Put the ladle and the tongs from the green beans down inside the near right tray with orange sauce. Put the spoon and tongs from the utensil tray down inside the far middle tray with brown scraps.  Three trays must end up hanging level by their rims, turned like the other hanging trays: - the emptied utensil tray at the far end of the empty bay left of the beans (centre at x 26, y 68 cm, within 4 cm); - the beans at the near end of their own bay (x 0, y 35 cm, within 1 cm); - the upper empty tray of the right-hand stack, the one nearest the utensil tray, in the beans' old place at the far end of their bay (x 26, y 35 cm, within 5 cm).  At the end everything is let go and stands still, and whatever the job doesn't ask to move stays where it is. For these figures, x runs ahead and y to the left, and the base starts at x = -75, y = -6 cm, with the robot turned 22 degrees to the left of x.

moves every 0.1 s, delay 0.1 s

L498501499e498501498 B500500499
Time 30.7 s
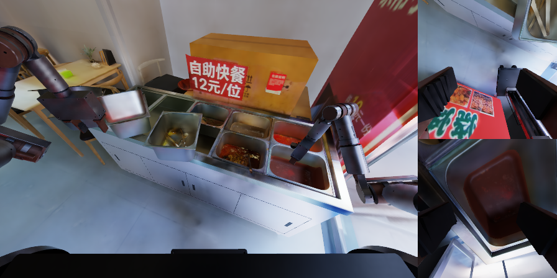C546 R616652363500600502575499566072e644623305 L393594355502600503600498500072e343574325 E500547

R497498503 L490504498499498499500e491502493
R497498503 L481508495496496497500e482505485
R498498501 L471511491495494496500e474507477
R498498501 L463512487495492496500e468506469
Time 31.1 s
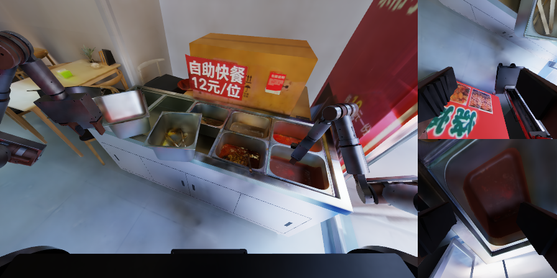C546 R611653356500600502576499565072e639624298 L383597349506600499600495502072e333576318 E500547

R499499502 L457511484495491496500e464503463
L452507482495490496500e461497457
L449502480496490496500e461489452
L448494479498491498500e463480450
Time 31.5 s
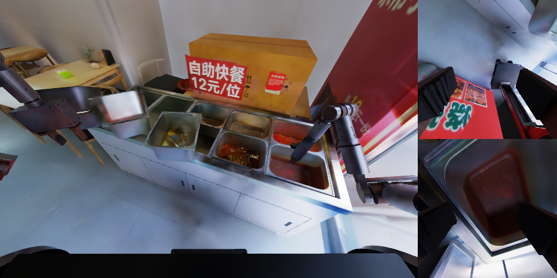C546 R610653357500600502576499565072e639624298 L365601342514599492598488515072e318576302 E500547

L451486479500492500500e467470451
L457477482502495502500e473460455
L465468486504498504500e480452461
L476462491505501506500e488445470
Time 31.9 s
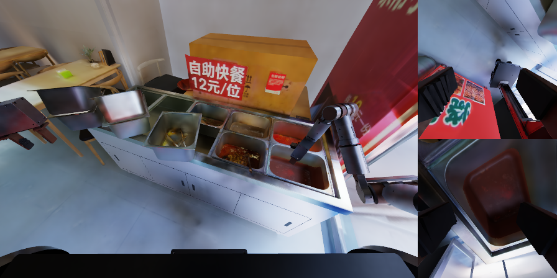C546 R610653357500600502576499565072e639624298 L347594335516599494596486523072e306563283 E500547

L490458496506505507500e497441480
L505457502505509508500e505439491
L520461506504513508500e513440502
L533466509504517508500e519445511
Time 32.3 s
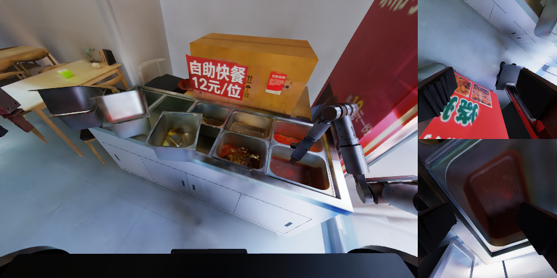C546 R615653363500600502575499566072e644623305 L351576337507600501599492513072e311540279 E500547

L543472510503519507500e524452518
L550480509501520505500e527459524
L554488506499520504500e528468527
L553495503498519503500e528475528
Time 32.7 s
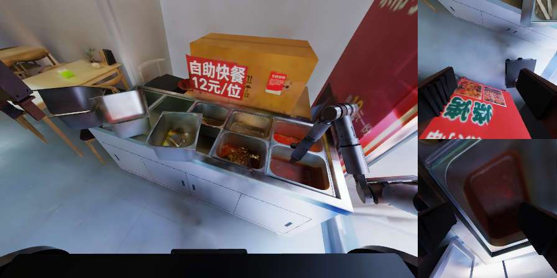C546 R615653363500600502575499566072e644623305 L367566341502600504599499488072e319522285 E500547

L549499500498518501500e525482525
L540501498498515501500e521488521
L530502498498510501500e517492516
L517502499499506500500e510496510
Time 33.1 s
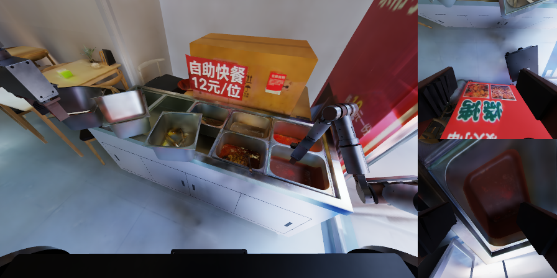C546 R615653363500600502575499566072e644623305 L389565341501600500592499461072e330514296 E500547

L506501500e503498503
hold
hold
hold
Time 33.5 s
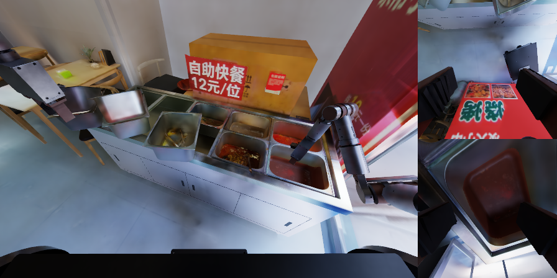C546 R610653357500600502576499565072e639624298 L387566337501600499590499457072e326514295 E500547

hold
B503504498
B506507496
B509511495
B512514495
B513515495
B514516495
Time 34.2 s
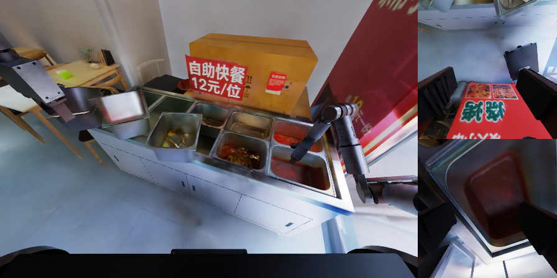C546 R615653363500600502575499566072e644623305 L392565341501600500591499458072e331513298 E500547

B514516494
B514516494
B514516494
B513516494
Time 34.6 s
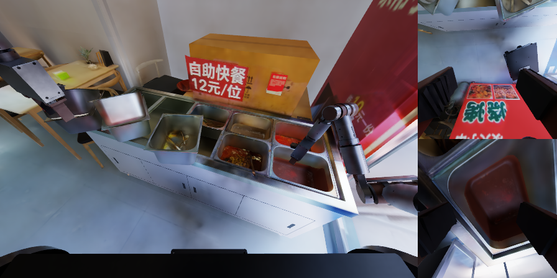C545 R612651359500600502575499566072e641622301 L388564337501600500591499458072e328512294 E500547

B513515494
B513515494
B513515494
B513516494
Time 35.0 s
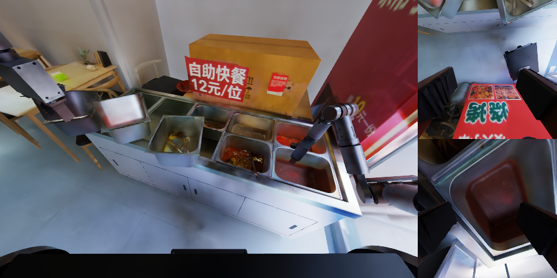C546 R609650360500600502575499566072e638620302 L385562338501600500591499458072e325510295 E500547

B514516494
B514516494
B514516494
B513516494
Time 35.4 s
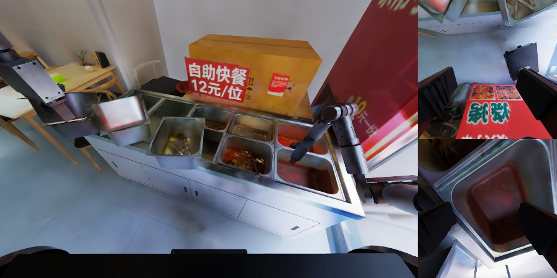C546 R612653357500600502575499566072e640624299 L388566336501600500590499457072e327514294 E500547

B513516494
B513516495
B513515495
B514515494
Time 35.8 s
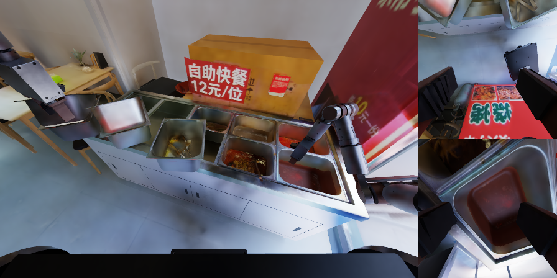C546 R608652364500600502575499566072e637623306 L384565342501600500591499458072e324513299 E500547

B514515494
B513516494
B513516494
B513516494
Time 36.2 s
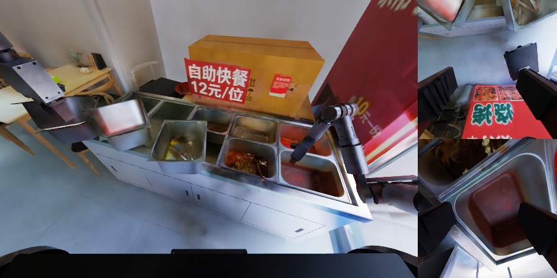C546 R609652359500600502575499566072e638623301 L385565337501600500591499458072e325513295 E500547

B513516494
B513516494
B513516494
B514516494
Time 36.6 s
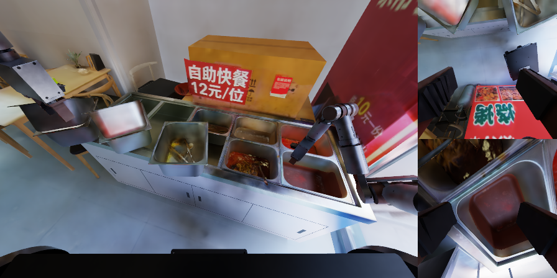C547 R612653359500600502576499565072e640624301 L388566339501600500590499457072e327514297 E500547

B514516495
B514516494
B513516494
B513515494
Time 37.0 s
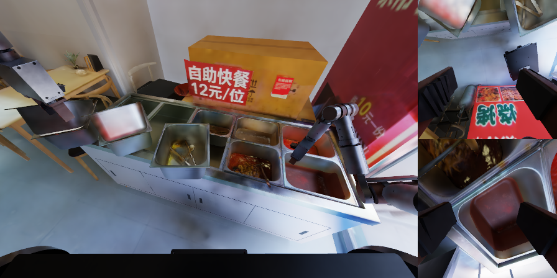C547 R615657358500600502574499567072e645628300 L392570334501600500591499459072e332518290 E500547

B513515494
B513515494
B513516494
B513516494
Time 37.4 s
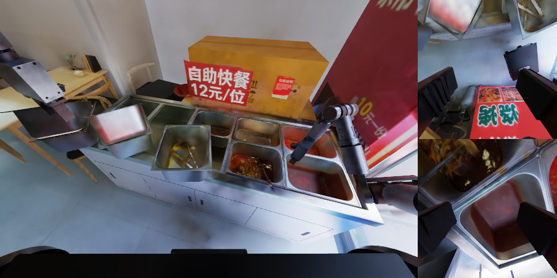C546 R612652360500600502575499566072e641623302 L388565339501600500591499458072e328513296 E500547

B513516494
B514516495
B514516494
B514516494
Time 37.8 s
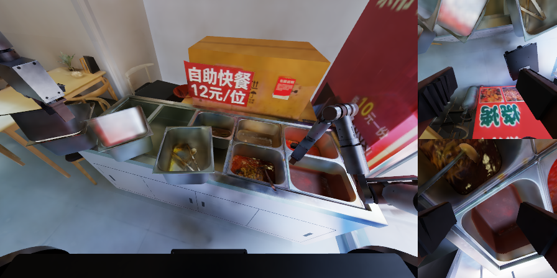C547 R614658359500600502575499566072e643628301 L391570336501600500591499458072e330518293 E500547

B513516494
B513516494
B513516494
B513516495
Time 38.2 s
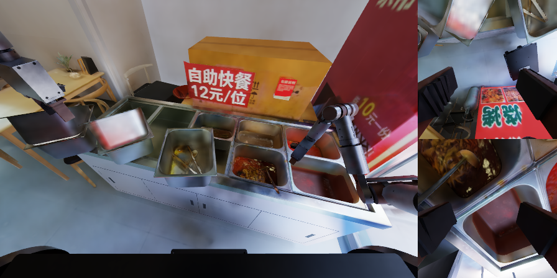C547 R613653358500600502575499566072e642624300 L389566336501600500591499458072e329514293 E500547

B513516494
B513516494
B513515494
B513515494
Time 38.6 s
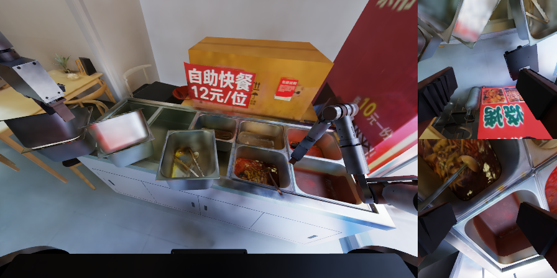C547 R612653358500600502575499566072e641624300 L388566336501600500591499458072e328514293 E500547

B513515494
B513516494
B514516494
B514516495
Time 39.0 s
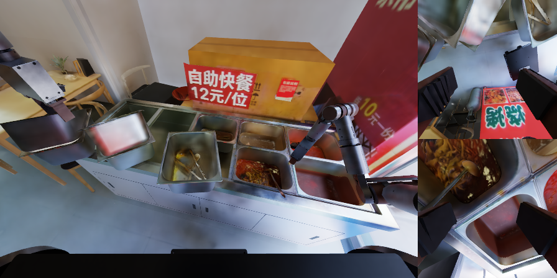C548 R610655355500600502575499567072e639626297 L387568332501600500591499458072e327516288 E500547

B514516495
B513516494
B513516494
B513516494
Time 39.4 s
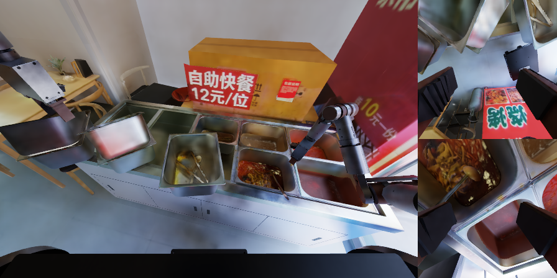C546 R612652359500600502576499565072e640623301 L388565340501600500590499457072e327513297 E500547

B513516494
B513516494
B513516494
B513516494
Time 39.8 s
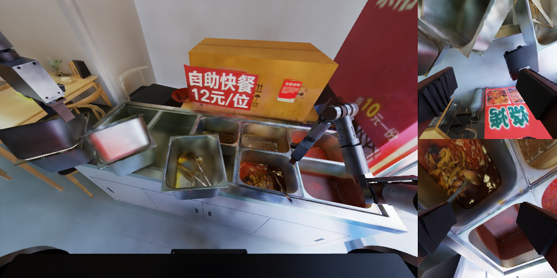C547 R611652359500600502575499567072e641623301 L388565336501600500591499458072e328513292 E500547

B513516494
B513516494
B513515494
B513515494
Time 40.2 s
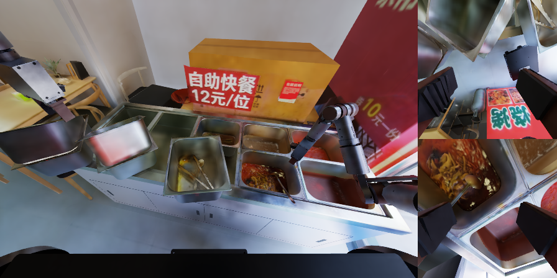C546 R613655358500600502575499566072e641626300 L389568338501600500590499457072e328516295 E500547

B513515494
B513516494
B513516495
B514516495
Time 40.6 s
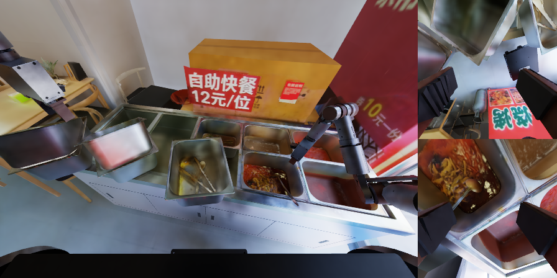C547 R614652361500600502575499566072e643623303 L390565338501600500591499458072e330513295 E500547

B514516494
B514516494
B513516494
B513516494
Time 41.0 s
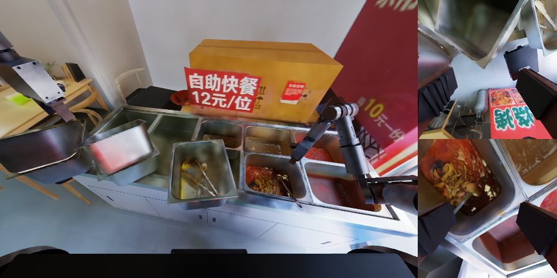C547 R612652360500600502575499566072e641623302 L388565339501600500591499458072e328513296 E500547

B513516494
B513516494
B513516494
B513516494
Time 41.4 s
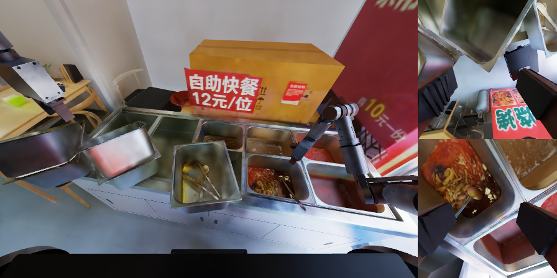C547 R614655357500600502575499566072e643625299 L390567335501600500591499458072e330515292 E500547

B513516494
B513516495
B513516495
B513516494
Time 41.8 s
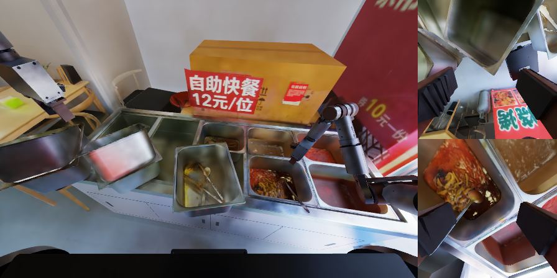C547 R612653356500600502576499565072e641624298 L388566337501600500590499457072e328514295 E500547

B513516494
B513516494
B513515494
B513515494
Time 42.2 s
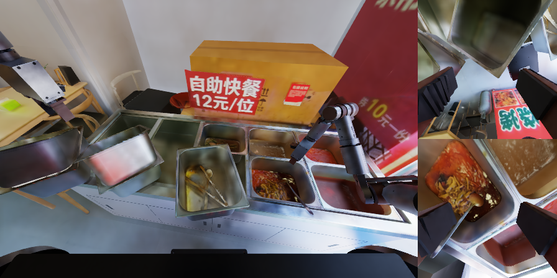C547 R613653358500600502575499566072e643623300 L390565335501600500591499458072e330513292 E500547

B513515494
B513516494
B513516494
B513516494
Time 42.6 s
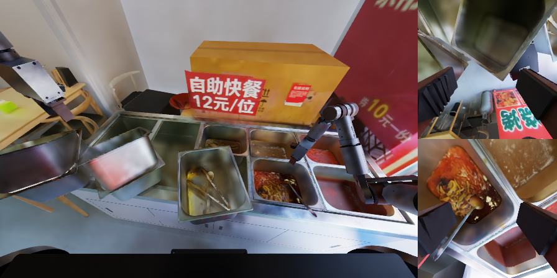C547 R614651360500600502575499566072e643622302 L391564338501600500591499458072e330512295 E500547

B513516494
B513516494
B513516494
B513516494
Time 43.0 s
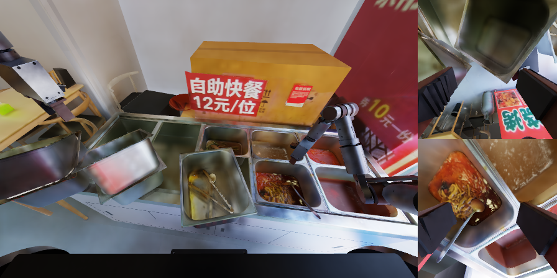C547 R612651358500600502575499567072e641622300 L389564335501600500591499458072e328512291 E500547

B513516495
B513516495
B513516494
B513516494
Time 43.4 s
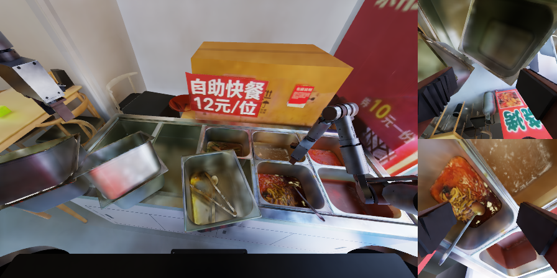C547 R612654359500600502575499567072e641625301 L389567336501600500591499458072e329515293 E500547

B513516494
B513516494
B513516494
B513516494
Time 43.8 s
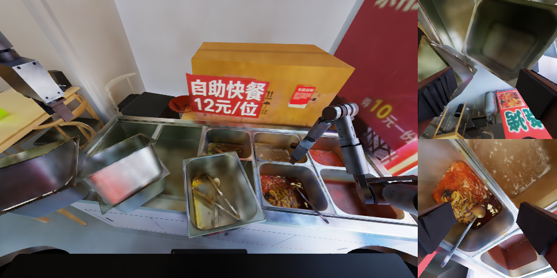C547 R611653358500600502575499566072e640623299 L387565336501600500591499458072e327513293 E500547

B513516494
B513516494
B513516494
B513516494
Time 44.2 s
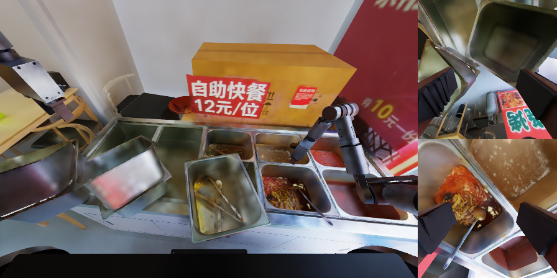C547 R611652360500600502575499566072e640623302 L388565338501600500591499458072e327513295 E500547

B513516494
B513516494
B513516495
B513516495
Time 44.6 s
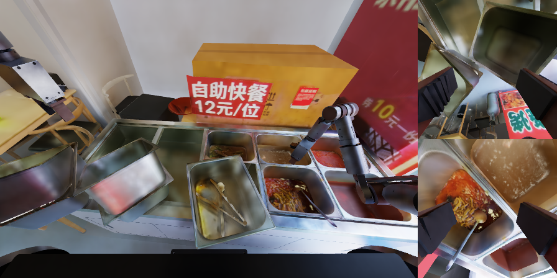C547 R612654358500600502575499566072e641625300 L389567336501600500591499458072e329515293 E500547

B513516494
B513516494
B510512496
B506508497
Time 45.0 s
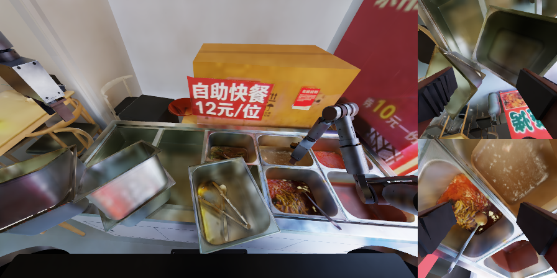C546 R609651363500600502574499567072e638622305 L385564338501600500591499459072e326512294 E500547

B503505498
hold
hold
hold
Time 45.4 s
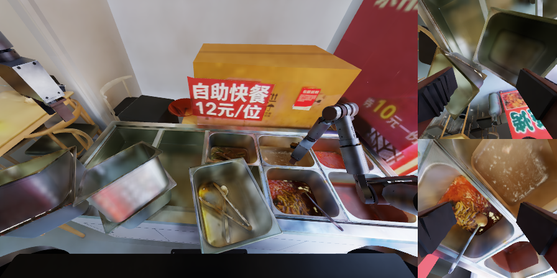C546 R609651362500600502574499567072e638622305 L386564338501600500591499459072e326512294 E500547

hold
R492495497
R484490494
R471481488499499500500
R461474484498498499500e485488520
R452468482498498499500e479483526
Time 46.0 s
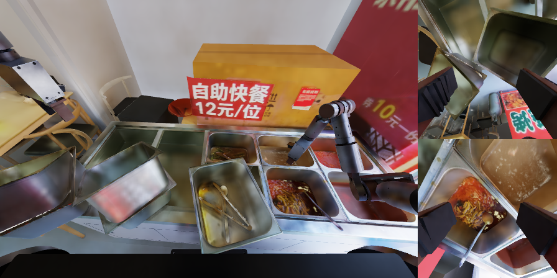C546 R600646358500600501574500567072e633621309 L386564338501600500591499459072e326512294 E500547

R450465481498497499500
R446465479499497500500
R446466478499498499500e487461533
R448470474498497498494e481463530
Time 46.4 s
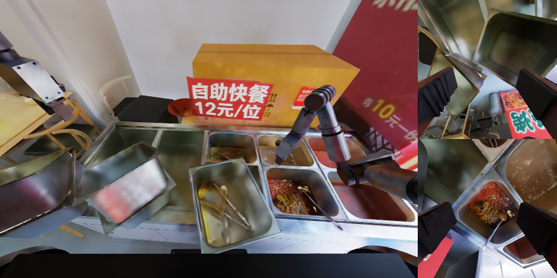C546 R581634350501600497573501569072e625614318 L386564338501600500591499459072e326512294 E500547

R448474471498497499494
R447482467498497499500
R446487463498497499500e456484513
R447494460498497499500e454490506
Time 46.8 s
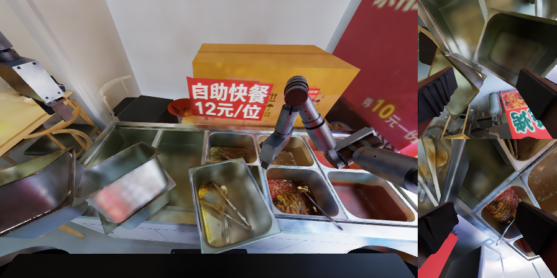C546 R556623335504600494571502571067e610602328 L386564338501600500591499459072e326512294 E500547

R449499458499497499500
R449502455498497500500
R449503454498498500500
R452510455498498499500e459497491
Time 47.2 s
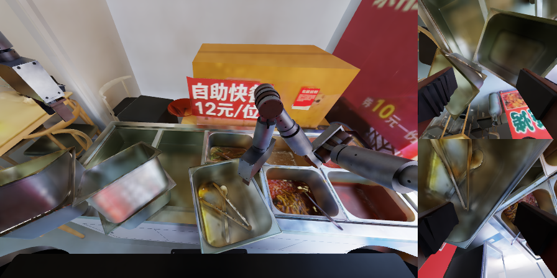C546 R535622317504600492569503573067e589601328 L386564338501600500591499459072e326512294 E500547

R454517456497497499500e466496492
R475532472
R491546484
R501540492
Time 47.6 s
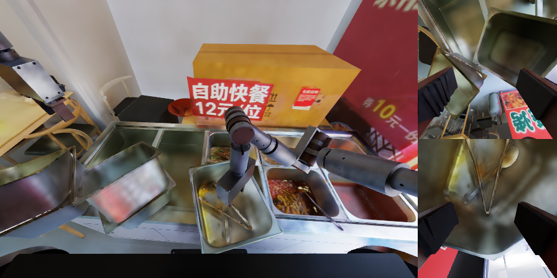C546 R520630303505599490567504574067e577602323 L386564338501600500591499459072e326512294 E500547

R503528495e516501504
R502513498e511494507
R503503502
hold
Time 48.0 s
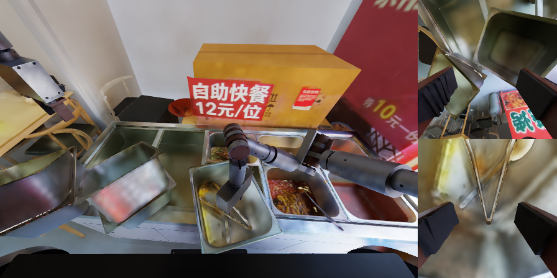C546 R521643301506599489567504574067e583606323 L386564338501600500591499459072e326512294 E500547

hold
R502507498501501500500
R505513497
R508525495500502500500
R509534494e520513495
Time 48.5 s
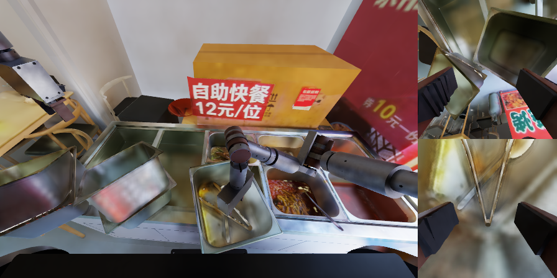C546 R522646301506599490568503573067e585608322 L386564338501600500591499459072e326512294 E500547

R507534494e517512494
R504531497
R502523497
R502517498
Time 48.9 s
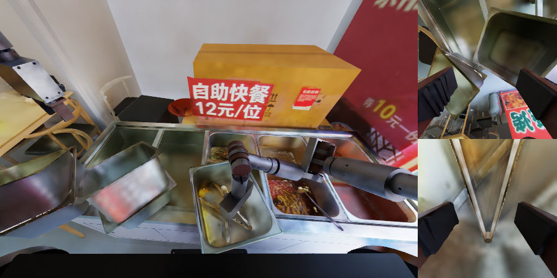C546 R524659299505599490569504573067e591613320 L386564338501600500591499459072e326512294 E500547

R502514498
R502513498
R501507499500501500460
R500502499500501500460
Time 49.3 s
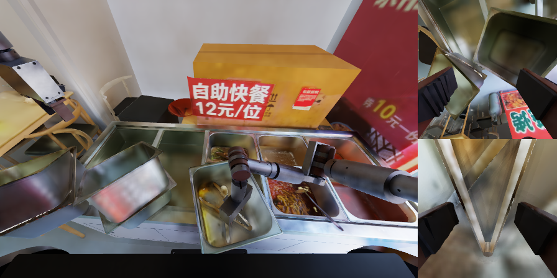C546 R525665298506599490569503572057e593615318 L386564338501600500591499459072e326512294 E500547

R500500500500500500460
R500500500500500500468
R500500500500500500484
R500500500500500500484
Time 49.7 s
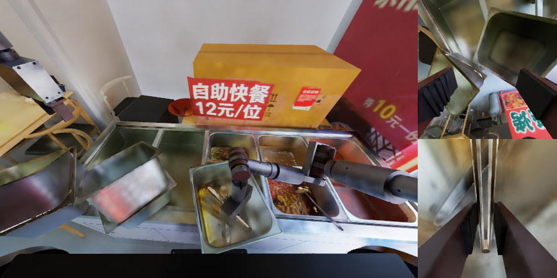C546 R525665298506599490569503572018e593615318 L386564338501600500591499459072e326512294 E500547

R500490501500500500484
R499480502
R497463505
R497449506
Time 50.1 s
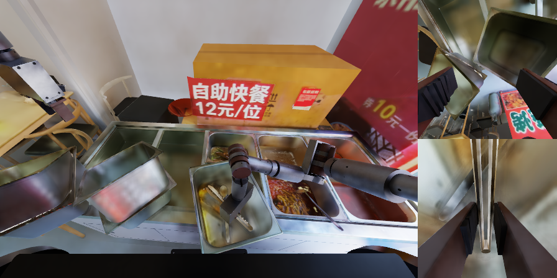C546 R525662298506599490570503572018e592614319 L386564338501600500591499459072e326512294 E500547

R495439507
R494434508
R499434512
R504435516e492451524
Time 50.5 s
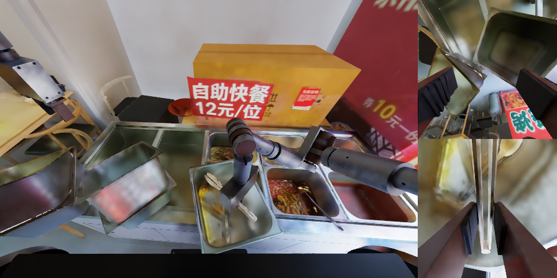C546 R524634301506599489570503572018e585601326 L386564338501600500591499459072e326512294 E500547

R523460531503495501490e524456527
R540483545505491500490
R549497549504492499490
R550501548504493500490e568476511
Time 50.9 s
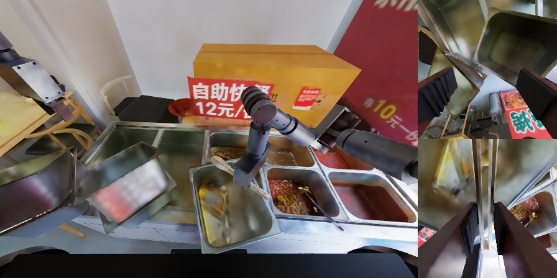C546 R535620315507600493562501578018e594587334 L386564338501600500591499459072e326512294 E500547

R551502548504493500490e570474506
R553502549505493499490
R552505547504493499490
R552507546504493500490
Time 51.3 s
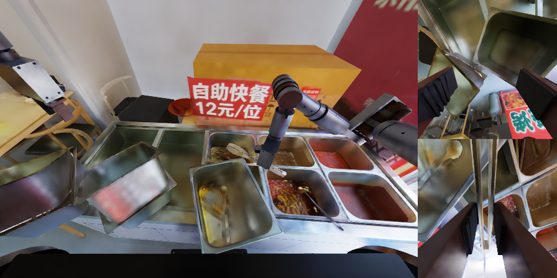C546 R556621335507600500551497586018e621579336 L386564338501600500591499459072e326512294 E500547

R552511545504493500490
R552514544504493499490
R552519542503493499490
R552523540503493500490
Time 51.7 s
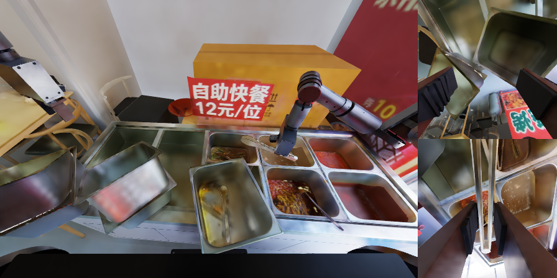C546 R576626355506600507540491591018e642576330 L386564338501600500591499459072e326512294 E500547

R552527538503493500490
R552530536504493499490
R551532535504493499490
R551533534503493499490e522510480
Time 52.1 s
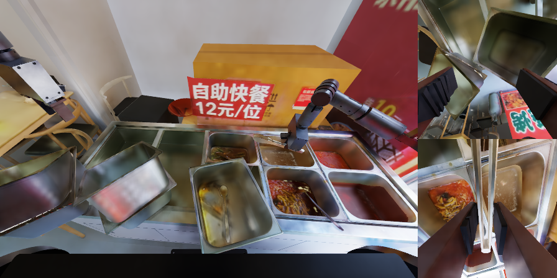C546 R597637372504599513528486595018e657577321 L386564338501600500591499459072e326512294 E500547

R550533534503493499490e517512482
R549534533503492500490
R544541531502493500490
R538547529502495500490
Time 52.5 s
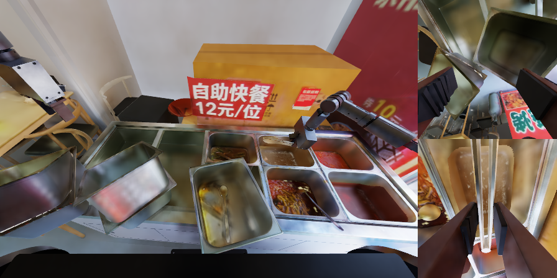C546 R618651387503598519515481597017e664581314 L386564338501600500591499459072e326512294 E500547

R522556522
R510563516
R502567513
R501567511
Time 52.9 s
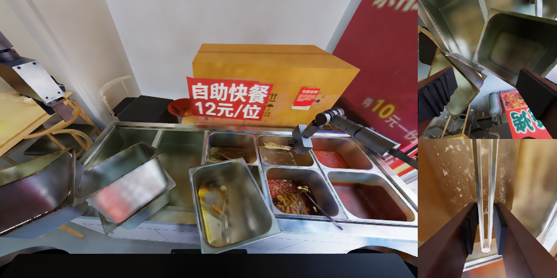C546 R626675397502598521512479597017e659590314 L386564338501600500591499459072e326512294 E500547

R499557509e469532505
R498547507e470527504
R497534504
R498522503
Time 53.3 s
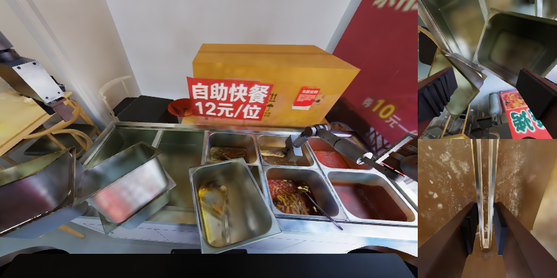C546 R627698400502598520512480597017e648602316 L386564338501600500591499459072e326512294 E500547

R499516503
R499515502
R499508501500500500540
R499502500500500500540
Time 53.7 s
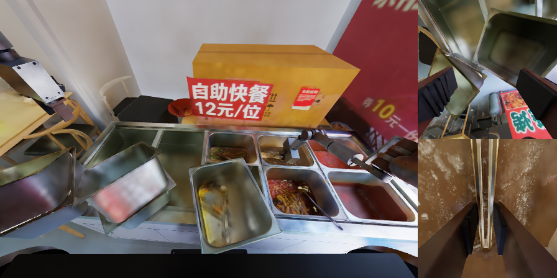C546 R626704402502598520512480597024e643604317 L386564338501600500591499459072e326512294 E500547

R500500500500500500532
R500500500500500500507
hold
hold
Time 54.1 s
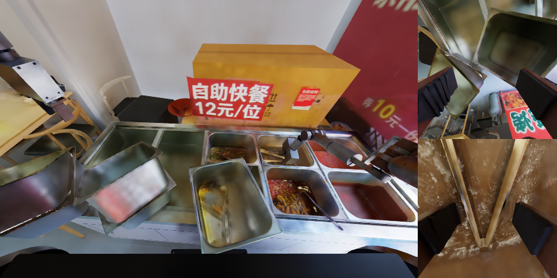C546 R626705401502598520512480597062e643604317 L386564338501600500591499459072e326512294 E500547

hold
R500491498
R500481496
R501465493
R501452491
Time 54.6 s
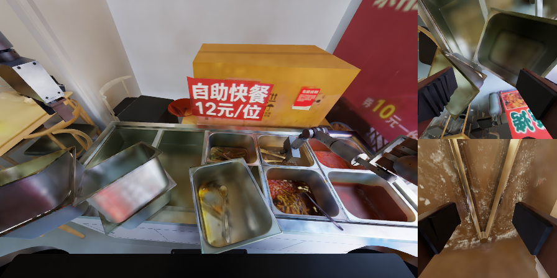C546 R626699400502598520512480597062e647602316 L386564338501600500591499459072e326512294 E500547

R500442489
R498437487
R488441481500504500500
R477445476499509500500
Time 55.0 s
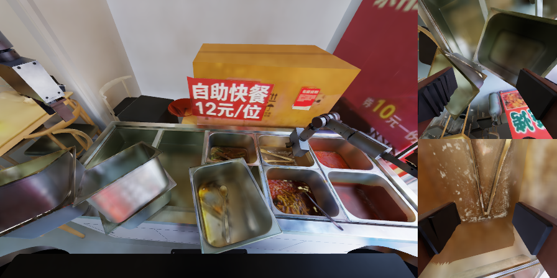C546 R625678396502598519512480597062e658593313 L386564338501600500591499459072e326512294 E500547

R464455471499512501493e502494502
R457463469499515502493e494502505
R453468467498516502493
R452468467498516502495
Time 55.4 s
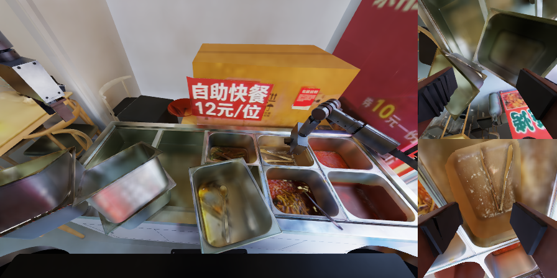C546 R609657381505599516535484592055e659589315 L386564338501600500591499459072e326512294 E500547

R451468468498516502493
R451468468498515502494
R450468467498515502493
R450469467498516502495
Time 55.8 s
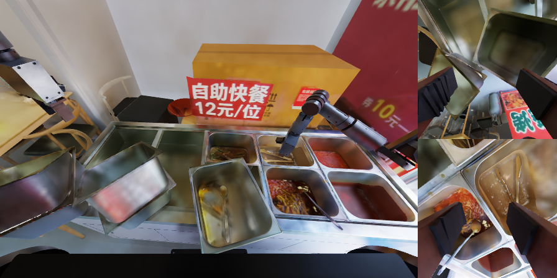C546 R590643367506599511558488581047e649590321 L386564338501600500591499459072e326512294 E500547

R450469467499516502493e455508520
R450468467499515502494e451506519
R448472465498515502493
R448474464498516502495
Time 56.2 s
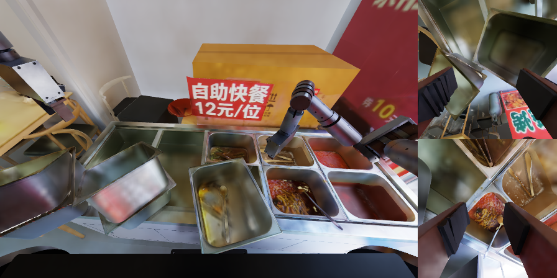C546 R569630352507600506577491563039e631593329 L386564338501600500591499459072e326512294 E500547

R447480463498517502495
R445485462497517503500e447495509
R445491460497517503500e450494505
R447495460498517501500
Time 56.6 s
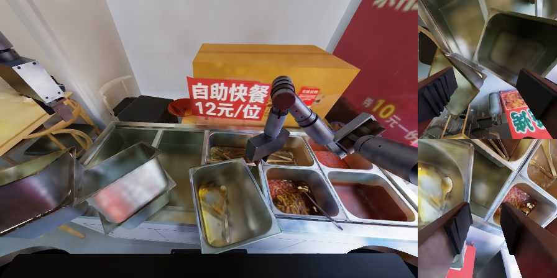C546 R547623336505600502592495540033e607594333 L386564338501600500591499459072e326512294 E500547

R446500458497517502500
R446503458497517503500e450504491
R448511459497518502500e458503489
R451517461497518501500
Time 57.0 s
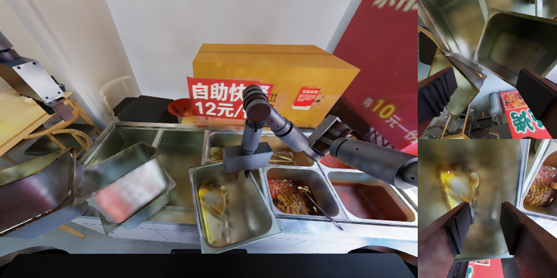C546 R525623319502600497599499513033e587596330 L386564338501600500591499459072e326512294 E500547

R470533473498509501500
R487547486
R498540494e513512496
R501528496e511505500
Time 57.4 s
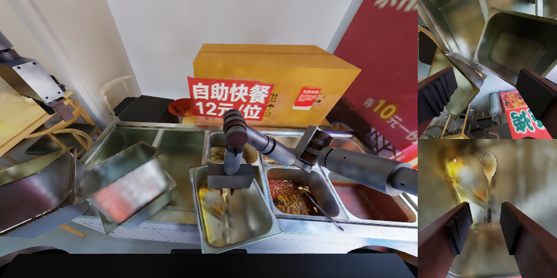C546 R514635310499600495600501501033e579602324 L386564338501600500591499459072e326512294 E500547

R502513500
R501504500
hold
hold
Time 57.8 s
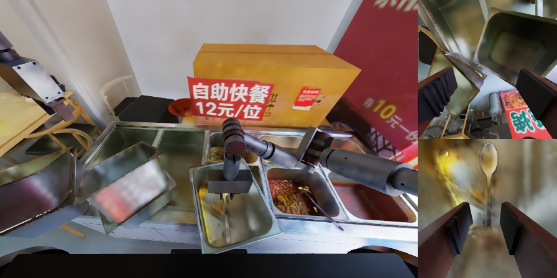C546 R514643309500600495600500501033e582604324 L386564338501600500591499459072e326512294 E500547

R500508499
R500516499
R502529498
R502539497
R503540496
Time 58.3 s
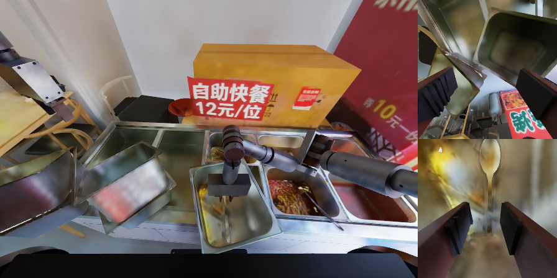C546 R514651309500600495600500501033e585608322 L386564338501600500591499459072e326512294 E500547

R503537496
R502528497
R501519497
R501515498
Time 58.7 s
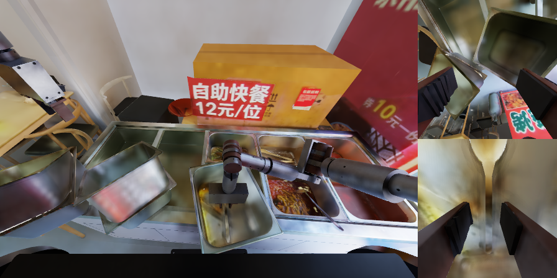C546 R515665307500600495600500501033e589614318 L386564338501600500591499459072e326512294 E500547

R501514499
R501508500499500499468e500507494
R500502500499500500468e498505496
R499500499500501500488
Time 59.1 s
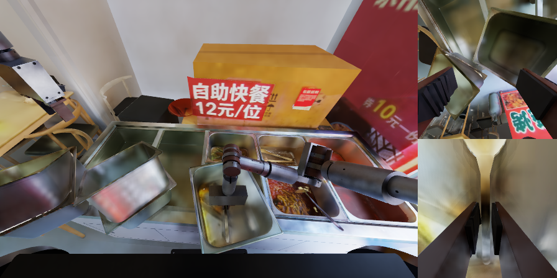C546 R515669307501600495600499501012e589616317 L386564338501600500591499459072e326512294 E500547

R500500499500500500490
R500500500500500500490
R500500500500500500490
hold
R500490500
R500481501
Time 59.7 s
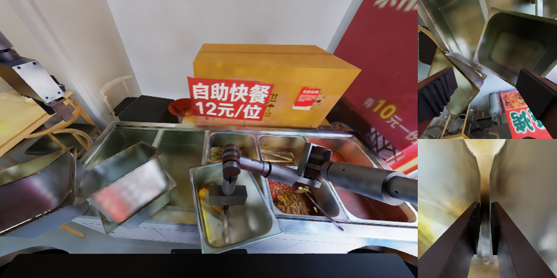C546 R515669307501600494600499501011e589615317 L386564338501600500591499459072e326512294 E500547

R499465503
R499451504
R498440505
R498435505e479473514
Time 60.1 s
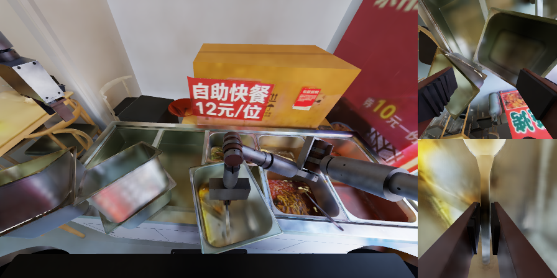C546 R516652308501600494600499501011e585609321 L386564338501600500591499459072e326512294 E500547

R499434505e479468515
R499434505
R516449519501491501490
R533465531501482501491
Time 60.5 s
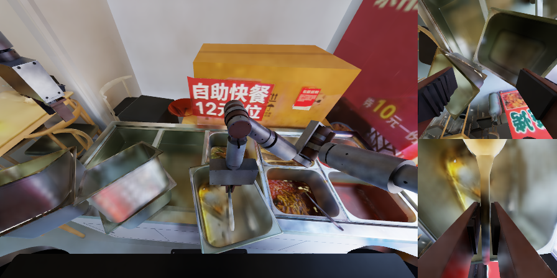C546 R517626311501600494600499504011e580597327 L386564338501600500591499459072e326512294 E500547

R546485539501479501490e557468526
R550498542501477501491e569471521
R555503544502477499491
R554503543502477500491
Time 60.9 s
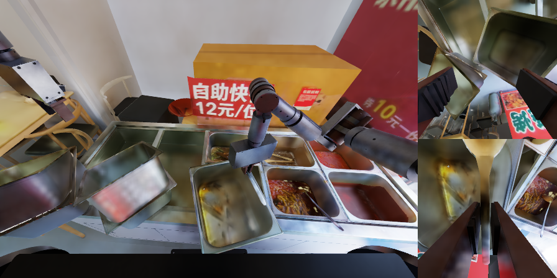C546 R535620327501600495593501537011e601586335 L386564338501600500591499459072e326512294 E500547

R553506542501477501490
R553509542500477500491
R553512541501477500490e554489491
R552515540501477500491
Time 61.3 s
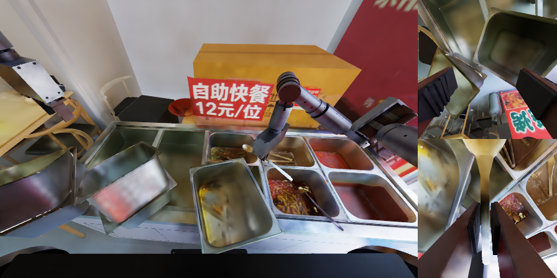C546 R557623344501600497572501570011e625581335 L386564338501600500591499459072e326512294 E500547

R552520539501478500491
R551524539500479500490
R550528537500480500491
R548530536500480500491
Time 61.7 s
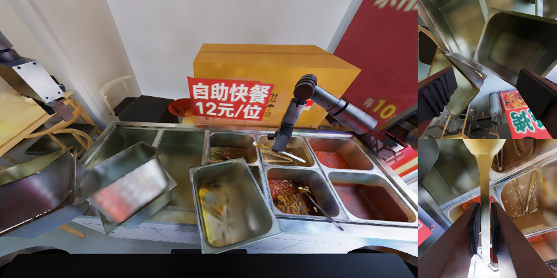C546 R577632361501600498543501590011e642579329 L386564338501600500591499459072e326512294 E500547

R548532535500480500491
R547532534500480500491e516509488
R547532534500480500491e511510490
R545533534500479501491
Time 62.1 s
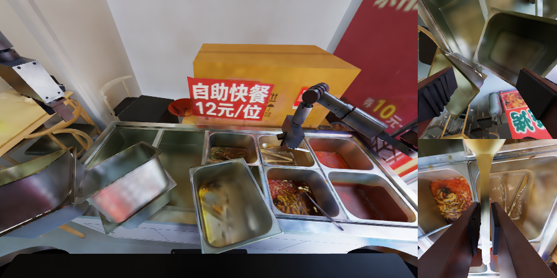C546 R597645377501600499512501599011e650581324 L386564338501600500591499459072e326512294 E500547

R539542529500482500491
R533550524500486500491
R518559512500492500491
R507565502
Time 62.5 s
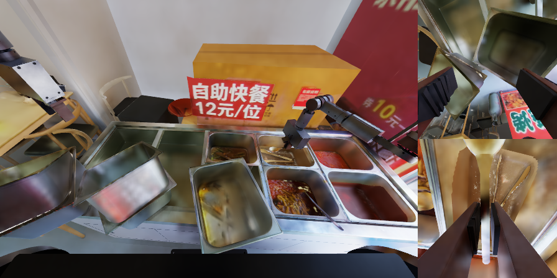C546 R612663389500600500487500599011e650586323 L386564338501600500591499459072e326512294 E500547

R501567498
R500566497
R499555497e477529496
R498545497e478525497
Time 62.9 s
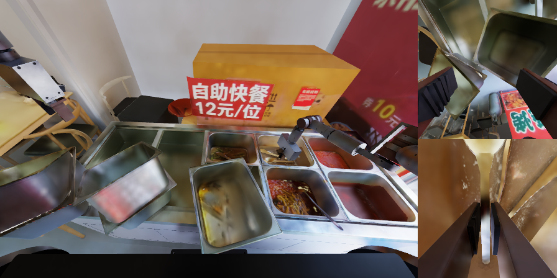C546 R614690389501600500486500599011e643597321 L386564338501600500591499459072e326512294 E500547

R498532498
R499522498
R499517499
R499515499
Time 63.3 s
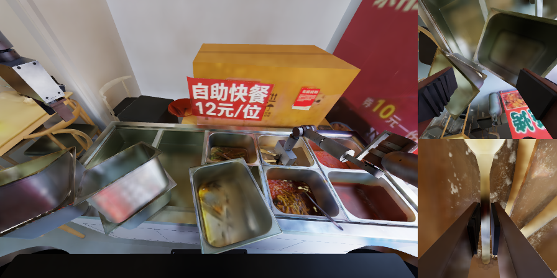C546 R613702389501600499486501599011e637603321 L386564338501600500591499459072e326512294 E500547

R499508499500500500516
R500502500500500500516
R500500500500500500507
hold
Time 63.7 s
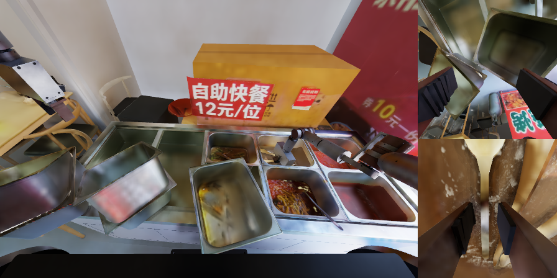C546 R613706388501600499486501599026e636604321 L386564338501600500591499459072e326512294 E500547

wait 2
R500490500
R500481500
R501464501
R501451501
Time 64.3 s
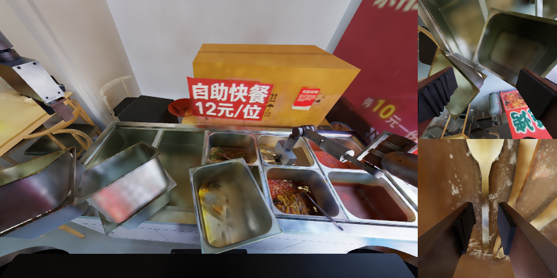C546 R613700388501600499486501599026e639602321 L386564338501600500591499459072e326512294 E500547

R501440502
R500435501
R493435497500496502500
R486437492499491505500
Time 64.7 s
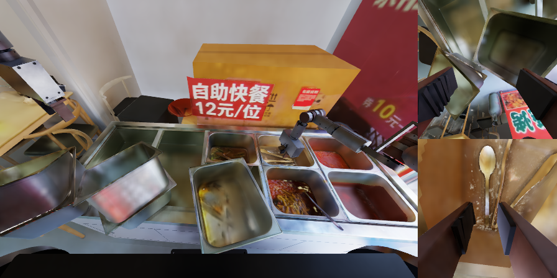C546 R612675388500600498485502599026e647593321 L386564338501600500591499459072e326512294 E500547

R476442486497481510506e509487500
R469447481496473514506e504492502
R463451477495472515507
R461452475495472515505
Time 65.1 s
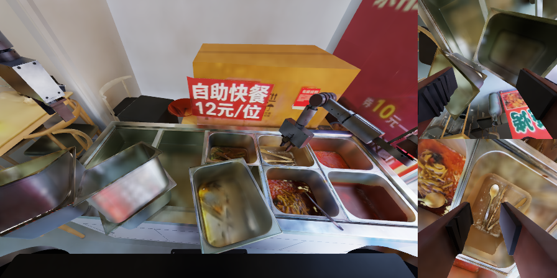C546 R601651380486598490455503589034e650587322 L386564338501600500591499459072e326512294 E500547

R460452475495471516506
R460453475495471515505
R458458474495471515506
R456463473495471516500
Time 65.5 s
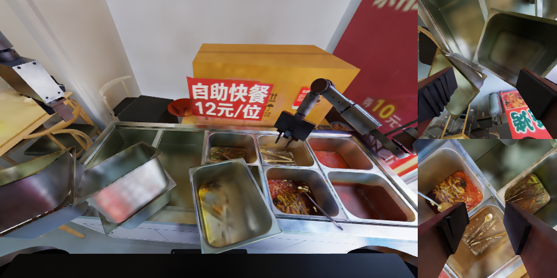C546 R584631369472592472421495561043e645583327 L386564338501600500591499459072e326512294 E500547

R457473473495471516500
R460481474495472516500
R460486473494472516500
R458489473494471516500
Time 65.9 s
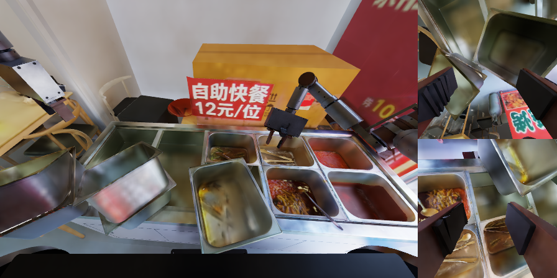C546 R567621357467581451406477524045e632583332 L386564338501600500591499459072e326512294 E500547

R458493472495471516500
R461496471495471516500
R469509467496480510500
R476522464498489504500
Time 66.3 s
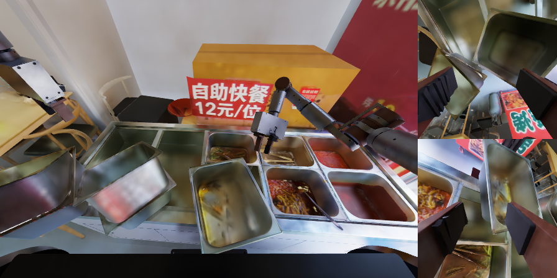C546 R551619345474569433411456488045e616586335 L386564337501600500591499459072e326512294 E500547

R487523471499494501500
R494518480e505509495
R498510491e505501499
R501503498
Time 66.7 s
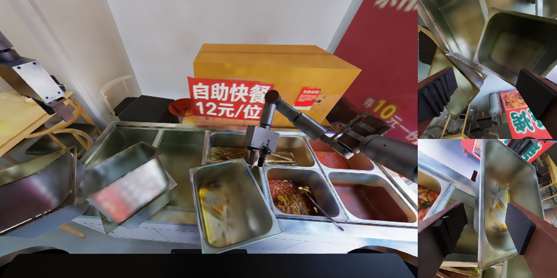C546 R546627334478568430413454482045e614593333 L386564338501600500591499459072e326512294 E500547

hold
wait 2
R498506494
R497511488
R496519481
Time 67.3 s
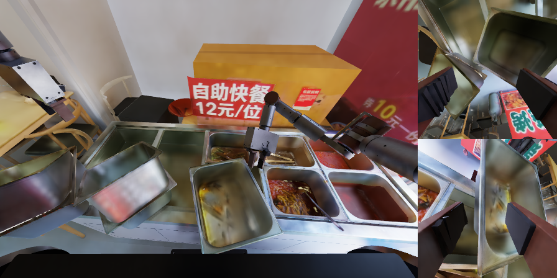C546 R545628333478568430413454482046e615594332 L386564338501600500591499459072e326512294 E500547

R495525477499500500500
R496522479
R497517483
R498513487
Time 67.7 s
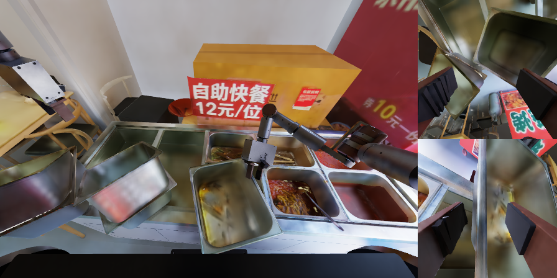C546 R543637325478567430413453482046e618601328 L386564338501600500591499459072e326512294 E500547

R497509490
R498505494499500500460
R500501498499500500460
R500500500500500500475
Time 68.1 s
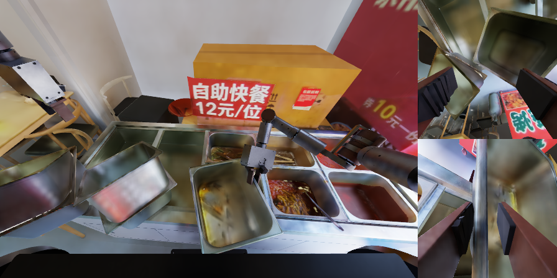C546 R543640321478567429413454483019e618603327 L386564338501600500591499459072e326512294 E500547

R500500500500500501489
R500500500500500501489
R500500500500499500489
R500494501
R500489501
R500481501
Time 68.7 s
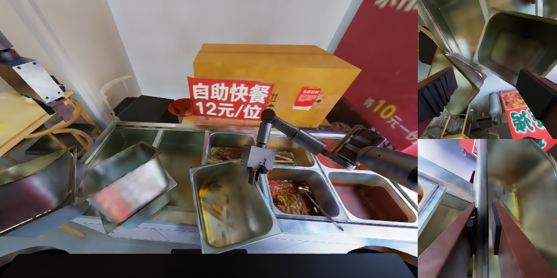C546 R543640321479567429413455483012e618603327 L386564338501600500591499459072e326512294 E500547

R500475502
R500479503
R500485502
R500492501
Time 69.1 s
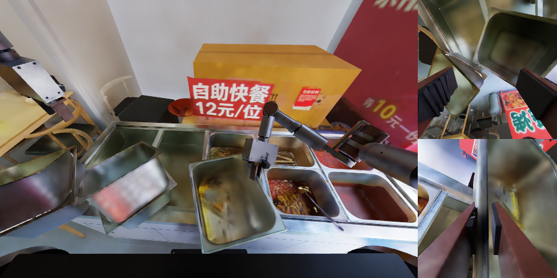C546 R543631322479567429412455483012e618600329 L386564338501600500591499459072e326512294 E500547

R499497501
hold
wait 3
R503499504500505500490
R505498507501510500490
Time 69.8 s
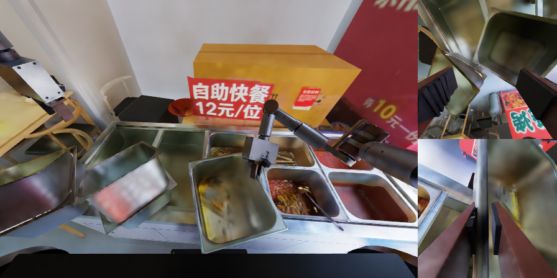C546 R543629322478567429412454484012e619599329 L386564338501600500591499459072e326512294 E500547

R510498514502518499490
R514498520502523499490
R518498525502528498490
R518497527503531498490
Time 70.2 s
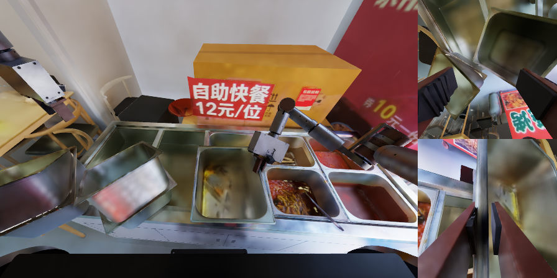C546 R547628329460570441411456509012e632599325 L386564338501600500591499459072e326512294 E500547

R515497526503532498490
R511498524503532498490
R495499530502531498490e519507484
R480499536501531499490e501511493
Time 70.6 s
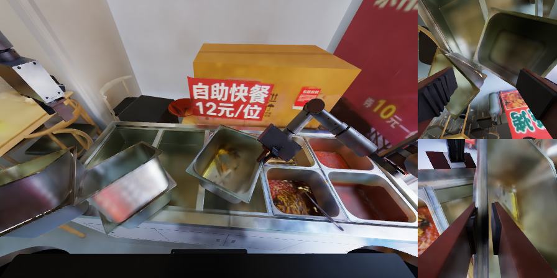C546 R551627341440574469423458548012e648599317 L386564338501600500591499459072e326512294 E500547

R461499534501529500490
R449500531501526500490
R443499530501524501490
R443499530500524501490
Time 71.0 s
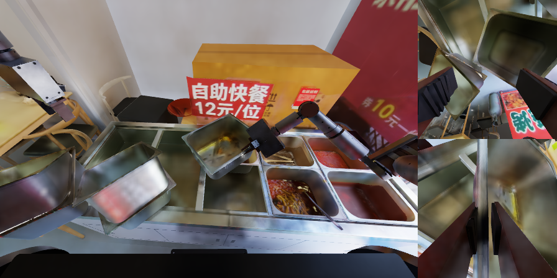C546 R533628356434575498450458576012e641603319 L386564338501600500591499459072e326512294 E500547

R442499529500525500490
R441498528501525500490e437512511
R441498523501519500490e434510508
R441499518500515501490
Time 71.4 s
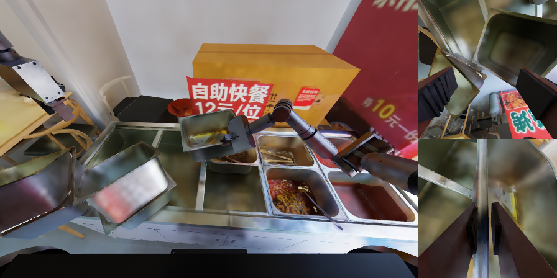C546 R510628369438575523481457588012e619607324 L386564338501600500591499459072e326512294 E500547

R442500514500511500490
R444500512501507499490
R444500510501506499490
R444500509500506499490
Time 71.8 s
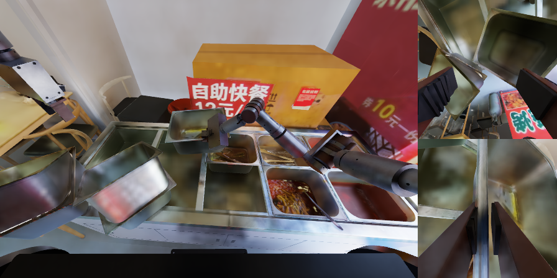C546 R487629376444576533495457590012e593606325 L386564338501600500591499459072e326512294 E500547

R446500508500506499490
R449499507500505499490
R462500505500504499490
R473498502
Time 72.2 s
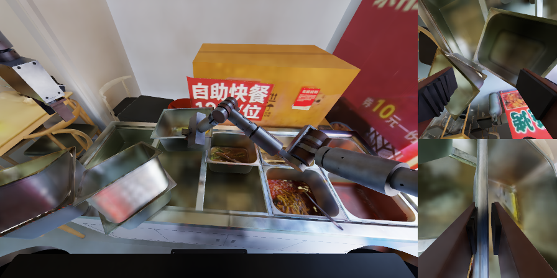C546 R466630379448577538502457590012e572599323 L386564337501600500591499459072e326512294 E500547

R487499501
R496499500
hold
hold
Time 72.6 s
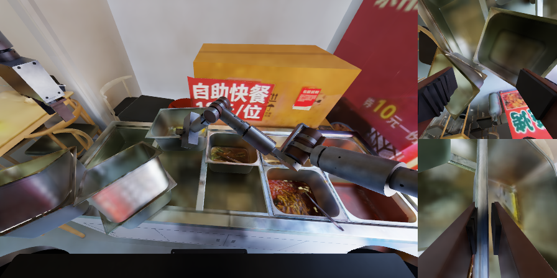C546 R461630379449577538503457590012e566597322 L386564338501600500591499459072e326512294 E500547

hold
R496508501
R492516502499500499490
R489524501497499498490
R486528501497499498490
R488530498498499501490
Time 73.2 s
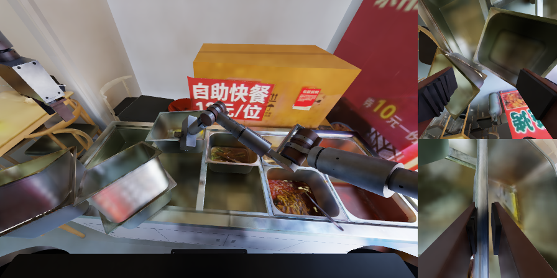C546 R458636380450578537502458591012e563596321 L386564338501600500591499459072e326512294 E500547

R491531494500499503490
R496534491501500505490
R498534489501501506490e515526492
R500535491501501505490e514522492
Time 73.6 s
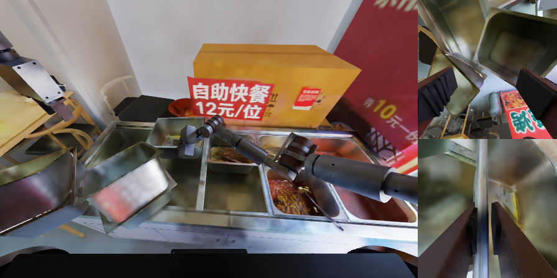C546 R454651378445575537503458591012e563603316 L386564338501600500591499459072e326512294 E500547

R501534493501500504490
R502535496
R503536498
R502530499
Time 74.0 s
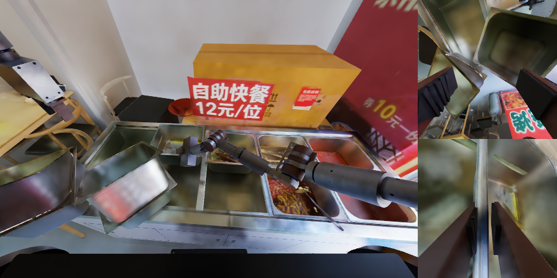C546 R454663376442572538506457590012e566610313 L386564338501600500591499459072e326512294 E500547

R502525499500500499490
R501518499
R500514499
R499507499500500500525
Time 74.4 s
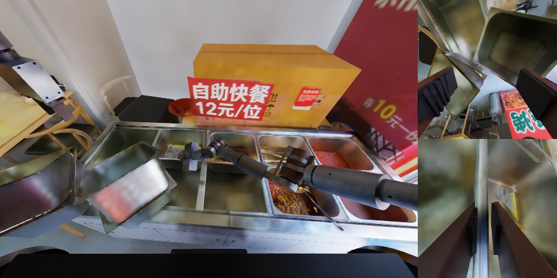C546 R455674376442572538505457590012e565612310 L386564338501600500591499459072e326512294 E500547

R500502499499500500525
R500500500499500500513
hold
hold
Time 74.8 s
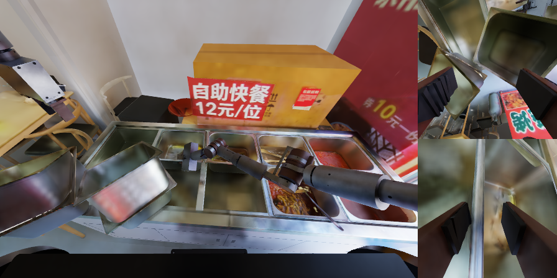C546 R454674376441572538504456590036e564611310 L386564338501600500591499459072e326512294 E500547

hold
hold
R505493496
R511487493
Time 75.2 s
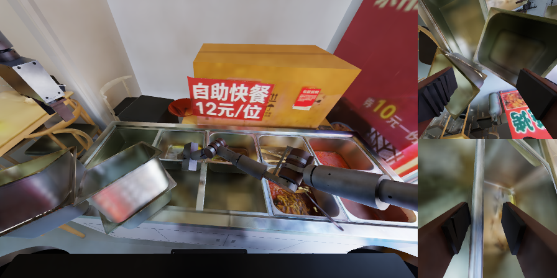C546 R454674376441572538505456590036e564611310 L386564338501600500591499459072e326512294 E500547

R522476488
R531467482
R546473493496502494507
R558482504491503487507
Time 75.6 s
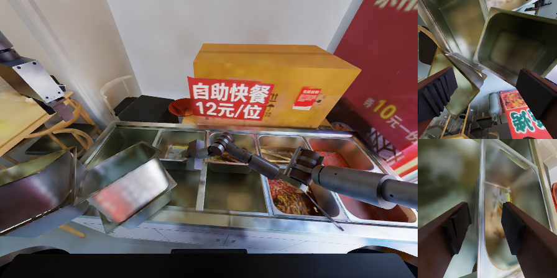C546 R465663370443574536505459591039e577615314 L386564338501600500591499459072e326512294 E500547

R562490517488504484510
R562497524486505482509
R563500526486505481511
R561498525486505482509
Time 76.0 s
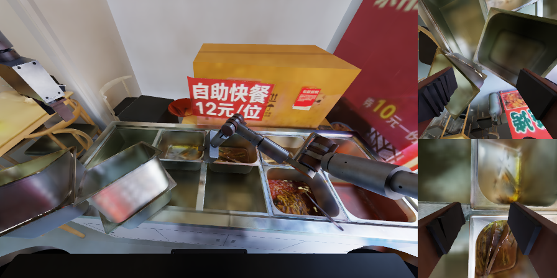C546 R492661376467591523502476597054e584606323 L386564338501600500591499459072e326512294 E500547

R561498525486506482511
R561499525486505481509
R556512519489504486507
R550524512492503490500
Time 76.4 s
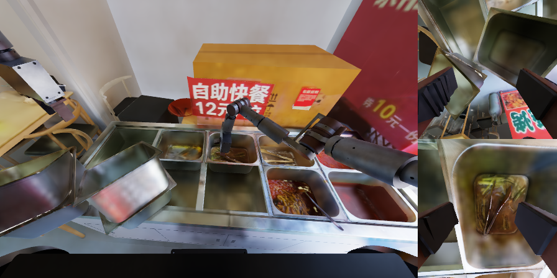C546 R518662386494600505505495600070e581592330 L386564338501600500591499459072e326512294 E500547

R537534504496502494500
R523534499
R512529498
R505524499
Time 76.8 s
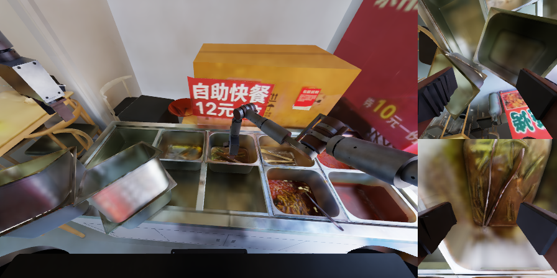C546 R532674388501600500507500600072e582592330 L386564338501600500591499459072e326512294 E500547

R500512499
R500503499
hold
hold
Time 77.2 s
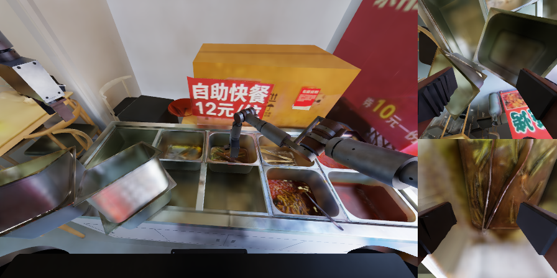C546 R532679388501600500507500600072e582594330 L386564338501600500591499459072e326512294 E500547

R499500490
R498500480
R498502468
R497502458
R498503454
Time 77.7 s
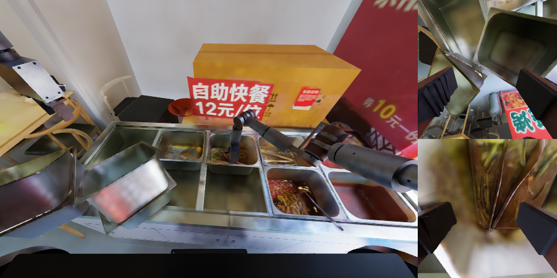C546 R531678378501600500508499600072e589601327 L386564338501600500591499459072e326512294 E500547

R497503453
R497503453
R496502453
R496502453
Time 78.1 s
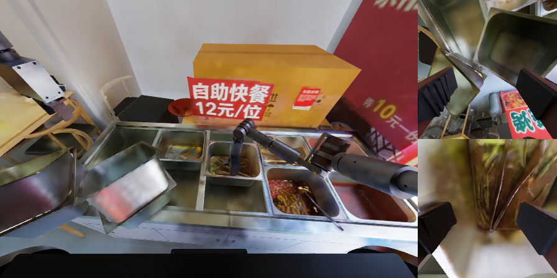C546 R529678358501600501508499600072e597610322 L386564338501600500591499459072e326512294 E500547

R496502454
R495501453e504521482
R495501453e502521481
R495502453
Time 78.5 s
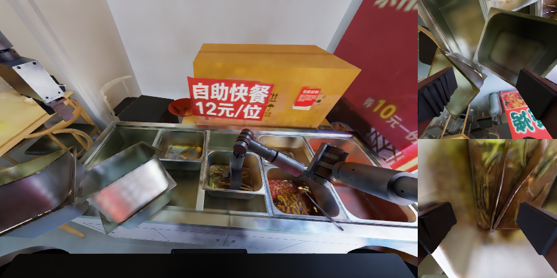C546 R528678339501600501508499600072e600618317 L386564338501600500591499459072e326512294 E500547

R496501455
R497501465
R497501474
R498501481
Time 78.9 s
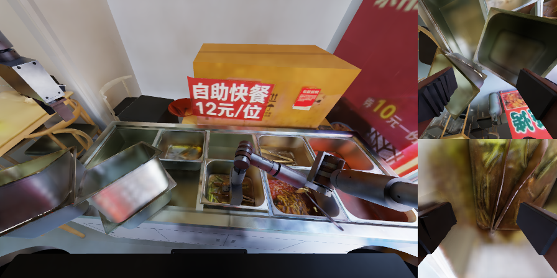C546 R527679323501600501508499600072e600623311 L386564338501600500591499459072e326512294 E500547

R498501485
R499500492
R500500497
hold
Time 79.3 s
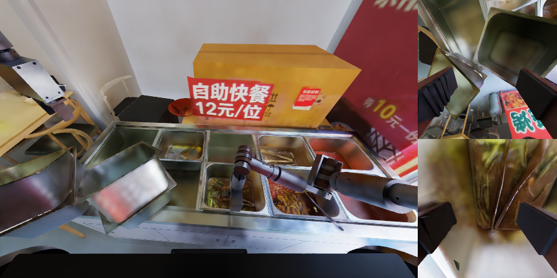C546 R526679318501600501507499600072e600625309 L386564338501600500591499459072e326512294 E500547

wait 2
R502505508499504500500
R505509516499508501500
R509518526500515500500
R512525532500520500500
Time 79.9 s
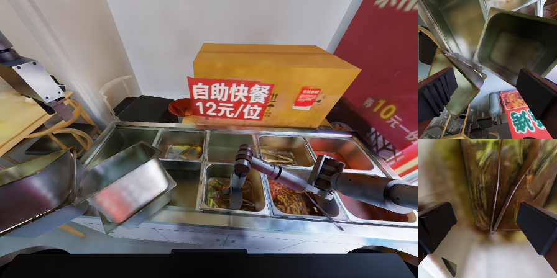C546 R527681322500600500516500599072e601625309 L386564338501600500591499459072e326512294 E500547

R509534521500512500500
R505541510500503499500
R502533502
R501523499
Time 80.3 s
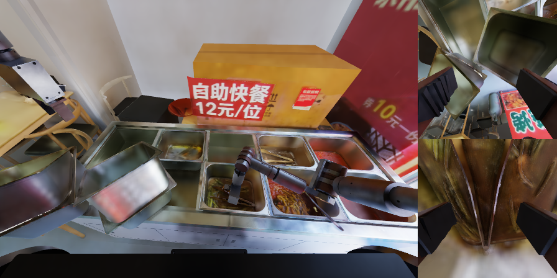C546 R530696330501600500530500595072e603628306 L386564338501600500591499459072e326512294 E500547

R501518499
R501516499
R500509500500500500460
R500502500500500500460
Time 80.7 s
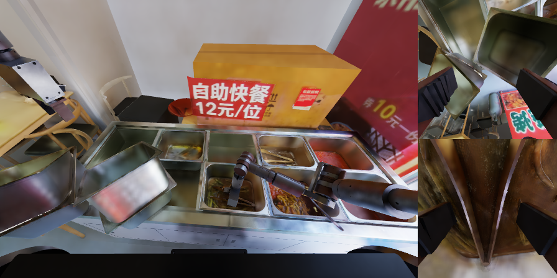C546 R530702330501600500530500595062e602629304 L386564338501600500591499459072e326512294 E500547

R500500500500500500460
R500500500500500500464
R500500500500500500478
R500500500500500500483
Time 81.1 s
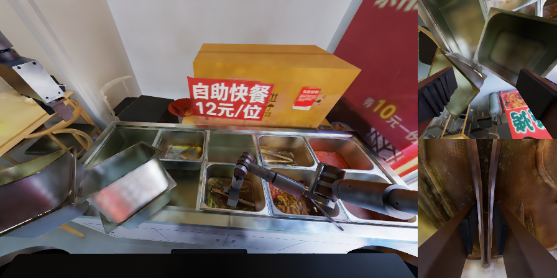C546 R530703330501600500530500595018e602629304 L386564338501600500591499459072e326512294 E500547

R500500500500500500483
R500490500500500500483
R500481500
R500465501
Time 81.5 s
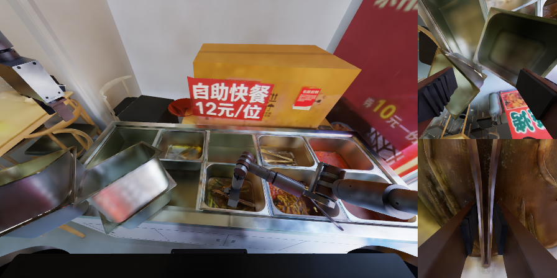C546 R530701329501600499529500596018e602629305 L386564338501600500591499459072e326512294 E500547

R500450501
R499440502
R499435503
R506435505
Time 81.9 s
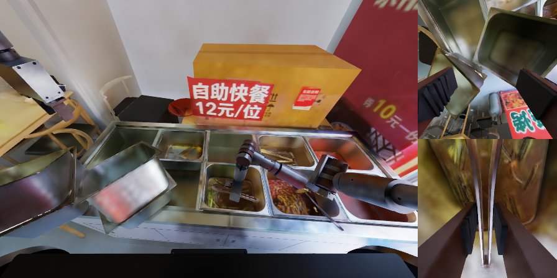C546 R531679329502600499530501595018e603624311 L386564338501600500591499459072e326512294 E500547

R514437507e501483518
R536457514502498500490e524487513
R553475519502496500490
R564488520502497499490
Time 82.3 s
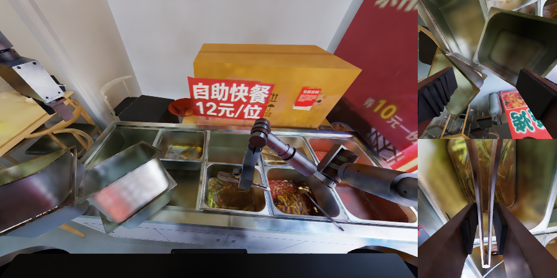C546 R541657333501600500527499596018e608617317 L386564338501600500591499459072e326512294 E500547

R565494520502497500490
R566497520502497500490
R567497520502497499490
R567497518501497499490
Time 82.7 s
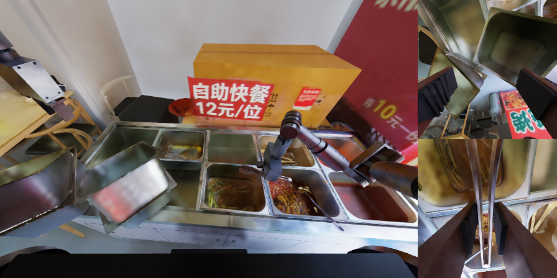C546 R568654342501600503521497598018e634611316 L386564338501600500591499459072e326512294 E500547

R567497516501497499490
R568497513502498499490
R569498509502498499490
R570499504501497498490
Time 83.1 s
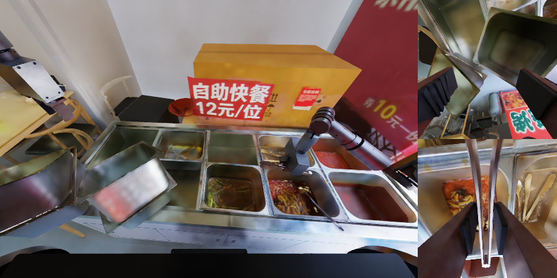C546 R595653348501600505516495599018e658601308 L386564338501600500591499459072e326512294 E500547

R571499501501497498490
R570499497501497499490
R570500493501497499490
R571501488501497498490
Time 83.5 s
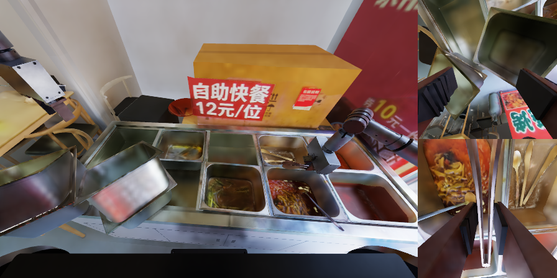C546 R623652349500600508510492599018e680583293 L386564338501600500591499459072e326512294 E500547

R571502484501497497490
R570502479501497497490
R570502476500497498490
R571501474500497498490
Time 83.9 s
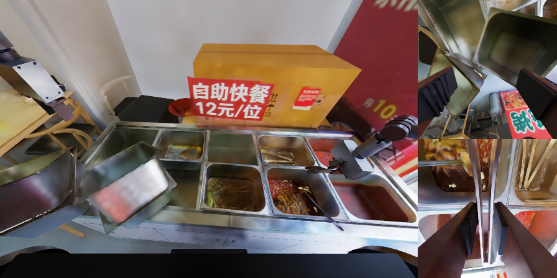C546 R650652343500599511503489599018e691551278 L386564338501600500591499459072e326512294 E500547

R569501475501497498490
R567501475501498498490
R565502476501498498490
R557518482501498499490
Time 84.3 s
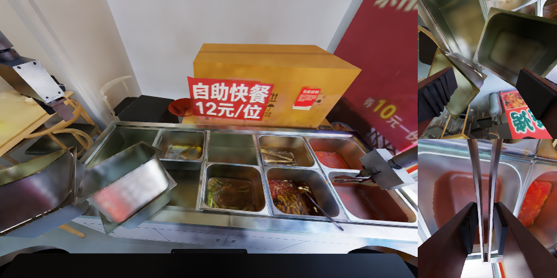C546 R678653333501599512497488599018e690530270 L386564338501600500591499459072e326512294 E500547

R548534488501498500490
R525552496
R507563505
R498567509
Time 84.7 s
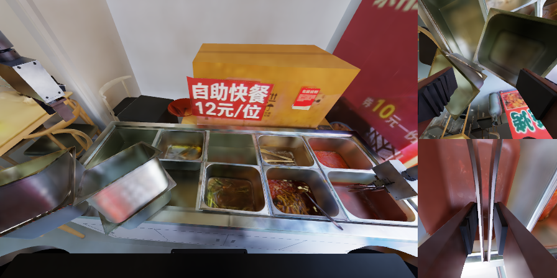C546 R695669330502599514494486599018e691538270 L386564338501600500591499459072e326512294 E500547

R499567508
R498556506
R497546504
R499532504
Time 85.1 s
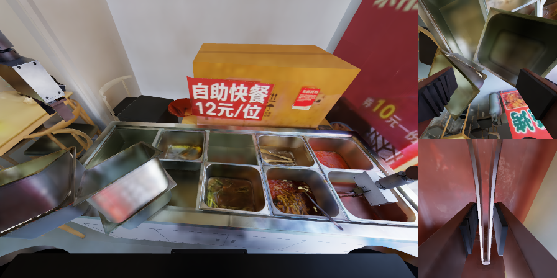C546 R694692333501599513494487599018e692559276 L386564338501600500591499459072e326512294 E500547

R498522503
R499517502
R499516501
R499509501500500500532
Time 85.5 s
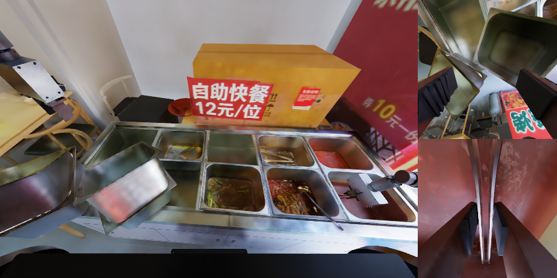C546 R694704334501599513494487599018e690569278 L386564338501600500591499459072e326512294 E500547

R500502500500500500532
R500499500500500500520
hold
hold
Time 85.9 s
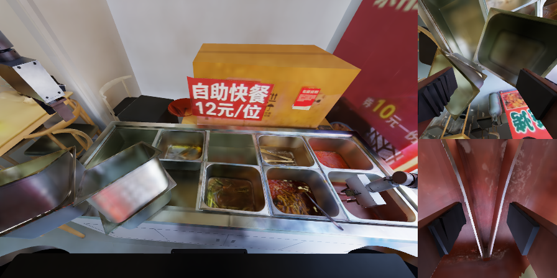C546 R694705334501599513494487599049e690570278 L386564338501600500591499459072e326512294 E500547

hold
R500490499
R500480498
R501463495
R501449492
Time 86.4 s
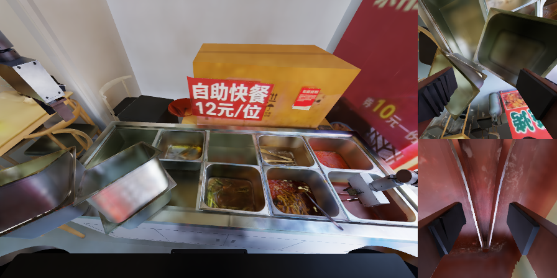C546 R694699334501599513494487599049e691564277 L386564338501600500591499459072e326512294 E500547

R502438492
R501433492
R495433491
R489434491
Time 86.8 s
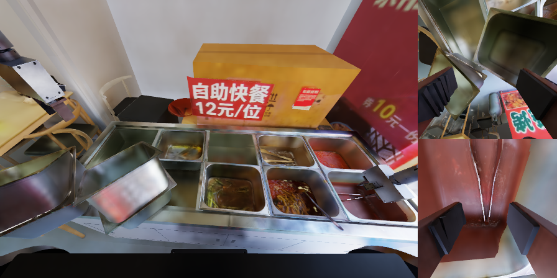C546 R693673330501599513494487599049e692543272 L386564338501600500591499459072e326512294 E500547

R478455493497514498500
R469474496494528496500
R457491496493530496500
R451498497493531496500e501520522
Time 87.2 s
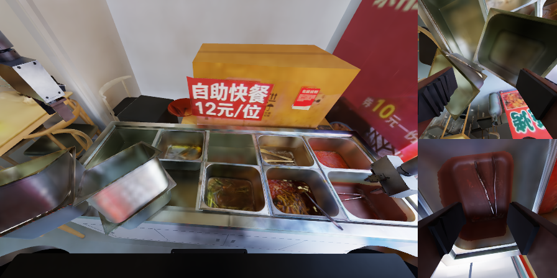C546 R682657327507600506522492597049e690532269 L386564338501600500591499459072e326512294 E500547

R447502498492531497495e504538524
R446504497492531497495
R444505498493532497495
R444504499494532497500
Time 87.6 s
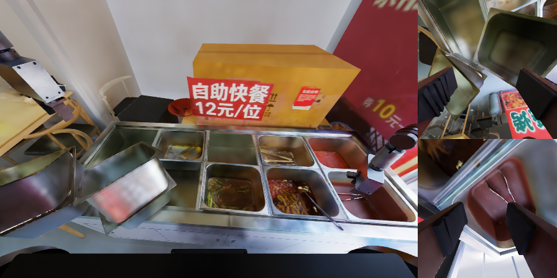C546 R661657325513598489566500575045e691549278 L386564338501600500591499459072e326512294 E500547

R442504500494532498500
R441504501494532498500
R445503501494529498500
R449502500494526499500
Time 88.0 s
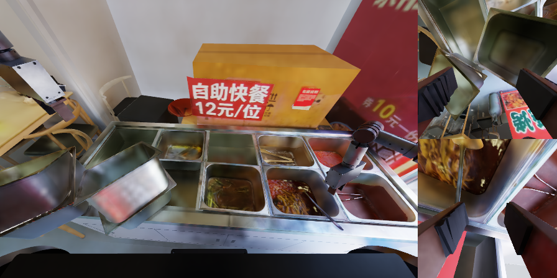C546 R639659323510596472594500534043e684581287 L386564338501600500591499459072e326512294 E500547

R463502501496519499500
R475502501497513499500
R488500500499506500500
R496500500
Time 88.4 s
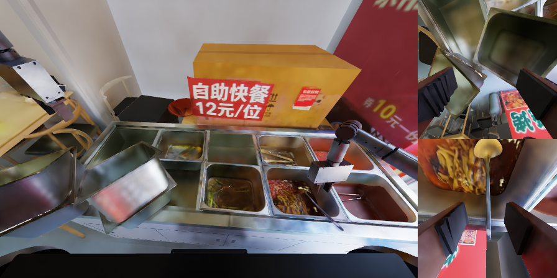C546 R625659323504594465600499509043e676594293 L386564338501600500591499459072e326512294 E500547

hold
hold
hold
R501507497
R501514495
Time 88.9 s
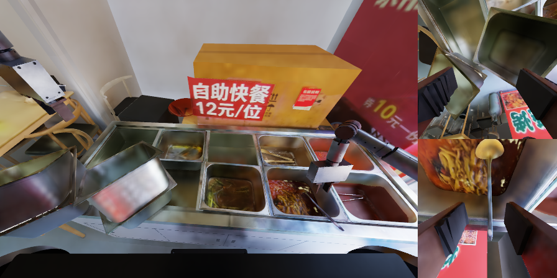C546 R625660323503594466600499508043e676594293 L386564338501600500591499459072e326512294 E500547

R502524490
R503533487499499500500
R504532486
R503529488
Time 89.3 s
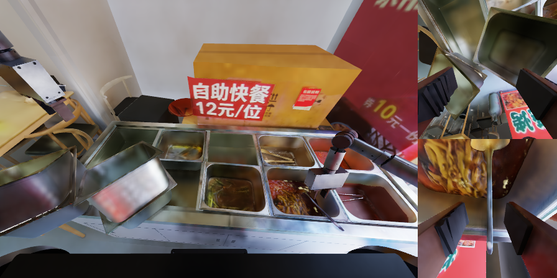C546 R626670319504594466600500509043e677597289 L386564338501600500591499459072e326512294 E500547

R502522491
R501515492
R501512494
R501512495e497509496
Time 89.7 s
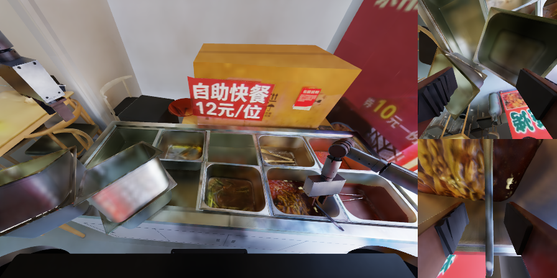C546 R627679316504594466600500509043e677599286 L386564338501600500591499459072e326512294 E500547

R500507497499499500460e497508497
R499502498499500500460
R500500500500500500478
R500500500500500500489
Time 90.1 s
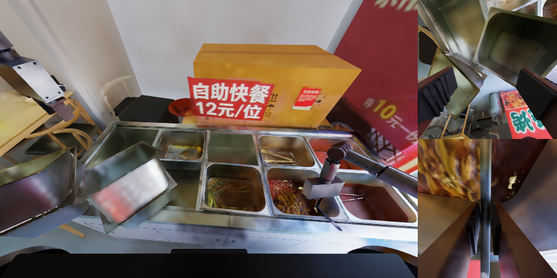C546 R627681315504594465600500510012e676601285 L386564338501600500591499459072e326512294 E500547

R500500500500500500489
R500500500500500500489
R500491501
R500481502
R501466506509500500490
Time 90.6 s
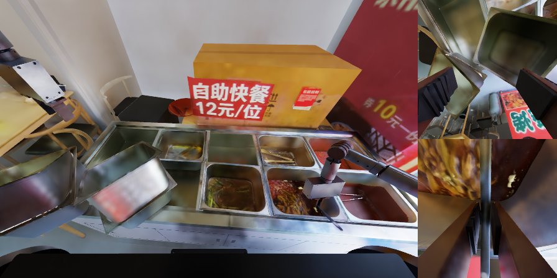C546 R627679315504593464600500510012e678598285 L386564338501600500591499459072e326512294 E500547

R501454509517500501490
R510453509523497502490
R518456509526494503490
R532473502515481502490
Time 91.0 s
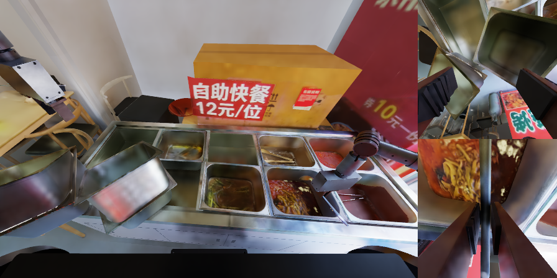C546 R627661320499600493599502512012e687574282 L386564338501600500591499459072e326512294 E500547

R543489498504469501490
R546498500502469502490
R548500501503469502490
R547501502502469503490
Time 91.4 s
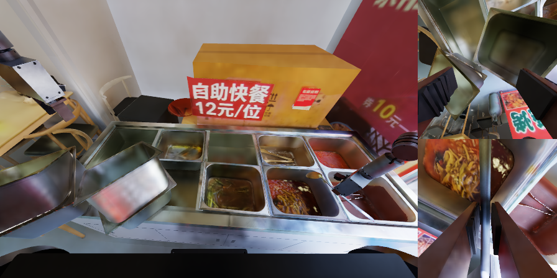C546 R642656321494600501584505555012e689535278 L386564338501600500591499459072e326512294 E500547

R546502503502470503490
R544502503503469504490
R544502503503469504490
R543502504503469504490
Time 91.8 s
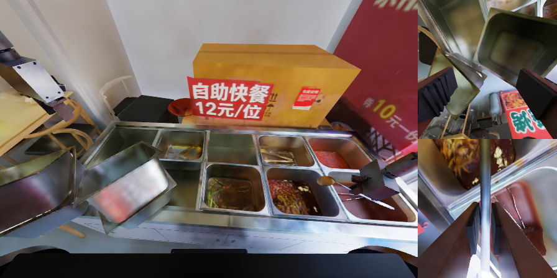C546 R661657321487599500547506588012e689529272 L386564338501600500591499459072e326512294 E500547

R542502504503469504490
R542503504503469504490
R542503505503469504490
R536508504503468504490
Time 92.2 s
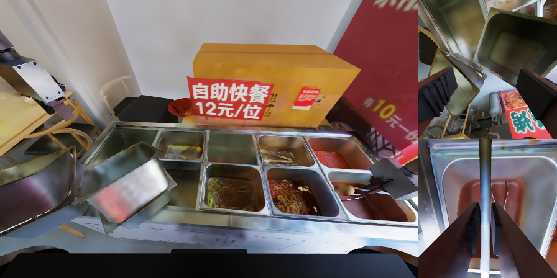C546 R680658322482598496499504600012e691534270 L386564338501600500591499459072e326512294 E500547

R530514502503468505490
R521537499501483503490
R515557498
R505565494
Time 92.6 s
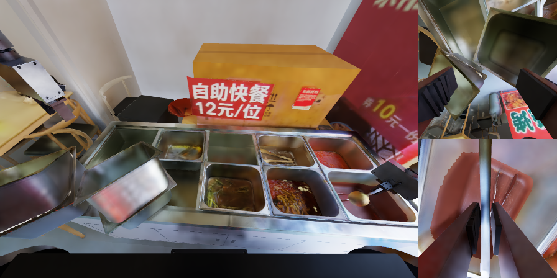C546 R692665324480598493466500594012e692544272 L386564338501600500591499459072e326512294 E500547

R500565493
R497556493
R497546494
R498531496
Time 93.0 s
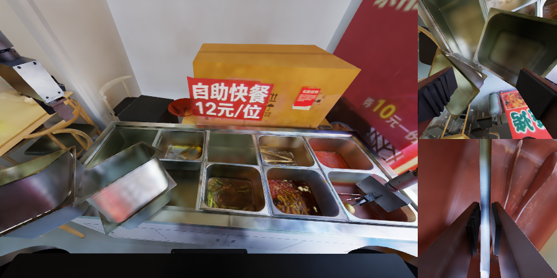C546 R693693321479597491465501594012e691565277 L386564338501600500591499459072e326512294 E500547

R498522497
R499517498
R499515498
R500508499500500500514
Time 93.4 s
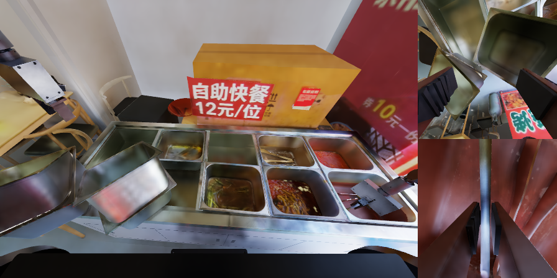C546 R692702320479597491466501594012e689573278 L386564338501600500591499459072e326512294 E500547

R500502500500500500514
R500500500500500500506
hold
hold
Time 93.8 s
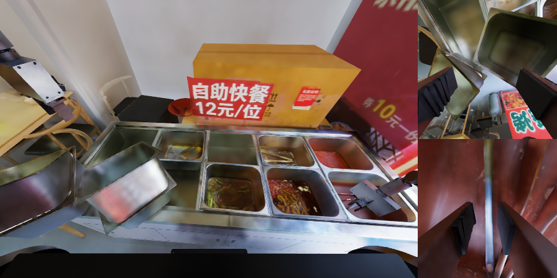C546 R692703319479597491466501594026e689575278 L386564338501600500591499459072e326512294 E500547

hold
R502493501 L508503496499502501500
R503485502 L516506492498503502500
R507472503 L530511486495506503493
R509462503 L541516481493509503493
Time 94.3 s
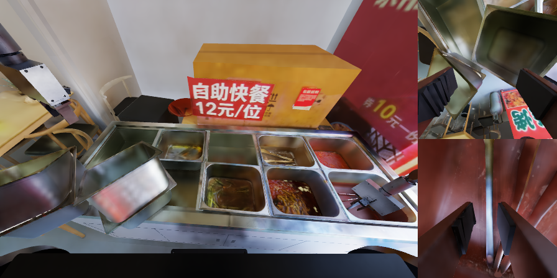C546 R694699320479597491465502594026e690571278 L391566335499600497590499456070e330510297 E500547

R512451504501500500510 L549520476492511504490
R513445505501500500510 L554521474492512505492
R515443505500500499515 L556521474492512506491
R514443505500500499512 L556522474492512505493
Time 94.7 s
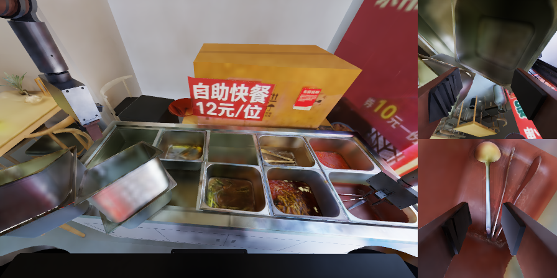C546 R697682321479597491466501594036e692557276 L410573327494599488583498444059e344503305 E500547

R513449505500500499513 L551521476492512505492
R511455505501500500509 L546519478493511505493
R508468504501500500506 L534514483495508503495
R506478503 L522509488496505502500
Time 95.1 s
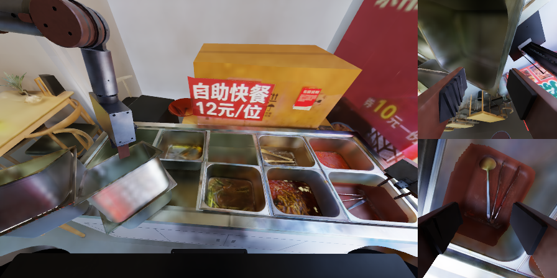C546 R702660323479597491466501594057e692544273 L432581317484596478573496431048e370499315 E500547

R502490501 L511504495498502501500
R501498500 L503502499
hold
hold
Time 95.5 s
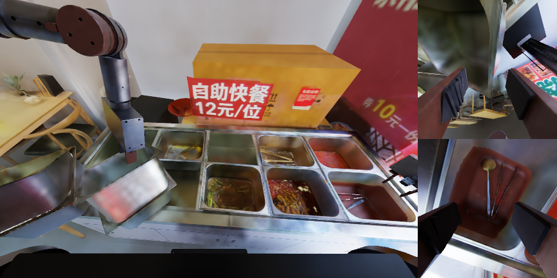C546 R704654324480598492466501594060e692540272 L437584314482595476570495428046e377499317 E500547

L500507494
L500513489499501500500
L497523489
L495532489
L494529491
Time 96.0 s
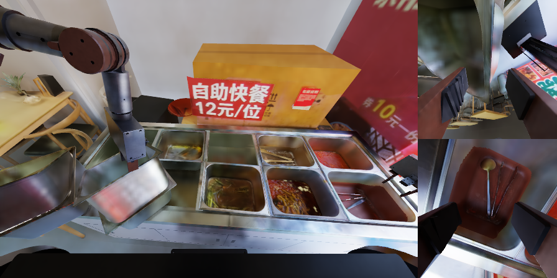C546 R704654324480598492466501594060e692540272 L437591310482595476569494427046e377501319 E500547

L494524493
L496518495
L497514496
L498507498500500500460
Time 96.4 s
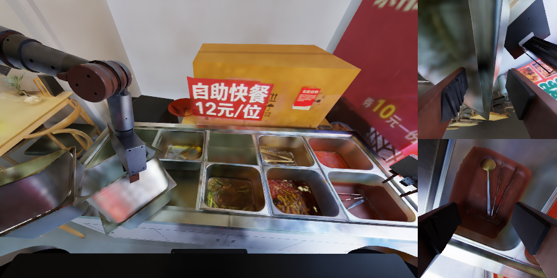C546 R704654324480598492466501594060e692540272 L436600308482595475569494427046e377504321 E500547

L499502499499500500460
L500500500500500500474e499505503
L500500500500500500484
L500500500500500500484
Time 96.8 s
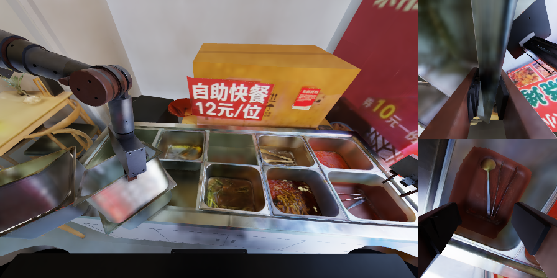C546 R704654324480598492466501594060e692540272 L435602307482595475569494428017e377506322 E500547

L500500500500500500484
L501492499
L501483499
L501476499501500501490
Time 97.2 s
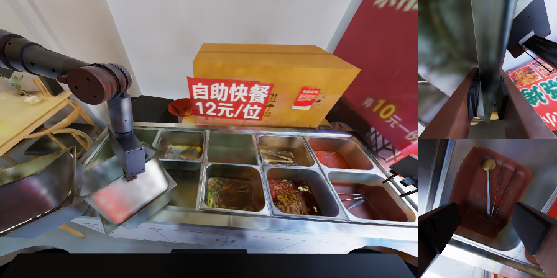C546 R704654324480598492466501594060e692540272 L435600307482595475568494427017e377505321 E500547

L502472498
L503470497508501506490
L502470497515503511490
L502476497514503510490
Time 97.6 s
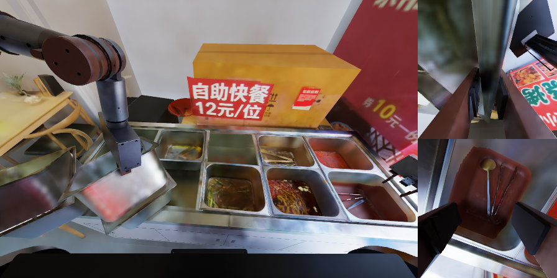C546 R704654324480598492466501594060e692540272 L436588306475595482567504426016e380497316 E500547

L502482497510502507490
L501491499505501504490e510494494
L500498500e502502502
hold
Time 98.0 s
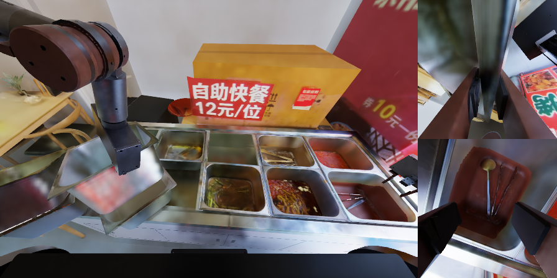C546 R704654324480598492466501594060e692540272 L436582305466594494564518425016e388490310 E500547

hold
hold
hold
hold
hold
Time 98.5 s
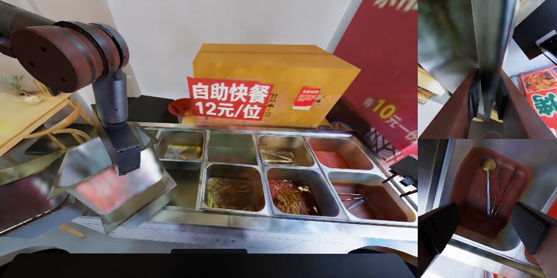C546 R704654324480598492466501594060e692540272 L436582305466594494564518425016e389490310 E500547

L500495499503502503490
L500491498506505505490
L503495511507514505490
L505500525507522504490
L507506536506527502490
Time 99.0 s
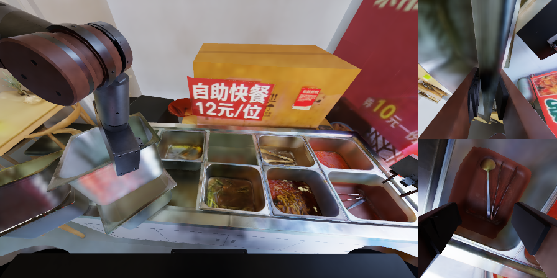C546 R703654324480598492466501594060e692540272 L437580308461592507551528419016e393488308 E500547

L508509543506530501490
L510511544506532502490
L511511544506532502490
L513513543505532501490e485526524
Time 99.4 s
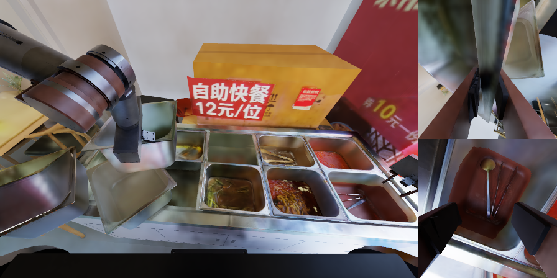C546 R704654324480598492466501594060e692540272 L441584326468589533509537408016e392494314 E500547

L516515543505531500490e481531525
L523520545503531499490
L528523548501531499490
L531526548501532499490
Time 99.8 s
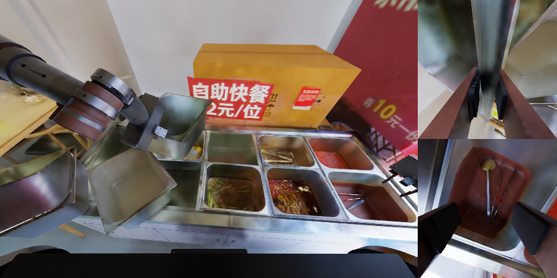C546 R703654324480598492466501594060e692540272 L449591346489586549464543417016e385506323 E500547

L533528547501531499490
L534528546501531499490e482545519
L534528546501531499490e484544516
L534528545500531498490
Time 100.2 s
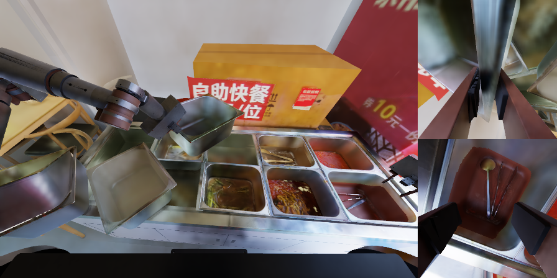C546 R703654324480598492466501594060e692540272 L464602366515585550430545445016e378523331 E500547

L534529545500531498490
L531530541501527499490
L528530537500523499490
L526531532500517499490
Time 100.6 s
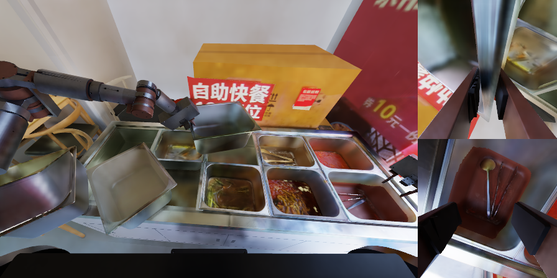C546 R703654324480598492466501594060e692540272 L478614385537584539414547481016e378537335 E500547

L525532529500512498490
L525533525499511499490
L525533523499511499490
L519526517500508499490
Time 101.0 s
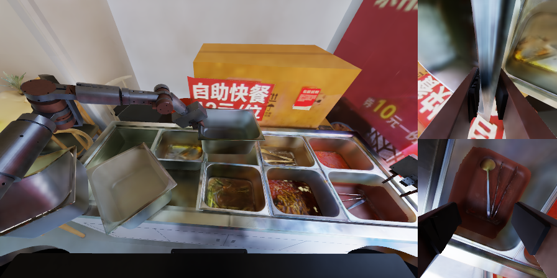C546 R703654323480598492466501594060e692540272 L488627397546584531412548500016e388549338 E500547

L514519511499505499490
L508509506
L504502501
hold
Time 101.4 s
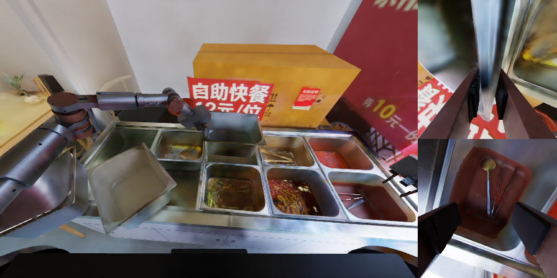C546 R703654323480598492466501594060e692540272 L492633402548583527413549505016e395557338 E500547

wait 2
L503509500
L506518500501500499490
L508528500
L509533500500499499490
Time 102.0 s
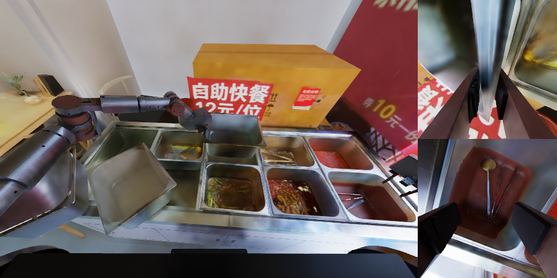C546 R703654323480598492466501594060e692540272 L494638402549583528413549506016e397560338 E500547

L507536499
L504537499500500501490
L502538499500500503490
L501538499500500503490
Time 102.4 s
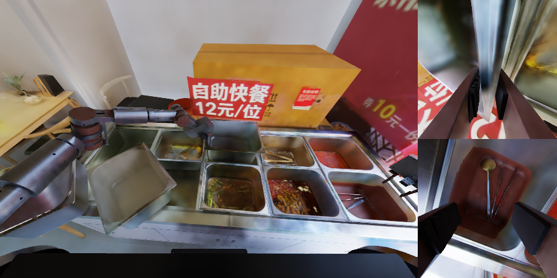C546 R703654323480598492466501594060e692540272 L496653402548583528413549505016e402569336 E500547

L501533499500500502490
L501529498500500502490
L501521498500500503490
L501516499500500504490
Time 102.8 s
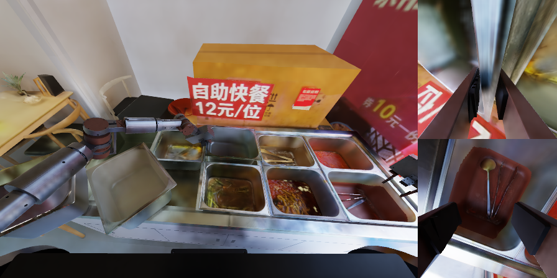C546 R703654323480598492466501594060e692540272 L496666402545585529411545505016e408576334 E500547

L501508500
L501503499
hold
hold
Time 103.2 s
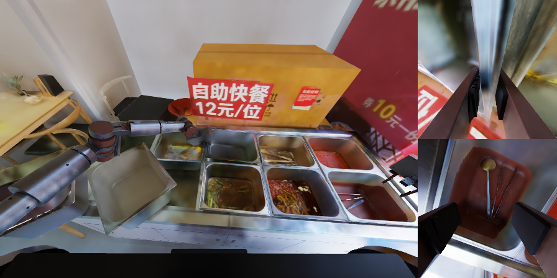C546 R703654323480598492466501594060e692540272 L497669402543586528410543506016e411578333 E500547

L501500500500500500514
hold
L500498500500501501507
L500496500
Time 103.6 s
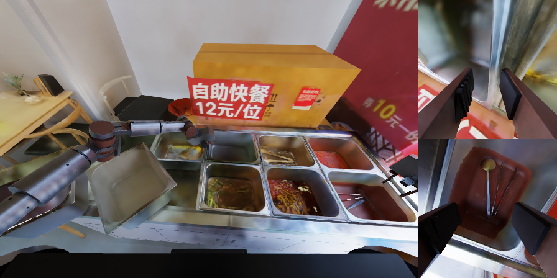C546 R703654324480598492465501594060e692540272 L496668402542586529410543505031e411578333 E500547

L500495500500500500511
L500496500501500500511
L499496500501500500516
L499496500500501500513
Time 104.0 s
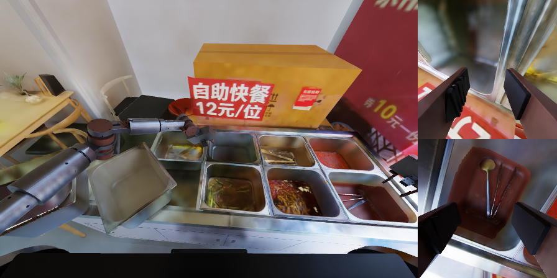C546 R703654323480598492466501594060e692540272 L498666402543585529410544505046e411576334 E500547

L497491499
L495486496
L488474494
L484464492
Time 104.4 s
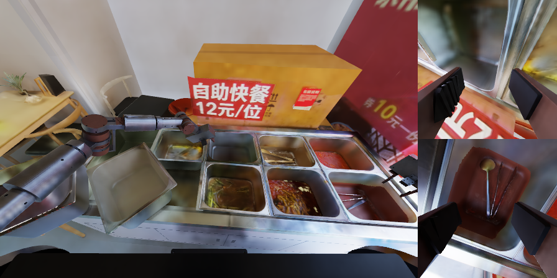C546 R704654323480598492466501594060e692540272 L496660400544585528410544505054e406572335 E500547

L482459492
L482458491
L486468494
L491478497
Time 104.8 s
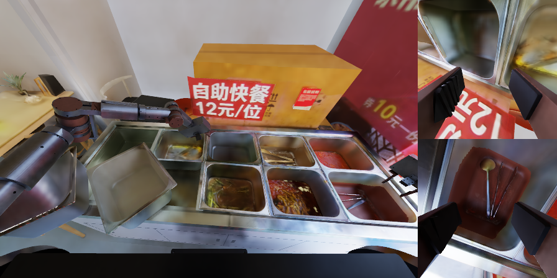C546 R703654324480598492466501594060e692540272 L490644396544585529410544506054e395560338 E500547

L495490499
L498498500
hold
hold
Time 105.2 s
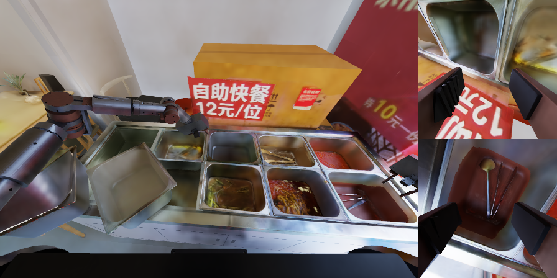C546 R703654323480598492466501594060e692540272 L488640396544585529410544506054e391556338 E500547

hold
hold
hold
hold
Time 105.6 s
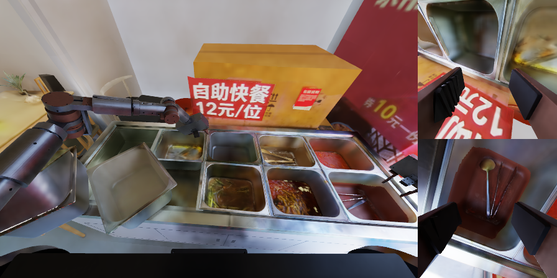C546 R703654324480598492466501594060e692540272 L488640396544585529410544506054e391556338 E500547

hold
hold
hold
hold
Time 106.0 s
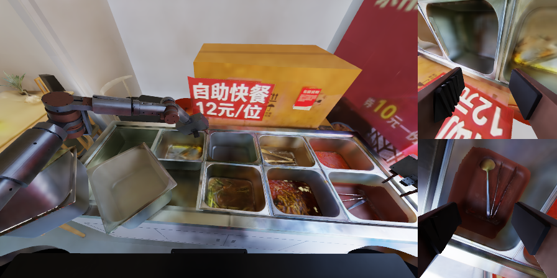C546 R703654324480598492466501594060e692540272 L488640396544585529410544506054e391556338 E500547

hold
hold
hold
hold
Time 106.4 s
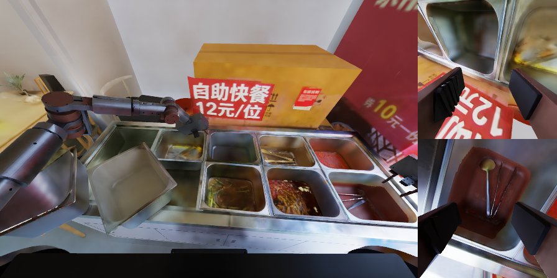C546 R703654324480598492466501594060e692540272 L488640396544585529410544506054e391556338 E500547

done
